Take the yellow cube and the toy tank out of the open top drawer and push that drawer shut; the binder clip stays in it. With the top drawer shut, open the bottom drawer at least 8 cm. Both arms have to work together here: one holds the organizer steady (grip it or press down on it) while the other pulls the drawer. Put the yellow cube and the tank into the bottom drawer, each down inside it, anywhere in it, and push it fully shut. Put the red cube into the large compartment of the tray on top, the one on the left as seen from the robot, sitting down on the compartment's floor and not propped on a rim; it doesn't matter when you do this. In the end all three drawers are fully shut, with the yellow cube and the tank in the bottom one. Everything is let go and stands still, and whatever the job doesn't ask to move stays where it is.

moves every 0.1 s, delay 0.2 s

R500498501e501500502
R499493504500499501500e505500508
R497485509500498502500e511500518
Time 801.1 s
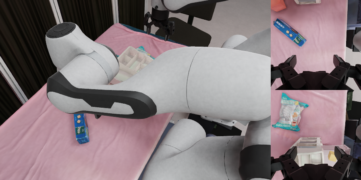C550 R527654455497600503585504447085e630573389 L460655350501600501584500445085e559572285

R497478516500497504500e517501531
R497472523500496504500e522502544
R499472530499497503500e523503555
R500475536499498502500e521505563
R501481543e517507569
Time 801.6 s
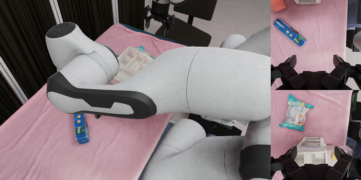C550 R526648460492600503586508450085e633573397 L460655350501600501584500445085e559572285

R502490549498500499500e511509572
R503500552497500497500e505511573
R503510553497501495500e498512571
R503518552498502494500e493513566
R502523548499502492500e489513559
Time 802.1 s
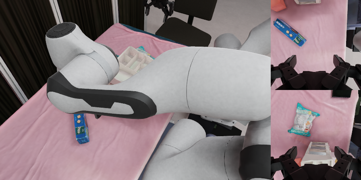C550 R526643478490599501587509451085e638575420 L460655350501600501584500445085e559572285

R502524541499502492500e487512551
R502521532500502492500e488510540
R501515522500502494500e491508528
R501507512501501496500e495505517
R501502506501501497500
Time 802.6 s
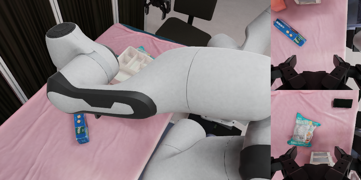C550 R527652495497600499586502449085e635579439 L460655350501600501584500445085e559572285

R502499503
R503499502
R503500502
R502500502
hold
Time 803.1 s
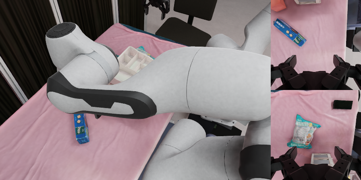C550 R527653497499600499585501448085e634580442 L460655350501600501584500445085e559572285

hold
hold
hold
hold
hold
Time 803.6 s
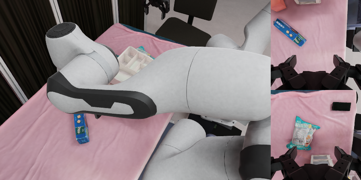C550 R527653497501600500585500448085e633580442 L460655350501600501584500445085e559572285

L501499502e501500500
L503496506500497501500e504501502
L508491513501493502500e509503503
L514486522501488503500e515505506
L522481531502484503500e522508509
L529478536502480504500e529511512
L535477539502477504500e535514514
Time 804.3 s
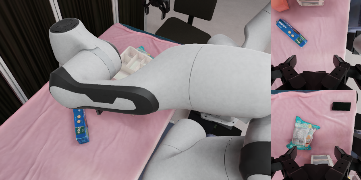C550 R527653497500600500585500448085e634580443 L461653354499600502587502451085e560573286

L541479540502474505500e539517516
L546483542502472505500e542521518
L551488543502470505500e544524520
L554495543501469504500e545526522
L556503541500469504500e545529525
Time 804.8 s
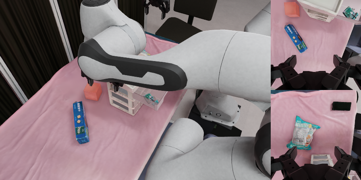C550 R527653497500600500585500448085e634580443 L475646372492600504597508478085e570577290

L556511539500468504500e543531526
L554520536499468504500e542533527
L552527532499469504500e540534527
L548532528498470503500e537535528
L543535523497472503500e534535527
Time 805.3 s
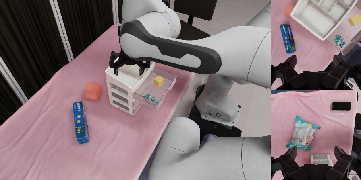C550 R527653497500600500585500448085e634580443 L497649389487599501598513515085e583585298

L537536518497474503500e531534526
L531535514497476503500e527532523
L525532510497479503500e523530520
L518526507498483502500e519526517
L511518505499488502500e515521513
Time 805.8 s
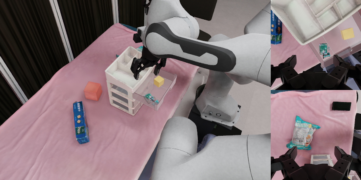C550 R527653497500600500585500448085e634580443 L513663398485599493588517544085e592594305

L505509503500492501500e511516509
L502503501500495501500
L501501501500497500500
hold
L502500501
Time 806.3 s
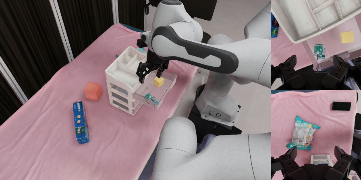C550 R527653497500600500585500448085e634580443 L516669399484598490582519553085e595598308

L502501501
hold
hold
hold
hold
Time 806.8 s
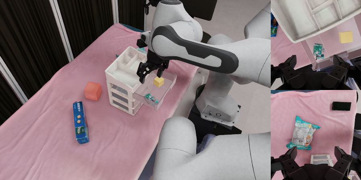C550 R527653497500600500585500448085e634580443 L517669399485598489582519554085e596599308

hold
hold
hold
hold
L500500500500500499464
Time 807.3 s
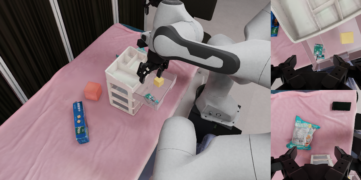C550 R527653497500600500585500448085e634580443 L517669399483598489581520555085e597601309

L500500500500500499464
L500500500500500499464
L500500500500500499479
L500500500500500499494
hold
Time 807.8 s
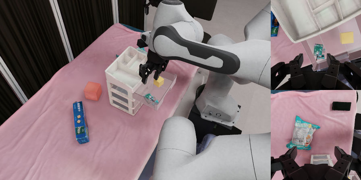C550 R527653497500600500585500448085e634580443 L517669399483598489581520555052e597601309

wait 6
L498512501500504499500
L496525501500508500500
L495539501500507500500
L495548500500506501500
L495548498500504501500
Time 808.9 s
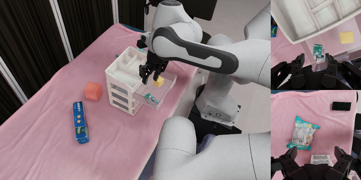C550 R527653497500600500585500448085e634580443 L517671400485598489583519553049e597600310

L494534498500503502500
L494527499501502502500
L494523500501502502500
L494522500501502502500
L494522499501503502500
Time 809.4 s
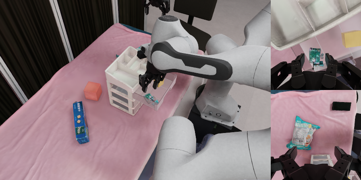C550 R527653497500600500585500448085e634580443 L517684400485598489584518551049e597600312

L494520499501503502500
L494517499501503501500
L494516499
L494515499
L494516499
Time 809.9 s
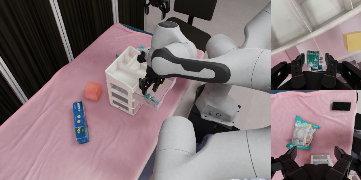C550 R527653497500600500585500448085e634580443 L517690400485598490584518551049e597600313

L494513499
L494510498
L494508498500502502500
L494506498500502502500
L494506499500502502500
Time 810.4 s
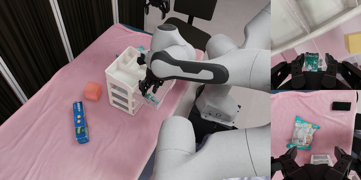C550 R527653497500600500585500448085e634580443 L517692400485598490584518551049e596600314

L494506499501502502500
L495505499
L497504498
L499502498
hold
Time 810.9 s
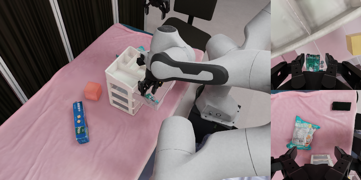C550 R527653497500600500585500448085e634580443 L516694400484598490584519550049e597600314

hold
hold
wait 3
L501499500500500500460
L500499500500500500460
L500499500500500500460
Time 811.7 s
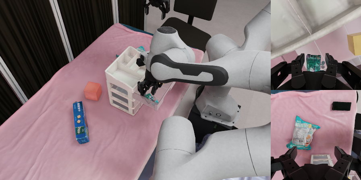C550 R527653497500600500585500448085e634580443 L516694400484598491585519550049e597601314

L500499500500500500466
L500499500500500500467
L500499500500500500467
hold
hold
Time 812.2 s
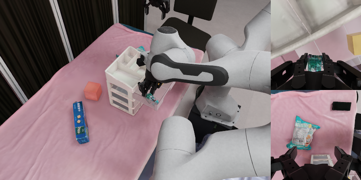C550 R527653497500600500585500448085e634580443 L516694400484598491585519550033e596600314

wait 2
L500480500
L500460500
L499443499
L498432498
L492437493498496502490
L487445487497491503490
L479463480496483504490
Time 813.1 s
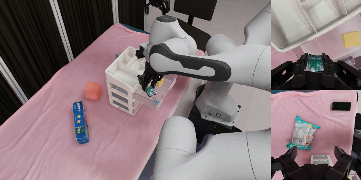C550 R527653497500600500585500448085e634580443 L516680400487599493586515550033e595598310

L475476475496477505490
L468489471496473505490
L461496466495471505490
L467499471495478505490
L467502470495478505490
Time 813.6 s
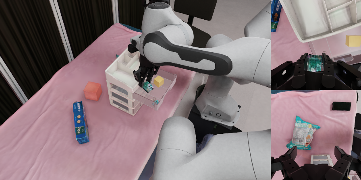C550 R527653497500600500585500448085e634580443 L510670395490599491574513566033e595597310

L468504470496476505490
L469506470496472505490
L469507470496471504490
L470508472496470504490
L471510474496470503490
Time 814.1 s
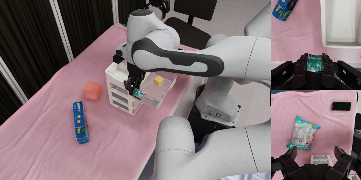C550 R527653497500600500585500448085e634580443 L499673386493599487553515583033e594598318

L471512475496470503490
L471515476496470503490
L470517476497469503490
L469518477497469502490
L468518477498469502490
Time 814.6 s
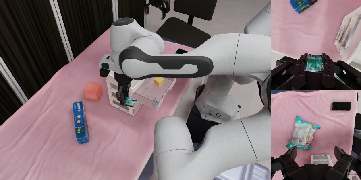C550 R527653497500600500585500448085e634580443 L489677378498599483522517596033e592599327

L467518477498470502490
L467519478498470502490
L468520478498470502490
L470522481498470502490
L472524482498470501490
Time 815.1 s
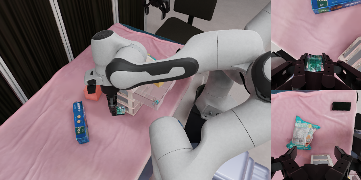C550 R527653497500600500585500448085e634580443 L478683369504598483487518598033e587600340

L475526485498470501490
L477528487499471500490
L479535489499477500490
L481541490499484500490
L484542491499489499490
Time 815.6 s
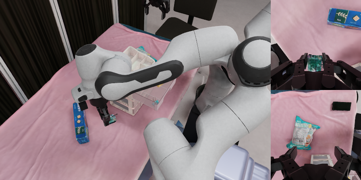C550 R527653497500600500585500448085e634580443 L469692362508598484455518587033e578601352

L489545494499493499490
L493547497499495499490
L495548499500497499490
L497539500
L498534500
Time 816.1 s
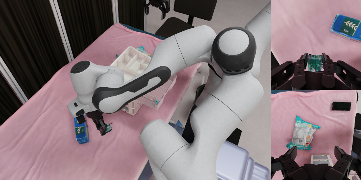C550 R527653497500600500585500448085e634580443 L464707359509598484445519582033e570602361

L497528501
L497526502
L497523503
L497520504
L497517505
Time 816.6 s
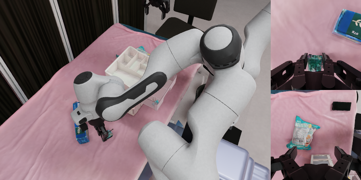C550 R527653497500600500585500448085e634580443 L464718358510598483444519581033e565604365

L497515506
L497514506
L496514505
L496514505
L496512505
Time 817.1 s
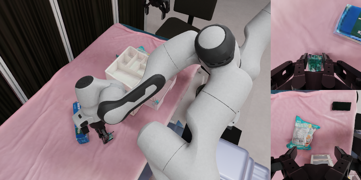C550 R527653497500600500585500448085e634580443 L464723358510598484444519581033e563605367

L496509505
L496506505
L496505505
L496505504
L497504504
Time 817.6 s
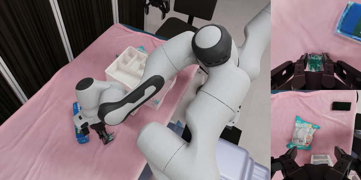C550 R527653497500600500585500448085e634580443 L464725358510598484444519581033e562605368

L498503502
L499501501
hold
hold
L502500501
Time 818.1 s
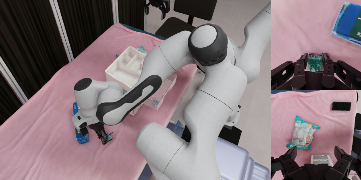C550 R527653497500600500585500448085e634580443 L463727359511598484444519581033e560606369

hold
hold
hold
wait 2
L501500499499500500519
L501500499499500500519
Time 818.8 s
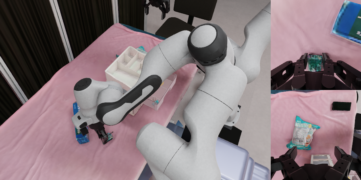C550 R527653497500600500585500448085e634580443 L463727360511598485445519581033e560605369

L501500499499500500519
L500499499499500500515
hold
hold
hold
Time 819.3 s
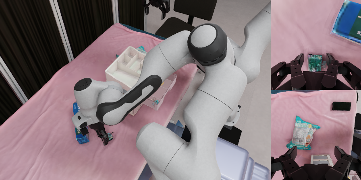C550 R527653497500600500585500448085e634580443 L463727360511598484445519581052e560605369

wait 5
L500477499
L500455499
L502435501
L507426503
L517430506502500500500
L525437510502502500500
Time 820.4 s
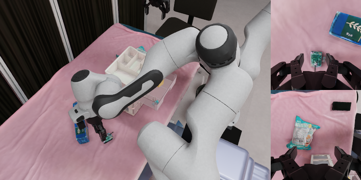C550 R527653497500600500585500448085e634580443 L462714360510598483445520581052e564603365

L530450513503510500500
L532459513504516501500
L533466514504521502500
L535468514504524502500
L535470514504525503500
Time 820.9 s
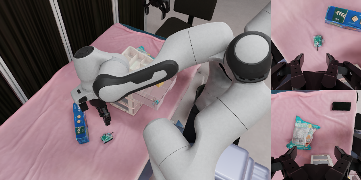C550 R527653497500600500585500448085e634580443 L470692367509599487453516587052e577597350

L535472515504524503500
L528478510503520503500
L527478510503519502500
L528478511503520502500
L523481508503517502500
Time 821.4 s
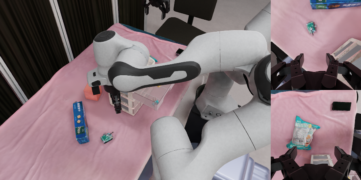C550 R527653497500600500585500448085e634580443 L483683376505600491478509597052e589599335

L526479511504520502500
L529478513504522502500
L532478514505525502500
L533478515505526502500
L537481515505524502500
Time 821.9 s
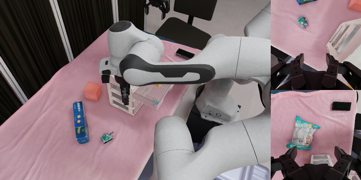C550 R527653497500600500585500448085e634580443 L493676382502600496501504600052e595601324

L540484515504521502500
L540486514504518502500
L539493519504518502500
L538499524505519502500
L532502524505518501500
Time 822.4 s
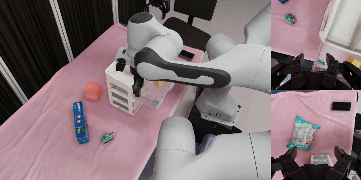C550 R527653497500600500585500448085e634580443 L507671388499600500527500596052e598603311

L528506531506519501500
L524508537507521501500
L517507533506518501500
L517507537505517501500
L518507540505517500500
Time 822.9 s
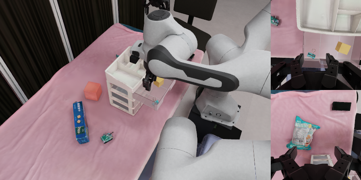C550 R527653497500600500585500448085e634580443 L519672397498600505547496588052e600604305

L519507543505517499500
L514506535504513498500
L512505532504512497500
L509505529504511496500
L509505527504510496500
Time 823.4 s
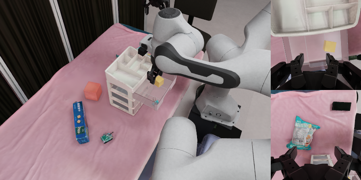C550 R527653497500600500585500448085e634580443 L525674408496599509562495578052e600605306

L508505525503509496500
L508504523503508497500
L507504521503507497500
L506504520503506497500
L506504519503506497500
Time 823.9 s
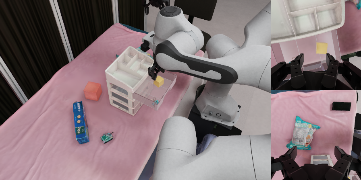C550 R527653497500600500585500448085e634580443 L527675414497599512569494572052e598602309

L505504518503506497500
L505503517503506497500
L503503514502505497500
L502502512502503497500
L502502511502503497500
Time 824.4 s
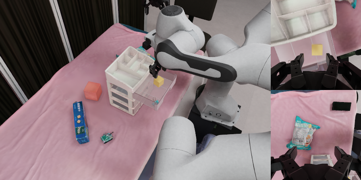C550 R527653497500600500585500448085e634580443 L529675417497599513573493568052e598602310

L501502510502502497500
L501502509502502497500
L501502509502502497500
L501502508502502497500
L501502506
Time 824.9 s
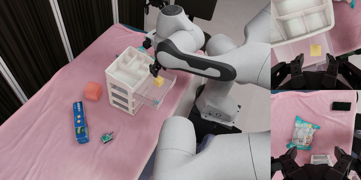C550 R527653497500600500585500448085e634580443 L529675418498599514573492568052e598601311

L501501503
hold
hold
hold
hold
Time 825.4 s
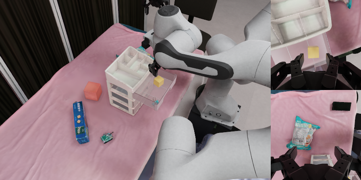C550 R527653497500600500585500448085e634580443 L530676420501599515574489566052e597600313

hold
L500506499
L500513499
L499524498
L497530497
L495531495499499501500
L494522495
L494518496
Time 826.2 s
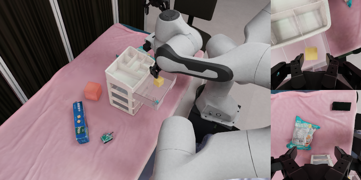C550 R527653497500600500585500448085e634580443 L531682421501599515574489566052e597601314

L495515497
L495514496
L495514496
L495513495
L495513496
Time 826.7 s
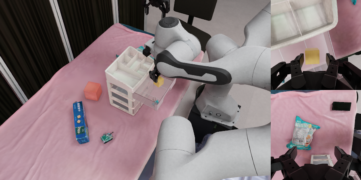C550 R527653497500600500585500448085e634580443 L531688421500599515574490566052e598602315

L496513496
L496512496
L496509496
L496506496
L496504496
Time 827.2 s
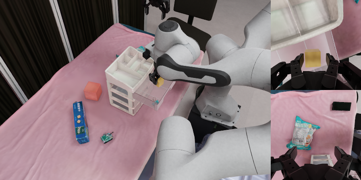C550 R527653497500600500585500448085e634580443 L531691421500599515574490566052e598603316

L496503496
L496503496
L497502497
L499501498
hold
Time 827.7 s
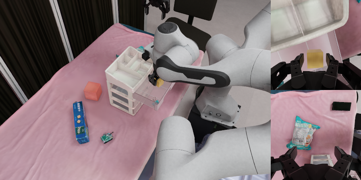C550 R527653497500600500585500448085e634580443 L530693420500599515574490567052e598603317

hold
hold
hold
R500500500500500500460 L501499501500500500460
R500500500500500500460 L501499501500500500460
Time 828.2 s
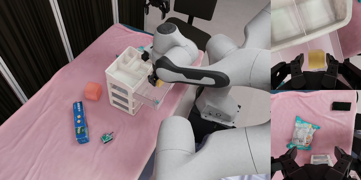C550 R527653497500600500585500448085e634580443 L529693420500599515574490567052e597603317

R500500500500500500460 L501499501500500500460
R500500500500500500463 L501499501500500500463
R500500500500500500477 L501499501500500500475
R500500500500500500490 L501499501500500500475
L501499501500500500475
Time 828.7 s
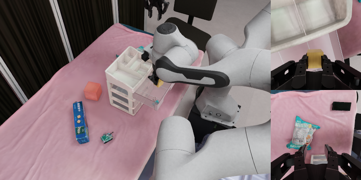C550 R527653497500600500585500448037e634580443 L529693420500599515574490567026e597603317

hold
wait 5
L500485499
L500470499
L500461499
L499453496
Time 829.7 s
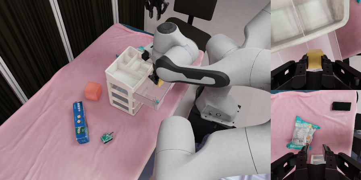C550 R527653497500600500585500448032e634580443 L530692421501599515574489567025e597602316

L499451494
L499455492497498501490
R491500488 L493462484497497502490
R481500476 L486469476496495502490
R473501465 L480473469496494503490
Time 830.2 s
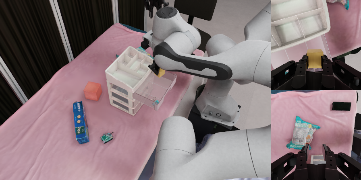C550 R527653497500600500585500448032e634580443 L529675421502598517574487565025e596599313

R475502467 L483480472496494503490
R473503465 L478489466496493503490
R472503464 L475497459496492504490
R469502460 L470501452496491505490
R475501467 L474501457496493505490
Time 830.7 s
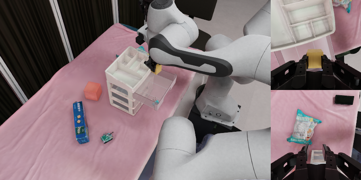C550 R519653488500600501587500450032e630578442 L523667416503599516572487569025e595597311

R475502466 L473500456496493505490
R474503465 L471500455496493505490
R470504460499503500500 L467499452496492506490
R476503466 L473499459496494505490
R475504465 L471499459496494505490
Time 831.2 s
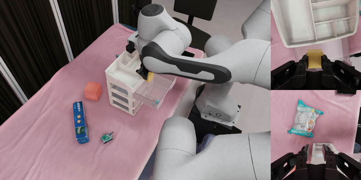C550 R510653477500600501587500450032e624576442 L514668405500599514565489575025e595598309

R474506464 L468498460496494505490
R471507461 L462498457496493505490
R476506467 L467497464496494505490
R477506469 L462498468496493505490
R478506470 L458499472496493505490
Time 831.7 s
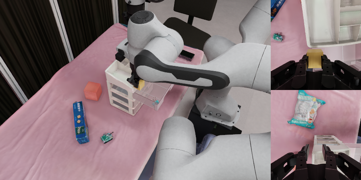C550 R500655465500600500587500450032e617573441 L503668394498599512559492580025e596599309

R477506469499503500500 L451500473496492505490
R482504475499503500500 L459500477496494505490
R486502481 L464512480496494504490
R489500486500503500500 L468524483496495503490
R491499488499503500500 L469535485495495502490
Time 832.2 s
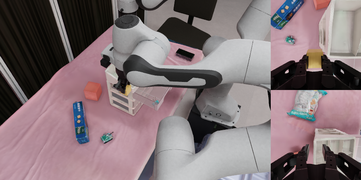C550 R493658456500600501587500450032e610571439 L490668387494599510551495586025e595599317

R492497490499503500500 L477531488496497501490
R493497491499503500500 L481535492498497500490
R493497492499503501500 L485539495
R494497492499503501500 L486546495499498500490
R494497492499503500500 L489539494
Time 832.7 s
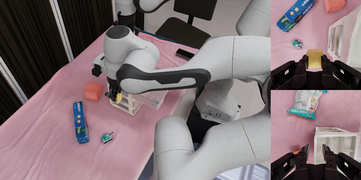C550 R492659454500600501587500450032e608570438 L480678384491599506547499588025e591596325

R495497492499503500500 L491540493e486495521
R496497492499503500500 L492541495e485495522
R496497493499503500500 L491547495500499500490
R496497493499503500500 L493539494
R496497494 L494540494
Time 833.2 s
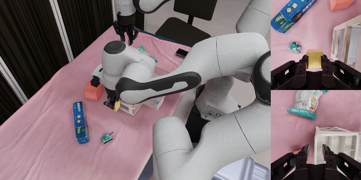C550 R491659453500600501586501450032e608570438 L477693383491599505545500589025e586593332

R498498496 L496541495
L497545496
L498539495
R502500502 L498535496
R502500501 L497528498
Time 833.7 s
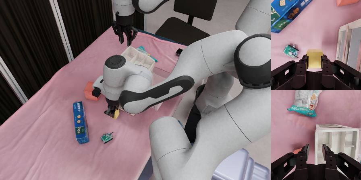C550 R490658451499600501585501448032e607570438 L476708383490599504544500590025e580592340

L497525501
L497522502
L497518502
L497515501e494507514
L497513501e496507512
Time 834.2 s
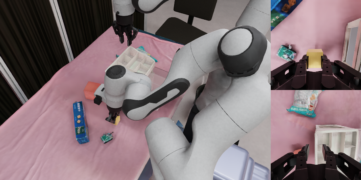C550 R490658452500600500585500447032e607570438 L477718382491599504544500590025e574592347

L496512500
L495511499
L494511499
L494509499
L494506499
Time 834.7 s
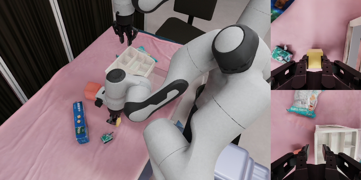C550 R490658451500600501585500448032e607570438 L477723382492600505544499590025e573593350

L493504498
L493502498
L493502498
L494502498
L494502498
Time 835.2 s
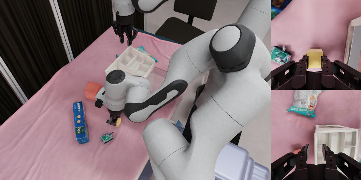C550 R490658451500600501585500448032e607570438 L477724382492600505544499590025e572594351

L495502498
L496501499
L497500499
hold
hold
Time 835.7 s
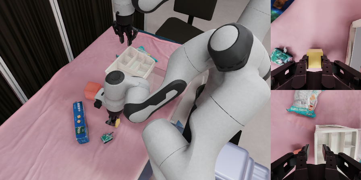C550 R490658451500600501585500448032e607570438 L476725382492600505544499590025e571594352

hold
L502500500
L503500500
L503500500
L503500500
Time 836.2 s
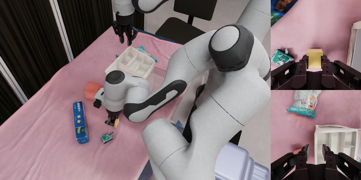C550 R490658451500600501585500448032e607570438 L475725382490599504545500590025e572595353

L503500500
L503500500
L502500500
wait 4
L500499499500499500526
L500499499500499500526
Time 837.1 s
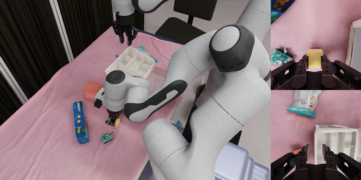C550 R490658451500600501585500448032e607570438 L476725382491599505545500589025e572595353

L500499499500499500526
L500499499500500500519
L500499499500500500507
hold
hold
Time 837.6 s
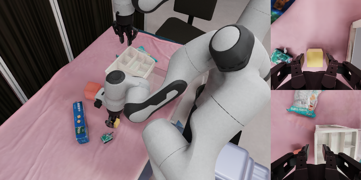C550 R490658451500600501585500448032e607570438 L476725382491599505545500590050e572595352

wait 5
L500486500
L500470500
L500457499
L502465499
L504465498
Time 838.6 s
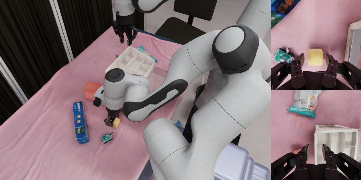C550 R490658451500600501585500448032e607570438 L475720382490599505544500590050e574594350

L503465495
L501458495
L499466495
L499465494
L499463493497500502500
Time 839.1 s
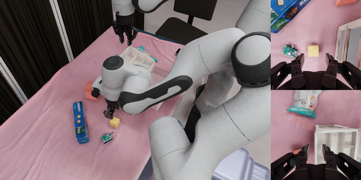C550 R490658451500600501585500448032e607570438 L476705383492599507545497589050e579590339

L499457492496500502500
L498465492497500503500e523517488
R500507500 L504465493497500503500e526521484
R500513500 L511465492496500503500
R500519500 L516460490496500503500
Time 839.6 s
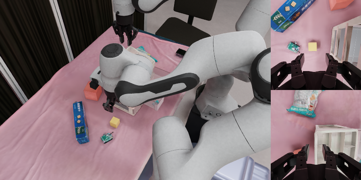C550 R490658451500600501585500448032e607570438 L478691383493599508545496589050e585592330

R499518501 L511468492497500503500
R498521502 L518474491497500503500
R496523502 L524480488496500502500
R495526502 L532482484495500502500
R495522502 L523487485496500503500
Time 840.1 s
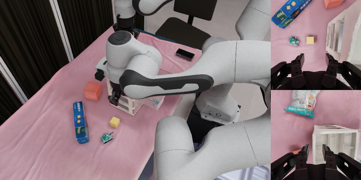C550 R491661451501600500585499448032e607570438 L486679383494600508546496589050e594599321

R495521501 L526490484497500503500
R494520500 L528493484497500503500
R494521500 L534494483496500502500
R494518500 L524495485496500503500e516531472
R494516499 L525495490497500503500e514531473
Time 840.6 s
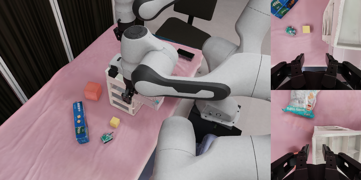C550 R492667452501600500585499448032e605569437 L500675381496600506548496588050e600606309

R494513499 L526494494497500504500
R493512499 L531493498497499503500
R493511499 L523494499498499503500
R494510499 L524496507498499503500
R494508499 L525498515499500502500
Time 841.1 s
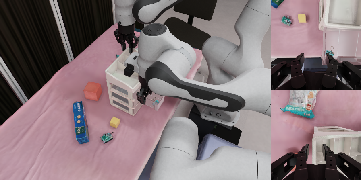C550 R492670452501600500585499448032e604569437 L514673379497600504550498587050e604615297

R494508498 L530499523
R494507498 L522501521
R494507498 L525506521498499501500
R495507499 L527511520498500501500
R497505500 L533515521
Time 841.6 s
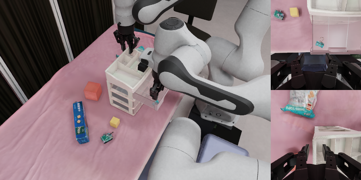C550 R491671452501600500585499448032e603569436 L525671384497600504551498586050e604618290

R498503500 L525513517
L525519517498500501500
L523524518
L520526517
L506534517
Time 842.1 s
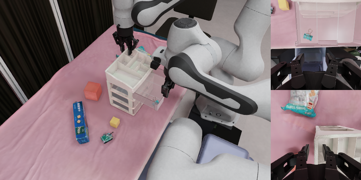C550 R490673451500600501585500448032e602569436 L538675389498600503552498585050e605620288

L492539517500499503500
L473532522503499508500
L458524526506498512500
L460514522505499511500
L456509523506500512500
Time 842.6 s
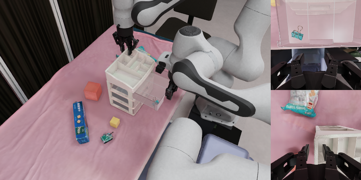C550 R490673451500600501585500448032e602569436 L541686394495600504552499585050e606623289

L453506525507501514500
L458506522507501513500
L458506522506500514500
L460505520506500514500e505513521
L461505519505501513500e504509520
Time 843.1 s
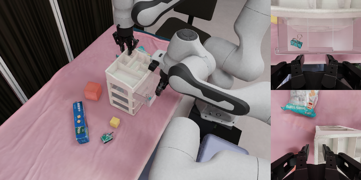C550 R490673451500600501585500448032e602569436 L529688402483598512551498586050e608625295

L469505514503501510500
L473505512502501508500
L475504511502501507500
L476504512502501506500e501500518
L479504510501501505500e500498516
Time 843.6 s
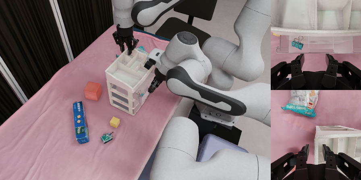C550 R490672452500600501585500448032e602569436 L521688406472595518551499586050e609628298

L480504509501501504500
L482505509500501503500
L484506509
L483506510
L483506511
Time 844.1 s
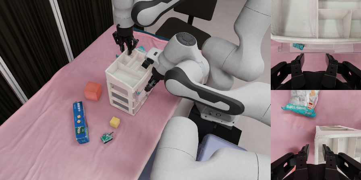C550 R490672452500600501585500448032e602569436 L517687408469593519551499586050e609628300

L484506511
L487506510
L489506509
L491507508
L492507508
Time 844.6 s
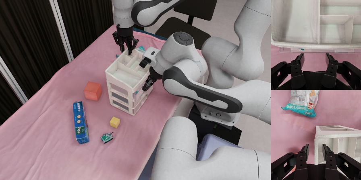C550 R490672452500600501585500448032e602569436 L515687409468593519550499586050e609628303

L492507508
L494506507
L496505505
L499503503
L500502501
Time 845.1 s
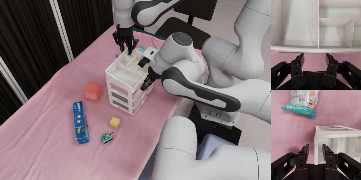C550 R490672452500600501585500448032e602569436 L513688410467592519551501586050e609629305

hold
hold
hold
hold
hold
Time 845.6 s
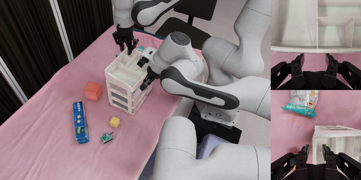C550 R490672452500600501585500448032e602569436 L512689411468593519552500586050e609627307

hold
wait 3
R499500501500500500468 L512507495502500504478
R497500502500500500468 L523516491504500508478
R496500503500500500470 L528520489506499510478
R496500503500500500484 L522528491507498512492e503529452
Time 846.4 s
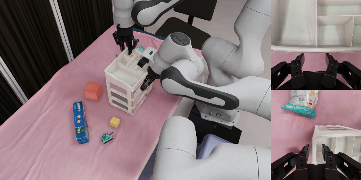C550 R490672451500600500585500448023e602569436 L514690411468593520552500585043e609627306

R497501503500499500493 L511532496508498514500e502532464
R497501503500499500493 L501532501508497513500
R497501503500499500493 L495536504507497511500
R497501503 L492536506506497510500
R497501503 L493534508506497509500e504524508
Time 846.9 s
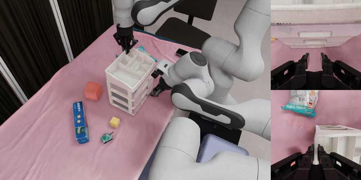C550 R490672451500600500585500448007e602569436 L523703410459587526554500584028e609632294

R497501502 L494523509505497507500e503516510
R497501502 L495520510504497505500
R497500502 L496518509503498502500
R498500502 L497518508502498501500
R498500502 L497517507502498501500e502504515
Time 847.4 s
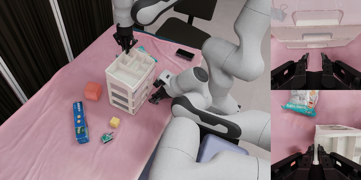C550 R489672452500600499586500449007e602569437 L522715410451582530553501585028e610638294

R498500502 L497515507e502503514
R498500502 L498513507
R498500502 L499512506
R499500502 L500512505
L501511505
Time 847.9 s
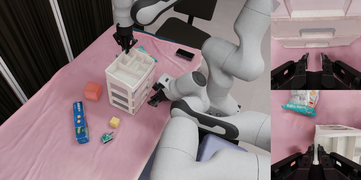C550 R489672452500600499586500449007e601569437 L521720411450581530553501585028e610639297

L500509505
L500506505e500497509
L500504505e500497509
L500503505
L501503504
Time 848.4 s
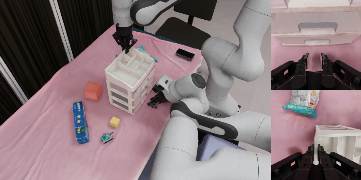C550 R489672452500600500586500449007e601569436 L521723411450581530552501585028e610640299

L501503504
L501502503
L501502502
L502501500
hold
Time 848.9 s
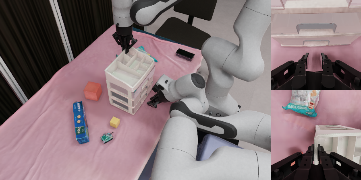C550 R489672452500600500586500449007e601569436 L521723412450581530552501585028e610640300

hold
hold
hold
hold
hold
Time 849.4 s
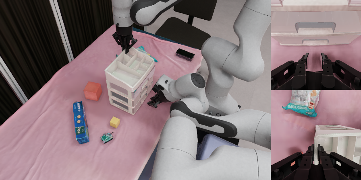C550 R489672452500600500586500449007e601569436 L521724412451582530552500586028e610639301

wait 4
R500500498 L492502505
L486504509500499501500
L484505511
L482506514
L483506517e500506529
L485506518e499506529
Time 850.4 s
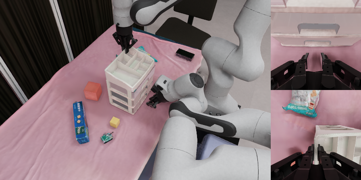C550 R489672453500600500586500448007e601569436 L519724412450581529550499587028e610639303

L488505516
L490505514
L491504512
L492503511
L491502511
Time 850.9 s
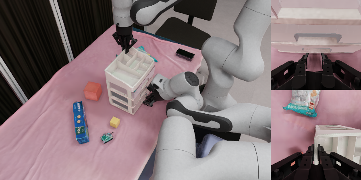C550 R489672452500600500586500448007e601569436 L515725415449581529549499587028e610639310

L490502512e498502518
L491502511e498501518
L493502510
L495503508
L498503507
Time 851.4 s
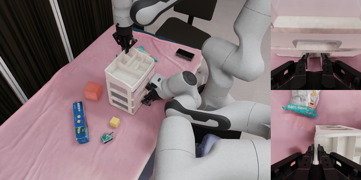C550 R489672452500600500586500448007e601569436 L513725417449581529549500587028e610639313

L499503507
L499503506
L498502506
L498501504
L498501503
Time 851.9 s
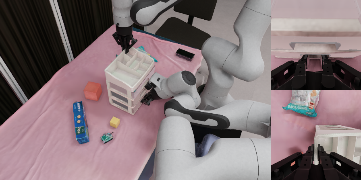C550 R489672452500600500586500448007e601569436 L512726418449581530550500586028e610639314

L499500501
hold
hold
L499500501500500500540
L499500501500500500540
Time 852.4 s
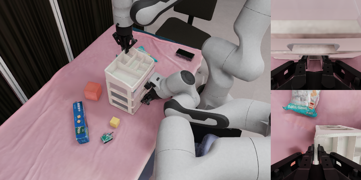C550 R489672452500600500586500448007e601569436 L512726418450581530551500586028e610639315

L499500501500500500540
L500499501500500501540
R502502498 L501498502501500501536
R502501499 L501497502501500501531
R502501499 L501497502501500501531
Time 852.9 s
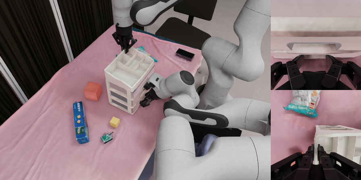C550 R489672452499600501586501448007e601569436 L512727418450581529551500586054e610639316

R502501499 L501497502501500501531
R502501499 L501497501501500501531
R502501499 L501497501501500501531
R502501499 L501497501501500501531
R502501499 L501497501501500501531
R502501499 L501497501501500501531
R502501499 L501497501501500501531
R502501499 L506497498501500501531
R502501499 L511497495500500501531
R501501498 L515497492500500501531
L518497489500500500531
R499501498 L524497486499500499531
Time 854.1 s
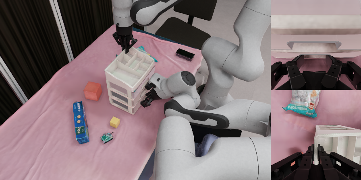C550 R489672453500600501585500448007e601569436 L513727418449581530551500586054e610639314

R499501498 L529497482498500498531
R499501498 L534497479497500496531
R499501498 L537497477496501494531
R498501498 L537497476496501493531
R498501498 L534497477495501493531
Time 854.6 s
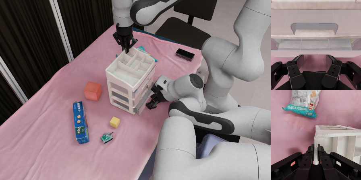C550 R489672453501600501586500448007e601569436 L520727414448580530550500587054e610639306

R498501498 L530498480495501493531
R498501498 L522498484495500493531
R498501498 L518498486495500494531
R498501498 L516498488495500494531
R498501498 L515498488495500495531
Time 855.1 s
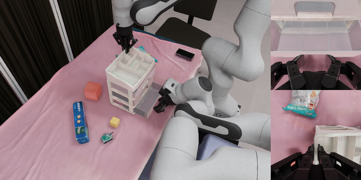C550 R489672453501600501586500448007e601569436 L529726409452582529551499586054e610634297

R498501498 L515499487495500495531
R498501498 L516499487495500495531
R498501498 L516499487495501495531
R498501498 L515499487495501495531
R498501498 L512499488496501495531
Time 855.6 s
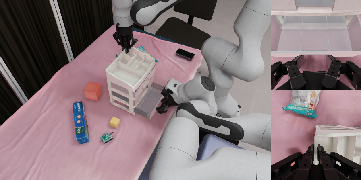C550 R489672453501600501586500449007e601569436 L533726407453584528550499586054e609632294

R498501498 L510499490496501496531
R498501498 L508499491496500496531
R498501498 L506499492496500497531
R498501498 L506499492496500497531
R498501498 L506499492496500497531
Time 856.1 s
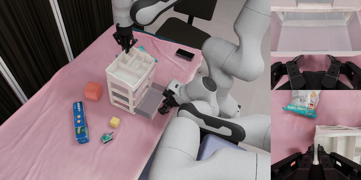C550 R489672453501600501586500449007e601569436 L535726406454584528551498586054e608630292

R498501498 L505499492496500497531
R498501498 L503500494497500498531
R498500498 L501501495498500499531
R498500498 L499501497498500499531
R498500498 L497502498499500500531
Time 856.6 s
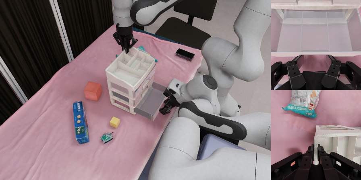C550 R489672453501600501586500449007e601569436 L537726405457586526550499586054e608628292

R498500498 L496502498499500501531
R498500498 L496502499499501501531
R498500498 L496502499499501501531
R498500498 L496502499499500501531
R498500498 L496502499499500501531
R498500498 L496502499499500501531
R498500498 L496502499500500501531
R498500498 L497501499500500501531
R498500498 L497501500500500501531
R498500498 L497501500500500501531
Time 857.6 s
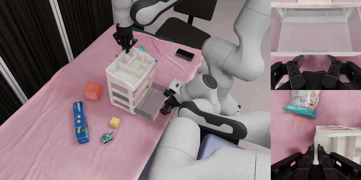C550 R490672453501600501586500449007e601569436 L537726404457587525551500586054e608626292

R498500498499501501523 L497501500500500501496
R498500498499501501523 L497501500
R498500498499501501523 L498501500
R497498501500501501512
R495495504
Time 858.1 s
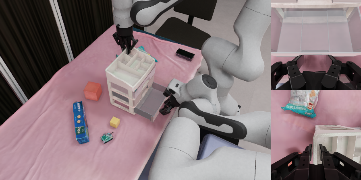C550 R490673452502600500586499449023e601569436 L536726404457587525551500586054e608627292

R495495506
R495495506
R496496505 L502501500
R498497504 L502502500
R499499502 L502501500
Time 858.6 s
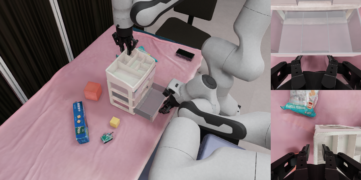C550 R489673451501600500586499448030e600569436 L536726404456586525551501586050e608627292

L502501500
L502501500
R501486500 L507501498499499497500
R501471500 L511501495498499494500
R501457500 L516501493496500492500
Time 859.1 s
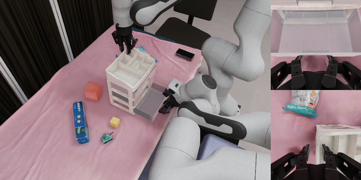C550 R489672452500600500585500448030e601569436 L536726404456586525551501586050e608627292

R503462499 L515500493497500492500
R513459511 L517486493494500487500
R524459523502500498500 L518471492492500482500
R532467534503499497500 L517461491490501479500
R535475541505498497500 L513457488489502479500
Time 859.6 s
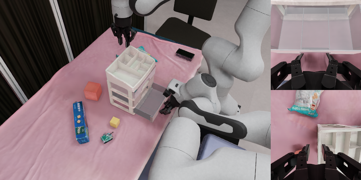C550 R488660454500600500585500447030e605569437 L538725403460589522550501587050e607625292

R536484543506497497500 L510460485488502479500
R528492531506497497500 L507475484490502484500
R528494530507497496500 L501477485492506488500
R528494531507497496500 L495477486494511492500
R532494536508496495500 L490472486496514494500
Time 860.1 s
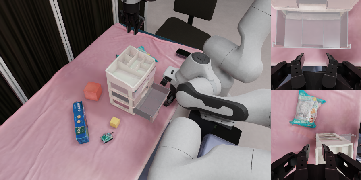C550 R498653467501600501584500446030e614571440 L541711404478597513549499587050e603612294

R526494529507496496500 L492478487497512495500
R528493531507497497500 L489477487498513495500
R529492533507497497500 L485477487497515496500
R533491538507497496500 L481473487498517497500
R527492530506497496500 L484481488498514497500
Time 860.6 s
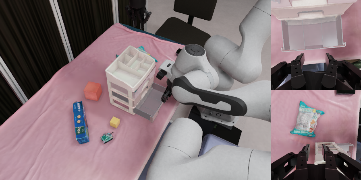C550 R506652477504600506585500447030e618573440 L538701403483597515560498580050e599605292

R527492531506497496500 L482478488498515497500
R527492533507497496500 L480476487498518497500
R525493531507497496500 L480476488498518497500
R522494526506497496500 L477472488498519497500e485480496
R517495520505497497500 L475471488498520497500e486481497
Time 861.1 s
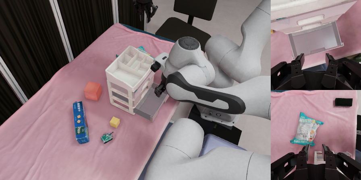C550 R515650488506599510585500447030e623574439 L531690402485597519573498568050e596602289

R513496515504497497500 L477475488498519497500
R511496512504498497500 L473475487499520498500
R510496511504498497500 L469475486499521499500
R509496510504498497500 L472482486498518499500
R508497509503498497500 L468484484499519498500
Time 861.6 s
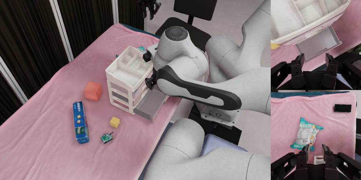C550 R518649493506599512585501447030e625574439 L523677401491597523587497550050e593598288

R508497509503497497500 L464487482499521498500
R508497508503497497500 L467492483498518497500
R506497506503498498500 L462496481498518497500
R503498503 L459500480498520497500e478470520
L463503482498518497500e478472521
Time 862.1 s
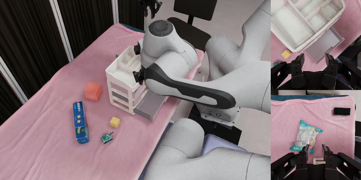C550 R520649495508599514586500448030e625575439 L513668398494596527596498529050e590595288

L459505479498519496500
R498500498 L456506477498520497500
R498501498 L462507479498518496500
R499501499 L461512478498520496500
L460517477498522496500
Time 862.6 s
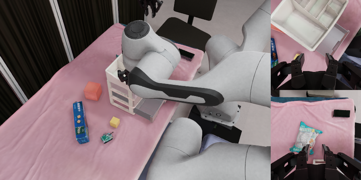C550 R521648495509598515586500449030e626575440 L500665392499596529600499507050e586588292

L468517482498518496500
L467524481499519496500
L466530480500522497500
L472527484500518498500
L473535481500518497500e456472521
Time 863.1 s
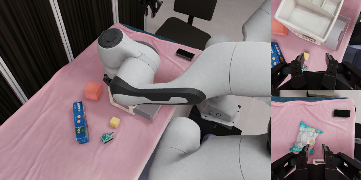C550 R520648495509598515586500450030e626575440 L489667386506596529599498484050e578581297

L475542479499519497500e452472522
L479541479499518498500
L479546476499518498500
L479550474500520498500
L482547475500518498500
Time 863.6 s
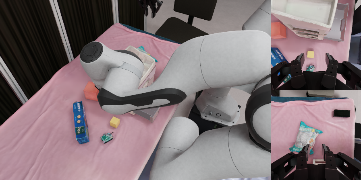C550 R520648495509598515586500449030e626575440 L481675381513595528593499463050e567573302

L482550474500519497500
L481553473499520497500
L483549475499518498500
L483551474499519497500
L484550475500519497500
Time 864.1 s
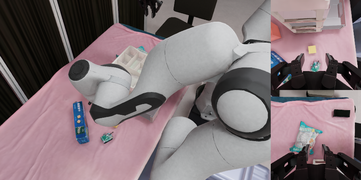C550 R520648495509598515586500449030e626575440 L475687375518595527582501443050e553568307

L484547476500518497500
L487538482500514497500
L488534485500512497500
L490530487500511498500
L490528486500510498500
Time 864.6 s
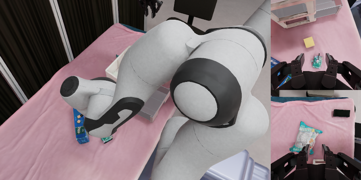C550 R521648495509598515586500449030e626575440 L471700368523594524570501429050e537565311

L491527485499509498500
L492526486499508498500
L493525487499508498500
L494524487500507498500
L494524487500507498500
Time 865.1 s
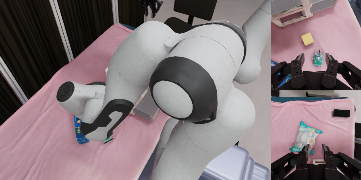C550 R521648495509598515586500449030e626575440 L468704367524594522563502423050e529564313

L494524486499507497500
L495521487499506497500
L496519489499504497500
L497517490499503498500
L497516490499503498500
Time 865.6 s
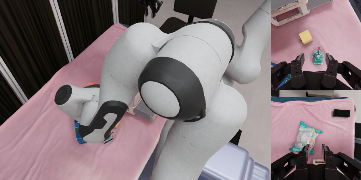C550 R521648495509598515586500449030e626575440 L467707365526594521559502419050e525565314

L498515490499503498500
L498515490499503498500
L499514492499502498500
L499511495
L500507498
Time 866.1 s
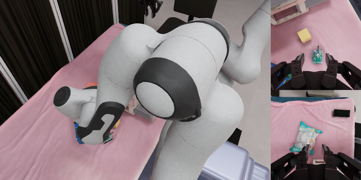C550 R521648495509598515586500449030e626575440 L467709364527594520558501418050e523565314

L500502500
hold
L500497501
L501497500
L501497499
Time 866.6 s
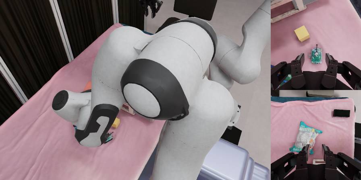C550 R521648495509598515586500449030e626575440 L466712363529594519557500418050e518565315

L502497499
L502497499
L502497499
L502497499
L502497499
L502498499
L503499499
L504500499
L504501499
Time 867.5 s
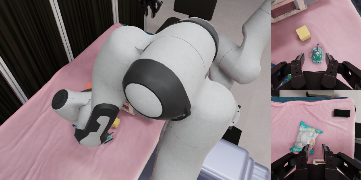C550 R520648495509598515586500449030e626575440 L466711363528594520557500418050e519565315

L504500499
L502500500
hold
hold
hold
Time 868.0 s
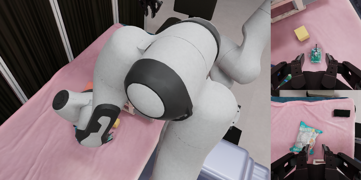C550 R520648495509598515586500449030e626575440 L466711362528594519557500418050e519565315

L501513503500501500510
L502523504500501500510
L502525504500501500510
L500531504
L499532504
L497532504
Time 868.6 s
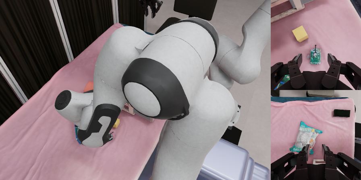C550 R520648495509598515586500449030e626575440 L468714362528594518556499417060e518566316

L497529505
L496526506
L495522507
L494520508503500500500
L494519509503499500500
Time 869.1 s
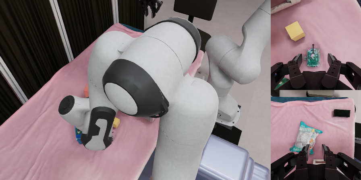C550 R520648495509598515586500449030e626575440 L469721361528595517556498417060e510567318

L494519509503499500500
L494517509503499499500
L494515509503500499500
L493513509503500500500
L493511509503499500500
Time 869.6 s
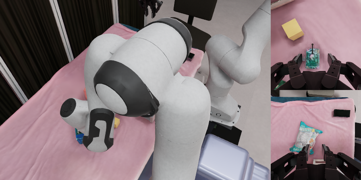C550 R520648495509598515586500449030e626575440 L469724361528594517556498417060e506569319

L493510508503499500500
L494510508
L495509507
L497508504
L499506502
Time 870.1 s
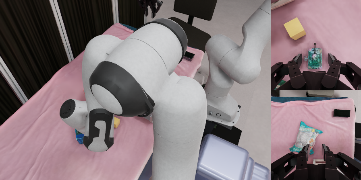C550 R520648495509598515586500449030e626575440 L468726363528594519556500417060e504569320

L500503501
L500500499
L499497498
L499496498
L499496498
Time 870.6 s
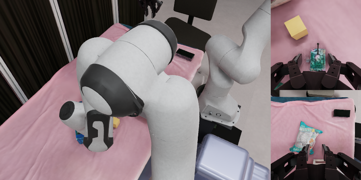C550 R520648495509598515586500449030e626575440 L467728364529594519556500417060e500571321

L500496498
L500496498
L500496498
L500497498
L501497498
L502498497
L503499497
L504500497
L504500498
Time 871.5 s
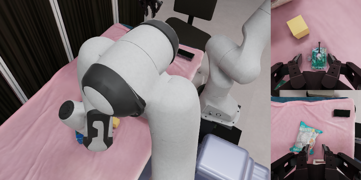C550 R520648495509598515586500449030e626575440 L466727364528594520556501417060e501571321

L503500499
hold
hold
hold
hold
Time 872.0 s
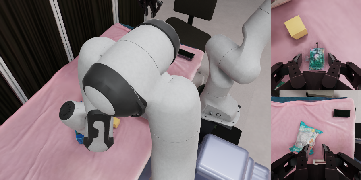C550 R520648495509598515586500449030e626575440 L467727363528594519556500417060e501571320

L500500500500500500460
L500500500500500500460
L500500500500500500460
L500500500500500500460
L500501500500500500460
L500501500500500500460
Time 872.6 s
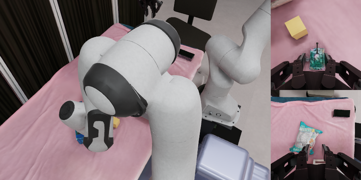C550 R520648495509598515586500449030e626575440 L467727363528594520556500417043e501570320

L500501500500500500460
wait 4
L500477501500492500490
L499453501500485500490
L501431504500478500490
L502415505499474502490
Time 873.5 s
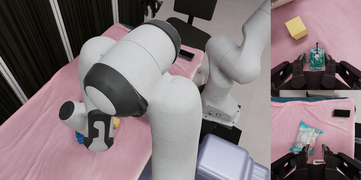C550 R520648495509598515586500449030e626575440 L467726364529594520558500419043e505570319

L508412510499472503490
L513415515499472503490
L519422522499471503490
L521427529499472502490
L523430535499472502490
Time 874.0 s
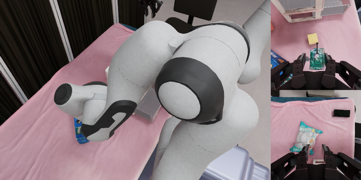C550 R520648495509598515586500449030e626575440 L467699368522593528580499440043e535565312

L524431538500472501490
L528436539500471501490
L531440539501471501490e568535483
L537455535501474501490e562537483
L542468529501476501490
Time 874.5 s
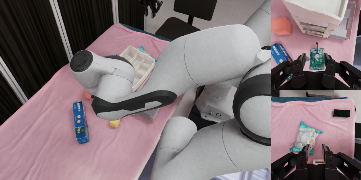C550 R520648495509598515586500449030e626575440 L476675381510594532596499472043e565572305

L541478523501479501490
L543487518501481500490
L545494514502481500490
L548499512502482500490
L538500508502486501490
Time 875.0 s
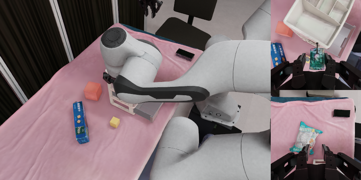C550 R520648495509598515586500449030e626575440 L490666391501595533600500499043e583584299

L539501508502486501490e530540473
L541501510502484501490e528542474
L545503512502482501490
L537500510502486502490
L537505511502486502490
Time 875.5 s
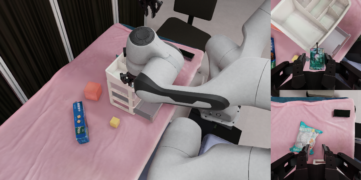C550 R520648495509598515586500449030e626575440 L504668395495595532598499517043e592595292

L537510512503485501490
L540516514503483500490
L531511512503487500490
L528514514503487501490
L527517518503486501490e510522496
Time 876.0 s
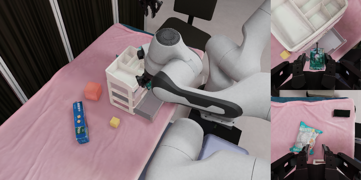C550 R520648495509598515586500449030e626575440 L517674398488595529593501536043e598605287

L530524522503484501490e511522501
L526518520503488501490
L523519524503487502490
L521521527504485501490
L520523530504484501490
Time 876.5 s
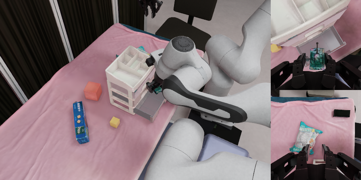C550 R520648495509598515586500449030e626575440 L525685401483595526586501551043e601612287

L515527534503485501490
L509528539503486500490
L505530543503487500490
L505520537503490500490
L506523533503493499490
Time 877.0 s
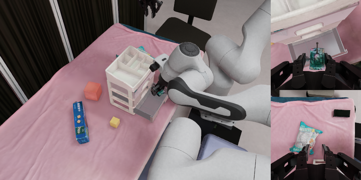C550 R520648495509598515586500449030e626575440 L527697407477594523575503566043e605616294

L508527530504495499490
L510524526504496499490
L511528521504498500490
L512526519504499500490
L513524518504500500490
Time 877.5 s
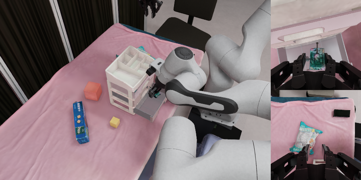C550 R520648495509598515586500449030e626575440 L525709414475595520569503573043e607620308

L513515517504501500490
L512511517504502500490
L512508518504502501490
L512508518504503501490
L512507518504503501490
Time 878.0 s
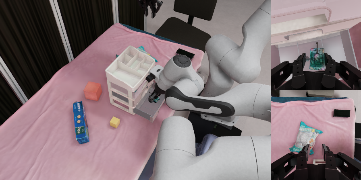C550 R520648495509598515586500449030e626575440 L525719414475595520567502574043e607623313

L512506518504503500490
L512505518504503500490
L512504518504503500490
L512504518503503500490
L513502518503503501490
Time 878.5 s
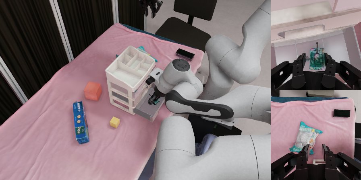C550 R520648495509598515586500449030e626575440 L525724414475595520566502575043e608625314

L513500519504503501490
L514498519504503500490
L514498518504503500490
L515498517503503500490
L515498517503503500490
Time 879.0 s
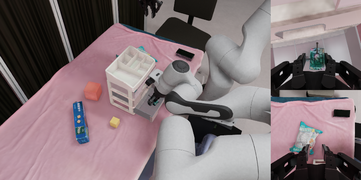C550 R520648495509598515586500449030e626575440 L524725414474594520566502575043e608626315

L513498515503503500490
L508498510
L503498505
L499498501
L498498499
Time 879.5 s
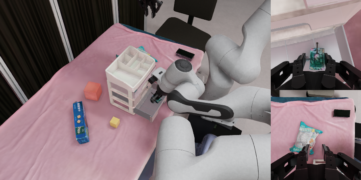C550 R520648495509598515586500449030e626575440 L528725418475594523568500573043e608627315

L499498498
L499498498
L500498498
L500498498
L500498498
L500498498
L500498498
L500498498
L500499498
L501499498
L501499498
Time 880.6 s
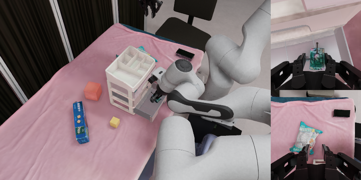C550 R520648495509598515586500449030e626575440 L527725419474594524568500573043e608628315

L502499499
L502500499
hold
hold
hold
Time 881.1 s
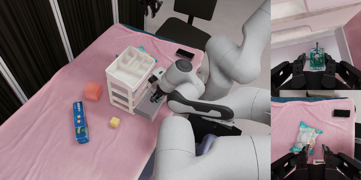C550 R520648495509598515586500449030e626575440 L527725418474594524569500573043e608628314

hold
L501501500499500499518
L501501500499500499518
L501501500499500499518
L501501500499500499514
hold
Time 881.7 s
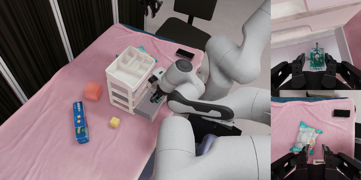C550 R520648495509598515586500449030e626575440 L528725418474594524569500573053e608628314

hold
hold
hold
hold
hold
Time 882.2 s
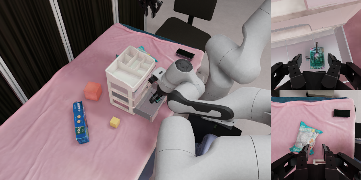C550 R520648495509598515586500449030e626575440 L528725418475594523568500573060e608628314

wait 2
L500480501
L500461501
L500444498
L501436492
L499434479501505499500
L496435469501511499500
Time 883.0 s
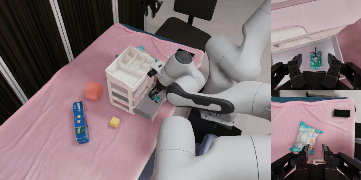C550 R520648495509598515586500449030e626575440 L526714420475594523570501572060e607624313

L492437460500517500500
L489439454500521500500
L486440453500523500500
L484442453500524500500
L474448456500525501500
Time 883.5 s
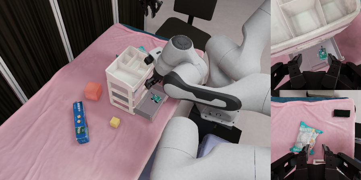C550 R520648495509598515586500449030e626575440 L522688411480594527581500559060e603612300

L465454458501526501500
L460467466501523501500
L459477472501520501500
L461485479501517501500
L473491488500512501500e494485516
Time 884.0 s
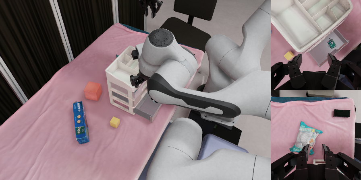C550 R520648495509598515586500449030e626575440 L509670395490594532595499531060e598604290

L471496490500512501500e490481521
L469499489500514501500
L464499488500516501500
L464509489500518501500
L466519491500519500500
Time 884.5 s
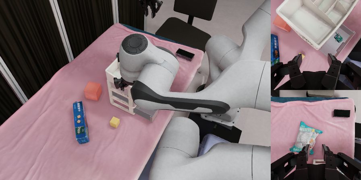C550 R520648495509598515586500449030e626575440 L495669388496594534599500513060e593596297

L471524496500518500500
L478532499500517500500
L483537502500516501500e452462524
L486540504501516501500e448465525
L490530507501511501500
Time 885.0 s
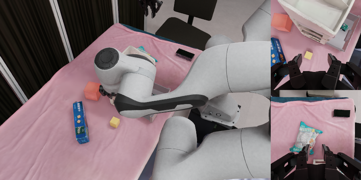C550 R520648495509598515586500449030e626575440 L484678382504594533600499490060e581583306

L491532508502511501500
L490534509502512502500
L489536510503513502500
L491530511502510502500
L492527512502508501500
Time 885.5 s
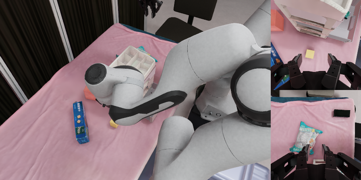C550 R520648495509598515586500449030e626575440 L480692380510595531596499473060e564573314

L492522514503507501500
L492519514503507502500
L492516514503506502500
L492513513503504502500
L493509513502503502500
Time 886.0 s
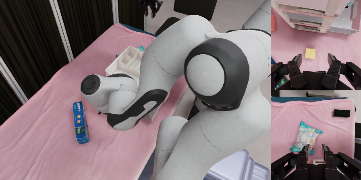C550 R520648495509598515586500449030e626575440 L479704379515594530592498462060e546567319

L493507512502503502500
L493505512502503503500
L493505511501503503500
L493505510501503503500
L494503510501502503500
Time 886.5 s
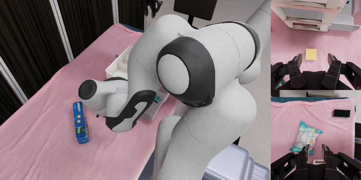C550 R520648495509598515586500449030e626575440 L478709379517594530590497457060e535566320

L494500509501501503500
L494498509500501503500
L494496509500501504500
L494495509500501504500
L494495508500501504500
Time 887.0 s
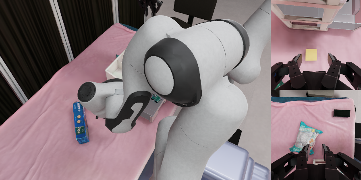C550 R520648495509598515586500449030e626575440 L477711380518593531590497456060e530566321

L495496507
L497497504
L498498501
hold
hold
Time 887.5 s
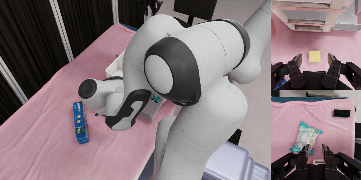C550 R520648495509598515586500449030e626575440 L476710382516594531589500454060e530566321

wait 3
L500512499500499500492
L500522499500499500492
L501524500500499499492
L504530500
L504530501
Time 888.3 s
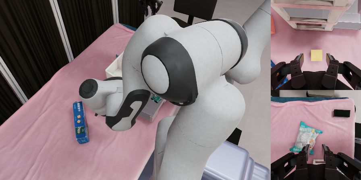C550 R520648495509598515586500449030e626575440 L475711382513594530589502455053e528566321

L503528502
L502524503502502498500
L501520504502502498500
L500517504502502499500
L500515503
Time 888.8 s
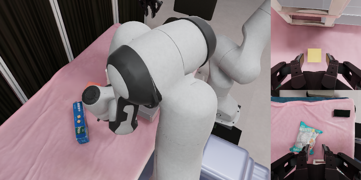C550 R520648495509598515586500449030e626575440 L476720381514595529590500456052e513567322

L500514502
L500515502
L500513501
L500510501
L500508501
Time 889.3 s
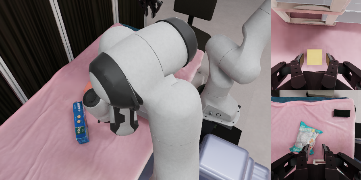C550 R520648495509598515586500449030e626575440 L476723382514595530590501456052e505569322

L499506500
L499505500
L499505499
L499505499
L499504499
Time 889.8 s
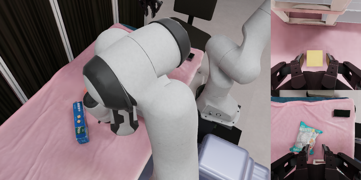C550 R520648495509598515586500449030e626575440 L476725382514594530589501455052e502570322

L500502500
hold
hold
hold
hold
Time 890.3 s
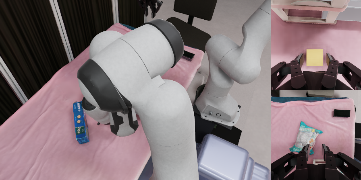C550 R520648495509598515586500449030e626575440 L476726382515594531589500455052e500571322

hold
hold
L501499500500500500460
L501499500500500500460
L501499500500500500460
L501499500500500500463
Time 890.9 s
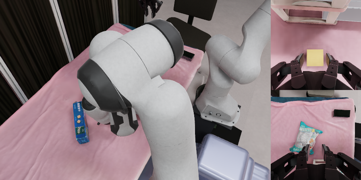C550 R520648495509598515586500449030e626575440 L476726382515594531589500455044e500571322

L501499500500500500476
L501499500500500500476
L501499500500500500476
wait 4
L499476500500492500490
L499453500500484500490
L499431500499477501490
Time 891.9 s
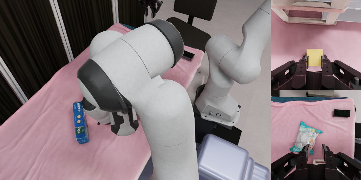C550 R520648495509598515586500449030e626575440 L476726382516594531590500456024e503571322

L497416495497474503490
L499413489495472504490
L501415485495471505490
L504418487495470505490
L504421489496470503490
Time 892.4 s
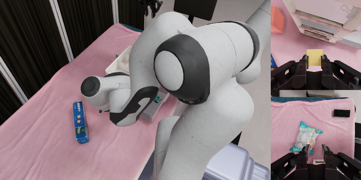C550 R520648495509598515586500449030e626575440 L476703388510592537598497481024e539567320

L507427491496470502490
L508431493496470501490
L518444496496470500490
L526454500496470500490e560560480
L535472501496472500490e552560478
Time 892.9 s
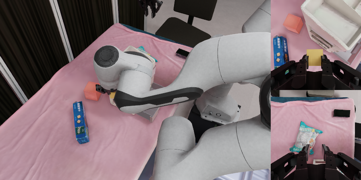C550 R520648495509598515586500449030e626575440 L479674389495593537599499516024e582584311

L539485501496474501490
L537496499495476502490
L538502499496477502490
L538505499497478502490
L539507500498478502490
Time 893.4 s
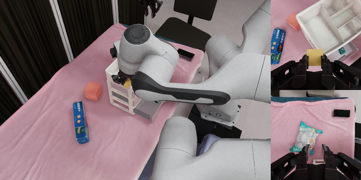C550 R520648495509598515586500449030e626575440 L494664394487593533590498544024e598602303

L527506497498483502490
L527508498499482502490
L528511500499479501490
L528513501499479501490
L528520500499479501490
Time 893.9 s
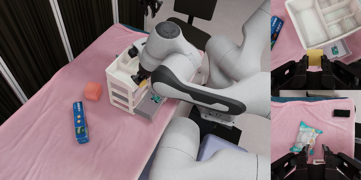C550 R520648495509598515586500449030e626575440 L508667396480594527579499561024e604616293

L526527499500478502490
L523531497500478501490
L517537495500477502490e502519486
L511540494500477502490e501513491
L506540494500478502490
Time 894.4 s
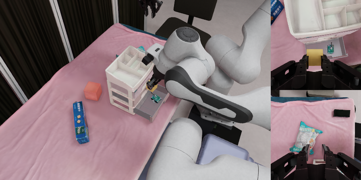C550 R520648495509598515586500449030e626575440 L520676398475594522563499577024e606625288

L498540502500480501490
L491541509501482501490
L486541516501482501490
L487530515500486501490e505492537
L488532516499489500490e504491538
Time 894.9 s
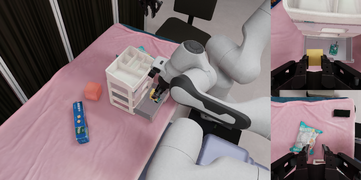C550 R520648495509598515586500449030e626575440 L523692397470594515545500589024e607631288

L492535517500491499490
L496534514500493498490
L498538509500494498490
L500536506500495498490
L502533504501496498490
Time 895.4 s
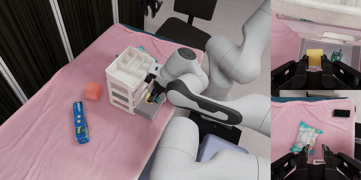C550 R520648495509598515586500449030e626575440 L519705402467593512536501593024e610634298

L502523503500497499490
L503519503500497499490
L503517504501497498490
L503516504501497498490
L502516503501497498490
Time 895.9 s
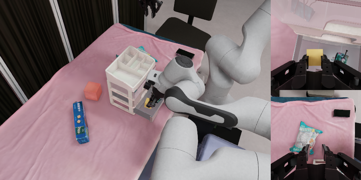C550 R520648495509598515586500449030e626575440 L518715402466594511535501594024e610636302

L502514503
L502512503
L502511503
L502511504
L502510504
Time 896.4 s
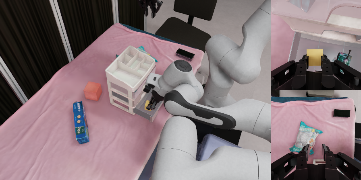C550 R520648495509598515586500449030e626575440 L519720402467594512534501594024e610637303

L502507504
L502504504
L502502504
L502501503
L502502502
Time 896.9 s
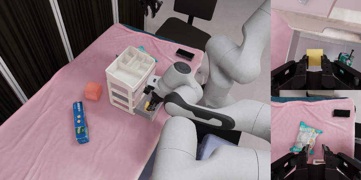C550 R520648495509598515586500449030e626575440 L519722402467594512534501594024e610637304

L502502501
L502501500
hold
hold
hold
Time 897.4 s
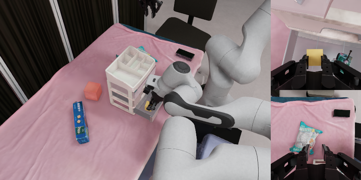C550 R520648495509598515586500449030e626575440 L519723404468594512533499594024e610635306

L499499498
L498499498
L498499498
L498499499
L499499499
hold
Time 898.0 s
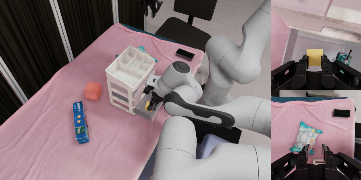C550 R520648495509598515586500449030e626575440 L519723403469594512533499595024e610634306

hold
hold
L500499500500500501526
L500499500500500501526
L499499500500500501526
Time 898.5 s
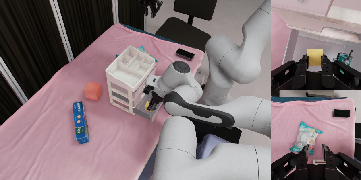C550 R520648495509598515586500449030e626575440 L519723403468594511533500595024e610634306

L499499500500500501519
L498499500500500501507
L498499500
L498499500
L498499500
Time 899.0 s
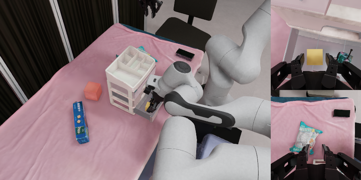C550 R520648495509598515586500449030e626575440 L520723403468594511533500595050e610634306

hold
hold
hold
hold
L501481499
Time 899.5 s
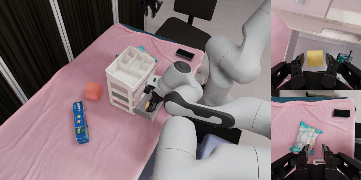C550 R520648495509598515586500449030e626575440 L519722403467594511533500595050e610635306

L502461499
L512455494498503494500
L522457487497506489500
L533475477494510484500
L541490470492513480500
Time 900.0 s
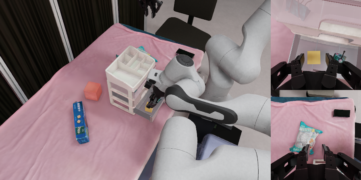C550 R520648495509598515586500449030e626575440 L520713404467594511533501594050e610633303

L534501473492511482500
L534507473492512480500
L535510473491514478500
L526523479493511481500
L517535486495507486500
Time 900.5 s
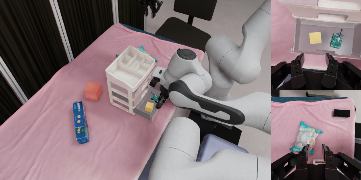C550 R520648495509598515586500449030e626575440 L532708397482598506544502590050e608626295

L510532493498504489500
L499528502500503493500
L489519510502502495500
L482512518506502501500
L478509523509502505500
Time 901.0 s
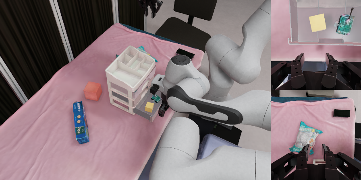C550 R520648495509598515586500449030e626575440 L535717391491600500550505586050e606620297

L476508526512502511500
L474508525514503516500
L470508526515503520500
L467506525515502523500
L467504525515501523500
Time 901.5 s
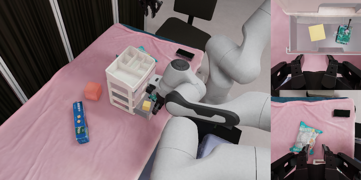C550 R520648495509598515586500449030e626575440 L527719397480597510551502586050e608624301

L469503523514501521500
L476502519512501516500
L480501517510501512500e503524505
L483500515508500509500e502512510
L487501514507500507500
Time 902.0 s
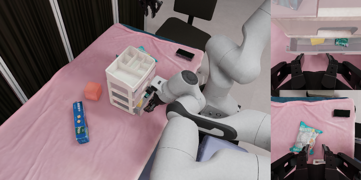C550 R520648495509598515586500449030e626575440 L516721404456587524552502586050e610639297

L491502512505500503500
L492503511504500501500e501492521
L491504511503500499500e501490524
L492504510
L493505510
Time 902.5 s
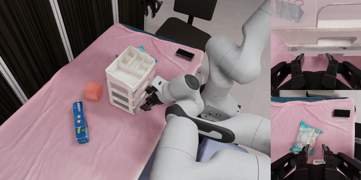C550 R520648495509598515586500449030e626575440 L512720406448581529552503586050e610643298

L493505509
L495505508
L497504507e499485520
L498504506e499485517
L499504506
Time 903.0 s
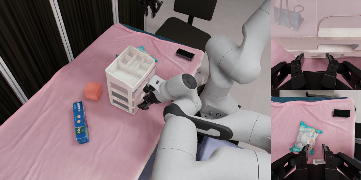C550 R520648495509598515586500449030e626575440 L509720408448580529551502586050e611643302

L500504505
L500504504
L501504503
L502504502
L503504500
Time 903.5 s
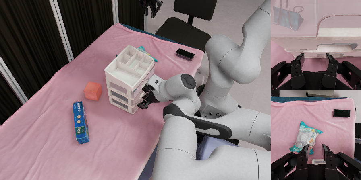C550 R520648495509598515586500449030e626575440 L508720409448580530551501586050e611642304

L503503499
L502501499
L502500498
L501499499
L501499499
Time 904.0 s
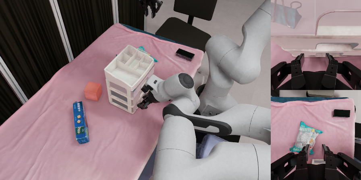C550 R520648495509598515586500449030e626575440 L509721410450581530552500586050e610638308

L501498499
L500498499
L500498499
L498498499
L497498499
L496498498
L496498499
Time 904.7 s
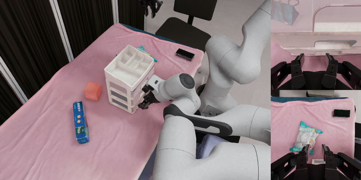C550 R520648495509598515586500449030e626575440 L510722410451582530552500585050e610638307

L497498499
L498498500
hold
hold
hold
hold
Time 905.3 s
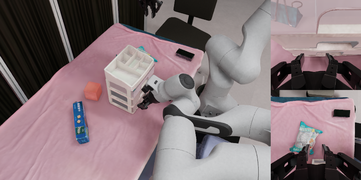C550 R520648495509598515586500449030e626575440 L509721409450581530552500585050e611639306

hold
hold
hold
L512500494499499497535
L522498488497499495535
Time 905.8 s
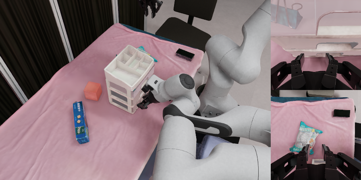C550 R520648495509598515586500449030e626575440 L509721409449581531552500585050e611639306

L529491483493500488534
L533484478488500483523
L529464479485502479511
L524449481484503476500
L513437483484505475500
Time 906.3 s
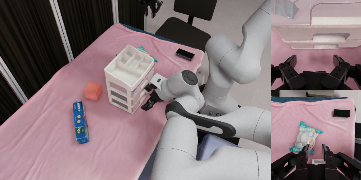C550 R520648495509598515586500449030e626575440 L516718407456586527553500585085e610635301

L503433484485507475500
L486438482487513480500
L474445481491517486500
L458453479494522492500
L448457476496525496500
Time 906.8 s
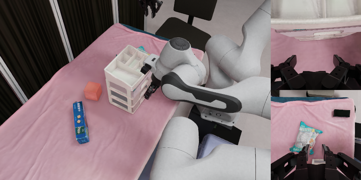C550 R520648495509598515586500449030e626575440 L519692403479597515559500581085e604614300

L440460474497526498500
L436461472497526498500
L433463474497526498500
L431464476497527498500
L434473485498525498500
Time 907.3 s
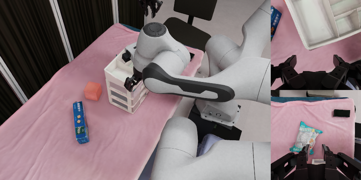C550 R520648495509598515586500449030e626575440 L502673396486597519581500559085e598602304

L438479493498523497500
L442485499498521497500
L442491506498520497500
L440495511498520498500
L437499513499520498500
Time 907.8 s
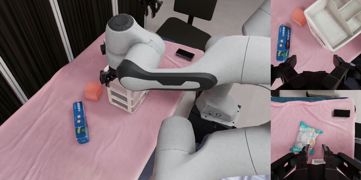C550 R520648495509598515586500449030e626575440 L483662390492597522594501534085e588590312

L450501511499514498500
L450506513499514498500
L449509516499515499500
L444511519499517500500
L451511517499514499500
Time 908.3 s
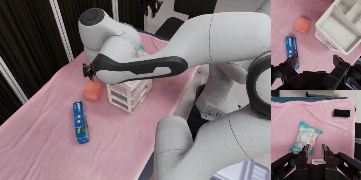C550 R520648495509598515586500449030e626575440 L468660395497597523599500515085e572578320

L449513519500514498500
L447515521501515498500
L443517524501517499500
L452515520502514499500
L454519524503515498500
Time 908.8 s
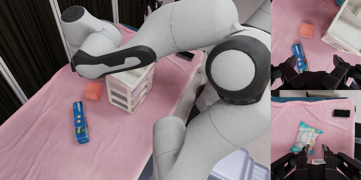C550 R520648495509598515586500449030e626575440 L456663401499598522600501498085e553570324

L456524526503516498500
L457527527503517499500
L463533532505512498500
L469538534506506497500
L475542536506502496500
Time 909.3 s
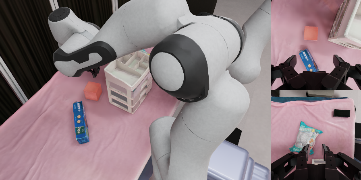C550 R520648495509598515586500449030e626575440 L445670408502598519598502480085e529567323

L481534530506501496500
L488536529506501496500
L490539526505500498500
L491542524504500499500
L492537520504499499500
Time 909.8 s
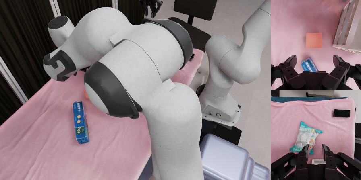C550 R520648495509598515586500449030e626575440 L443682418505598520597500476085e503570319

L492535519503500499500
L489531516503499499500
L488528515
L487526513503499500500
L487524512503500500500
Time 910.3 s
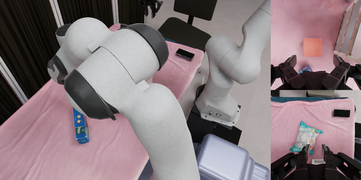C550 R520648495509598515586500449030e626575440 L445692424506598521597499475085e493575321

L487522510
L487521509
L487520508
L487520508
L487520508
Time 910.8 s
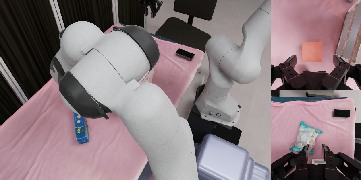C550 R520648495509598515586500449030e626575440 L446697427506598521597499475085e489577323

L486518507
L486515505
L485513504
L485512503
L485512502
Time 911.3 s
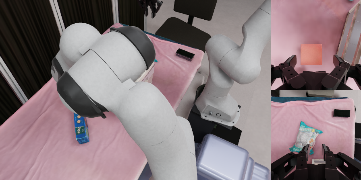C550 R520648495509598515586500449030e626575440 L447699428506597521597499475085e487579325

L485512502
L488512502
L492510502
L497506502
hold
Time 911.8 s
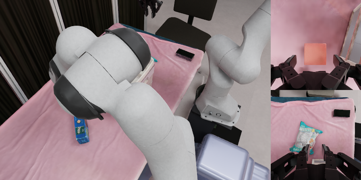C550 R520648495509598515586500449030e626575440 L444702428505597523597500476085e485580325

L500497500
L501495498
L501495498
L502496497
L502496497
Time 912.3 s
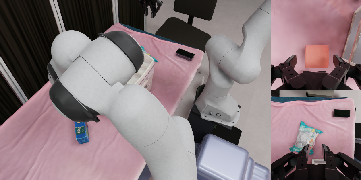C550 R520648495509598515586500449030e626575440 L443703430507597524597499476085e482582325

L501497496
L501498496
L501499495
L502500495
L503501496
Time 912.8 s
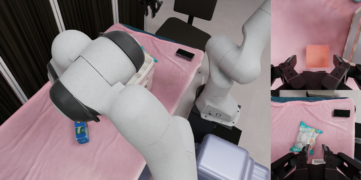C550 R520648495509598515586500449030e626575440 L442702430506597525597500476085e482582325

L503501496
L502501498
hold
hold
hold
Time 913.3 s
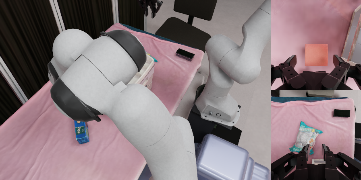C550 R520648495509598515586500449030e626575440 L443702429506597523597500475085e483581325

hold
L502507501
L505514502
L504525502
L503532504
L500535506
L500530509
L499528510
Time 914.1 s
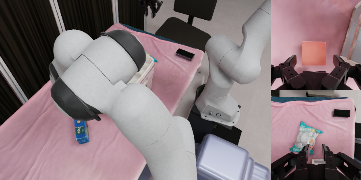C550 R520648495509598515586500449030e626575440 L444706427506598522597500476085e482582325

L498524510
L497522510
L497521510
L497520510
L497519510
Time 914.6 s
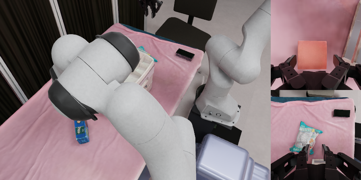C550 R520648495509598515586500449030e626575440 L445713427506597522597499476085e479585327

L497519510
L496518510
L496516511
L496513511
L496511511
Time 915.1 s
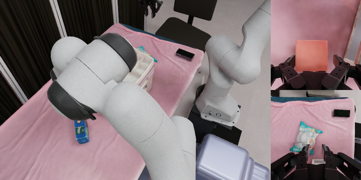C550 R520648495509598515586500449030e626575440 L445717426506597522597499476085e478586329

L496510511
L496510511
L496510511
L496509510
L497507508
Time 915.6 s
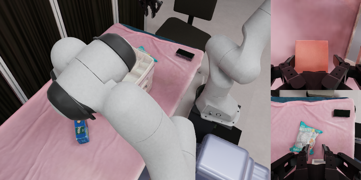C550 R520648495509598515586500449030e626575440 L445718427506597522597500476085e477587329

L498504505
L498500502
L499498500
L499497498
L500497498
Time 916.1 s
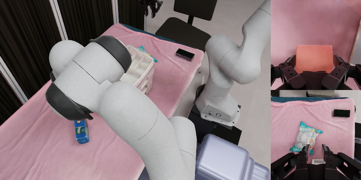C550 R520648495509598515586500449030e626575440 L444721430507597524597499476085e475590331

L501497497
L501497497
L501497497
L501497497
L501497497
L501498497
L501498497
L502499497
L503500497
L503501497
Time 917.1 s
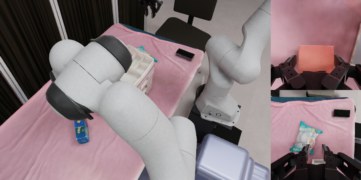C550 R520648495509598515586500449030e626575440 L444720430506597524597500476085e476590331

L502501498
hold
hold
hold
hold
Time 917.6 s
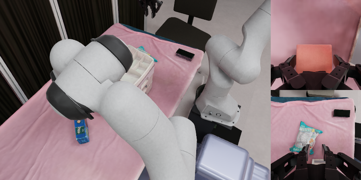C550 R520648495509598515586500449030e626575440 L444720429506597523597500475085e476589331

L499500500500500500460
L499500500500500500460
L499500500500500500460
L500500500500500500460
L500500500500500500460
L500501500500500500460
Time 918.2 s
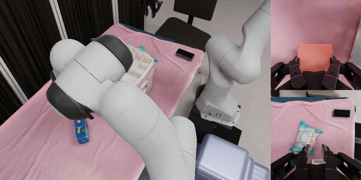C550 R520648495509598515586500449030e626575440 L444720429506597524597500475057e476589331

L500501500500500500460
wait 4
L500478500500502500490
L500456500500503500490
L500435500500505500490
L500420500500506500490
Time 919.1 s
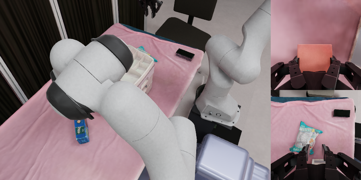C550 R520648495509598515586500449030e626575440 L444719429506597523597500475058e477588330

L500415498500506501490
L501416499500507501490
L501418500501507500490
L501420501501507500490
L501421502502507499490
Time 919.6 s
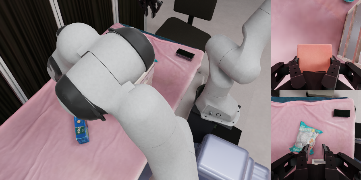C550 R520648495509598515586500449030e626575440 L444692429507597522595500470058e488578323

L501420502502507499490
L509421501502507500490
L516422499502508500490
L528436495502508501490
L536450492501508501490
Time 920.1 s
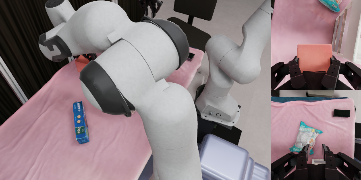C550 R520648495509598515586500449030e626575440 L445665428510597521593499464058e504570320

L539463489501507502490
L542477486500506503490
L543488484501505504490
L544494483501505504490
L545498483501505504490
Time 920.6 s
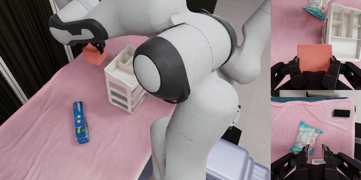C550 R520648495509598515586500449030e626575440 L459649426514597521590497456058e528566323

L547499484502505503490
L545500486503505503490
L534499490503504502490
L529499491503504502490
L525498494503503501490
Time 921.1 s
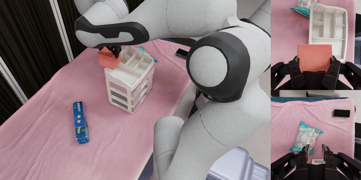C550 R520648495509598515586500449030e626575440 L475651419513597519588498453058e550569323

L523497496504504501490
L522497497504504500490
L520497498504504500490
L517496499503503500490
L516496500503503500490
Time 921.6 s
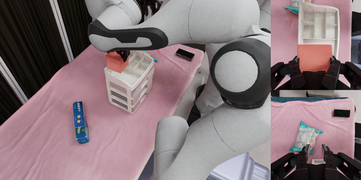C550 R520648495509598515586500449030e626575440 L483652416512598518587498451058e559571321

L515495500504503500490
L515495501504503500490
L515495501504503500490
L512495501504503500490
L509495502504503500490
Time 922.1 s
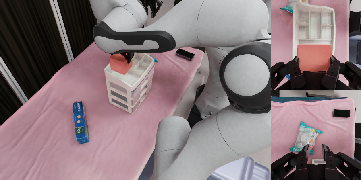C550 R520648495509598515586500449030e626575440 L487652415512598518587498451058e563573319

L507495503504503500490
L506495504504503500490
L506494504504503500490
L506494505504503500490
L505495503503503500490
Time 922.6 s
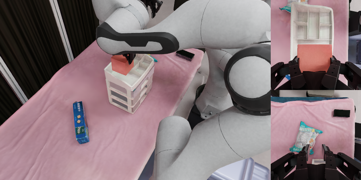C550 R520648495509598515586500449030e626575440 L488653414512598518587499451058e565573318

L504497502
L502499501
hold
hold
hold
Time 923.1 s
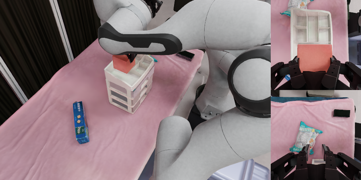C550 R520648495509598515586500449030e626575440 L490651415512597521585501448058e566574317

hold
L500506501
L501512501
L501519502
L500525503
L499529505
L499531505
L498530506
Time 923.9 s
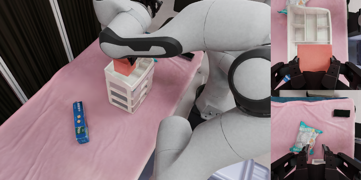C550 R520648495509598515586500449030e626575440 L491655414513597521586500448058e566574318

L497527507
L496523508
L496516509
L496513509
L497512509
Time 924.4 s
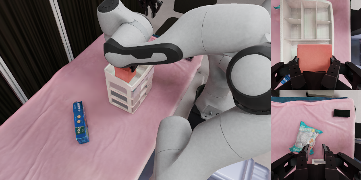C550 R520648495509598515586500449030e626575440 L491664413512597520586500448058e566574318

L497514509
L497515509
L497516509
L497513509
L497510509
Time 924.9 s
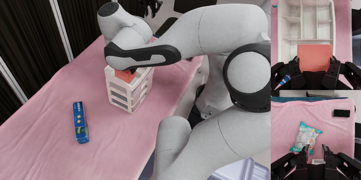C550 R520648495509598515586500449030e626575440 L491667413512597520586500449058e565574319

L497507509
L498505509
L499504508
L500502506
L500499505
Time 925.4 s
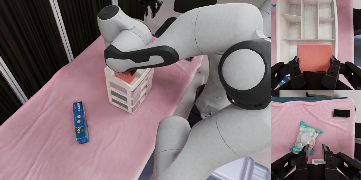C550 R520648495509598515586500449030e626575440 L490670414512597520586501448058e563573320

L500497504
L500496503
L500497501
hold
hold
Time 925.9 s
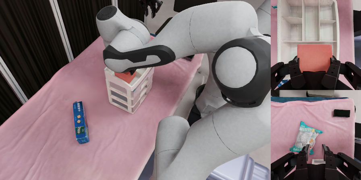C550 R520648495509598515586500449030e626575440 L490670416513597522585500448058e561572321

L500501498
L500501498
L500501498
L500500498
L500500498
L500500498
L500500498
L500500498499499500527
L500500498499499500527
L500500498499499500527
L500500499499499501523
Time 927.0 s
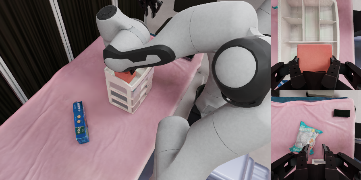C550 R520648495509598515586500449030e626575440 L490670416513597521585500448060e561572321

L500499499499499501511
hold
hold
hold
hold
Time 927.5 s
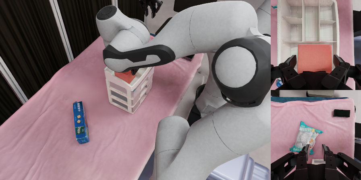C550 R520648495509598515586500449030e626575440 L490670416513597521586500448085e561572321

hold
hold
hold
L500482500
L500464500
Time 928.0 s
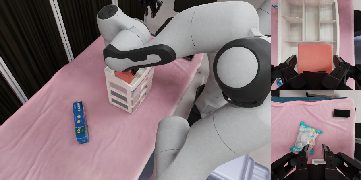C550 R520648495509598515586500449030e626575440 L490670416512597521586500449085e562573321

L495447493
L490438486
L483439472
L479445462
L485465469
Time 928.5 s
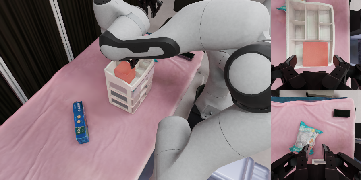C550 R520648495509598515586500449030e626575440 L488656413512597519586499449085e566574319

L492482481503502499500
L499496493502503499500
L502503499502504499500
L502504500502504499500
L501504499502504499500
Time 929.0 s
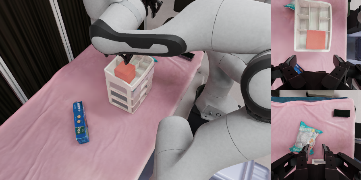C550 R520648495509598515586500449030e626575440 L483644405511597520587500451085e570576317

L501504499502503499500
L500503499
L499502500
L498501502
L498501503
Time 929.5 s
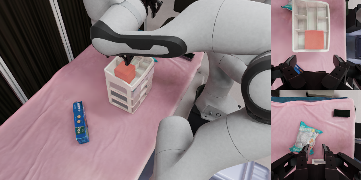C550 R520648495509598515586500449030e626575440 L484645404512597520586500449085e570576316

L499501504
L500500504
L500500503
L500500503
L500499502
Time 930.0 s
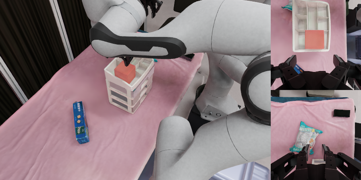C550 R520648495509598515586500449030e626575440 L484645404512597521586501448085e569575315

L501499502
L501498502
L501498502
L501498502
L500498501
hold
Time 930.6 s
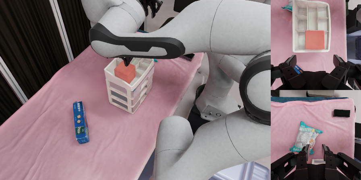C550 R520648495509598515586500449030e626575440 L484645404512597521586500448085e569575315

hold
hold
hold
hold
hold
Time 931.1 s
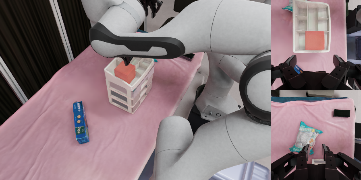C550 R520648495509598515586500449030e626575440 L484645405512597521586501448085e569575315

hold
hold
hold
hold
hold
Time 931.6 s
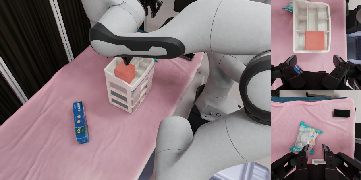C550 R520648495509598515586500449030e626575440 L484645405512597521586501448085e569575315

done
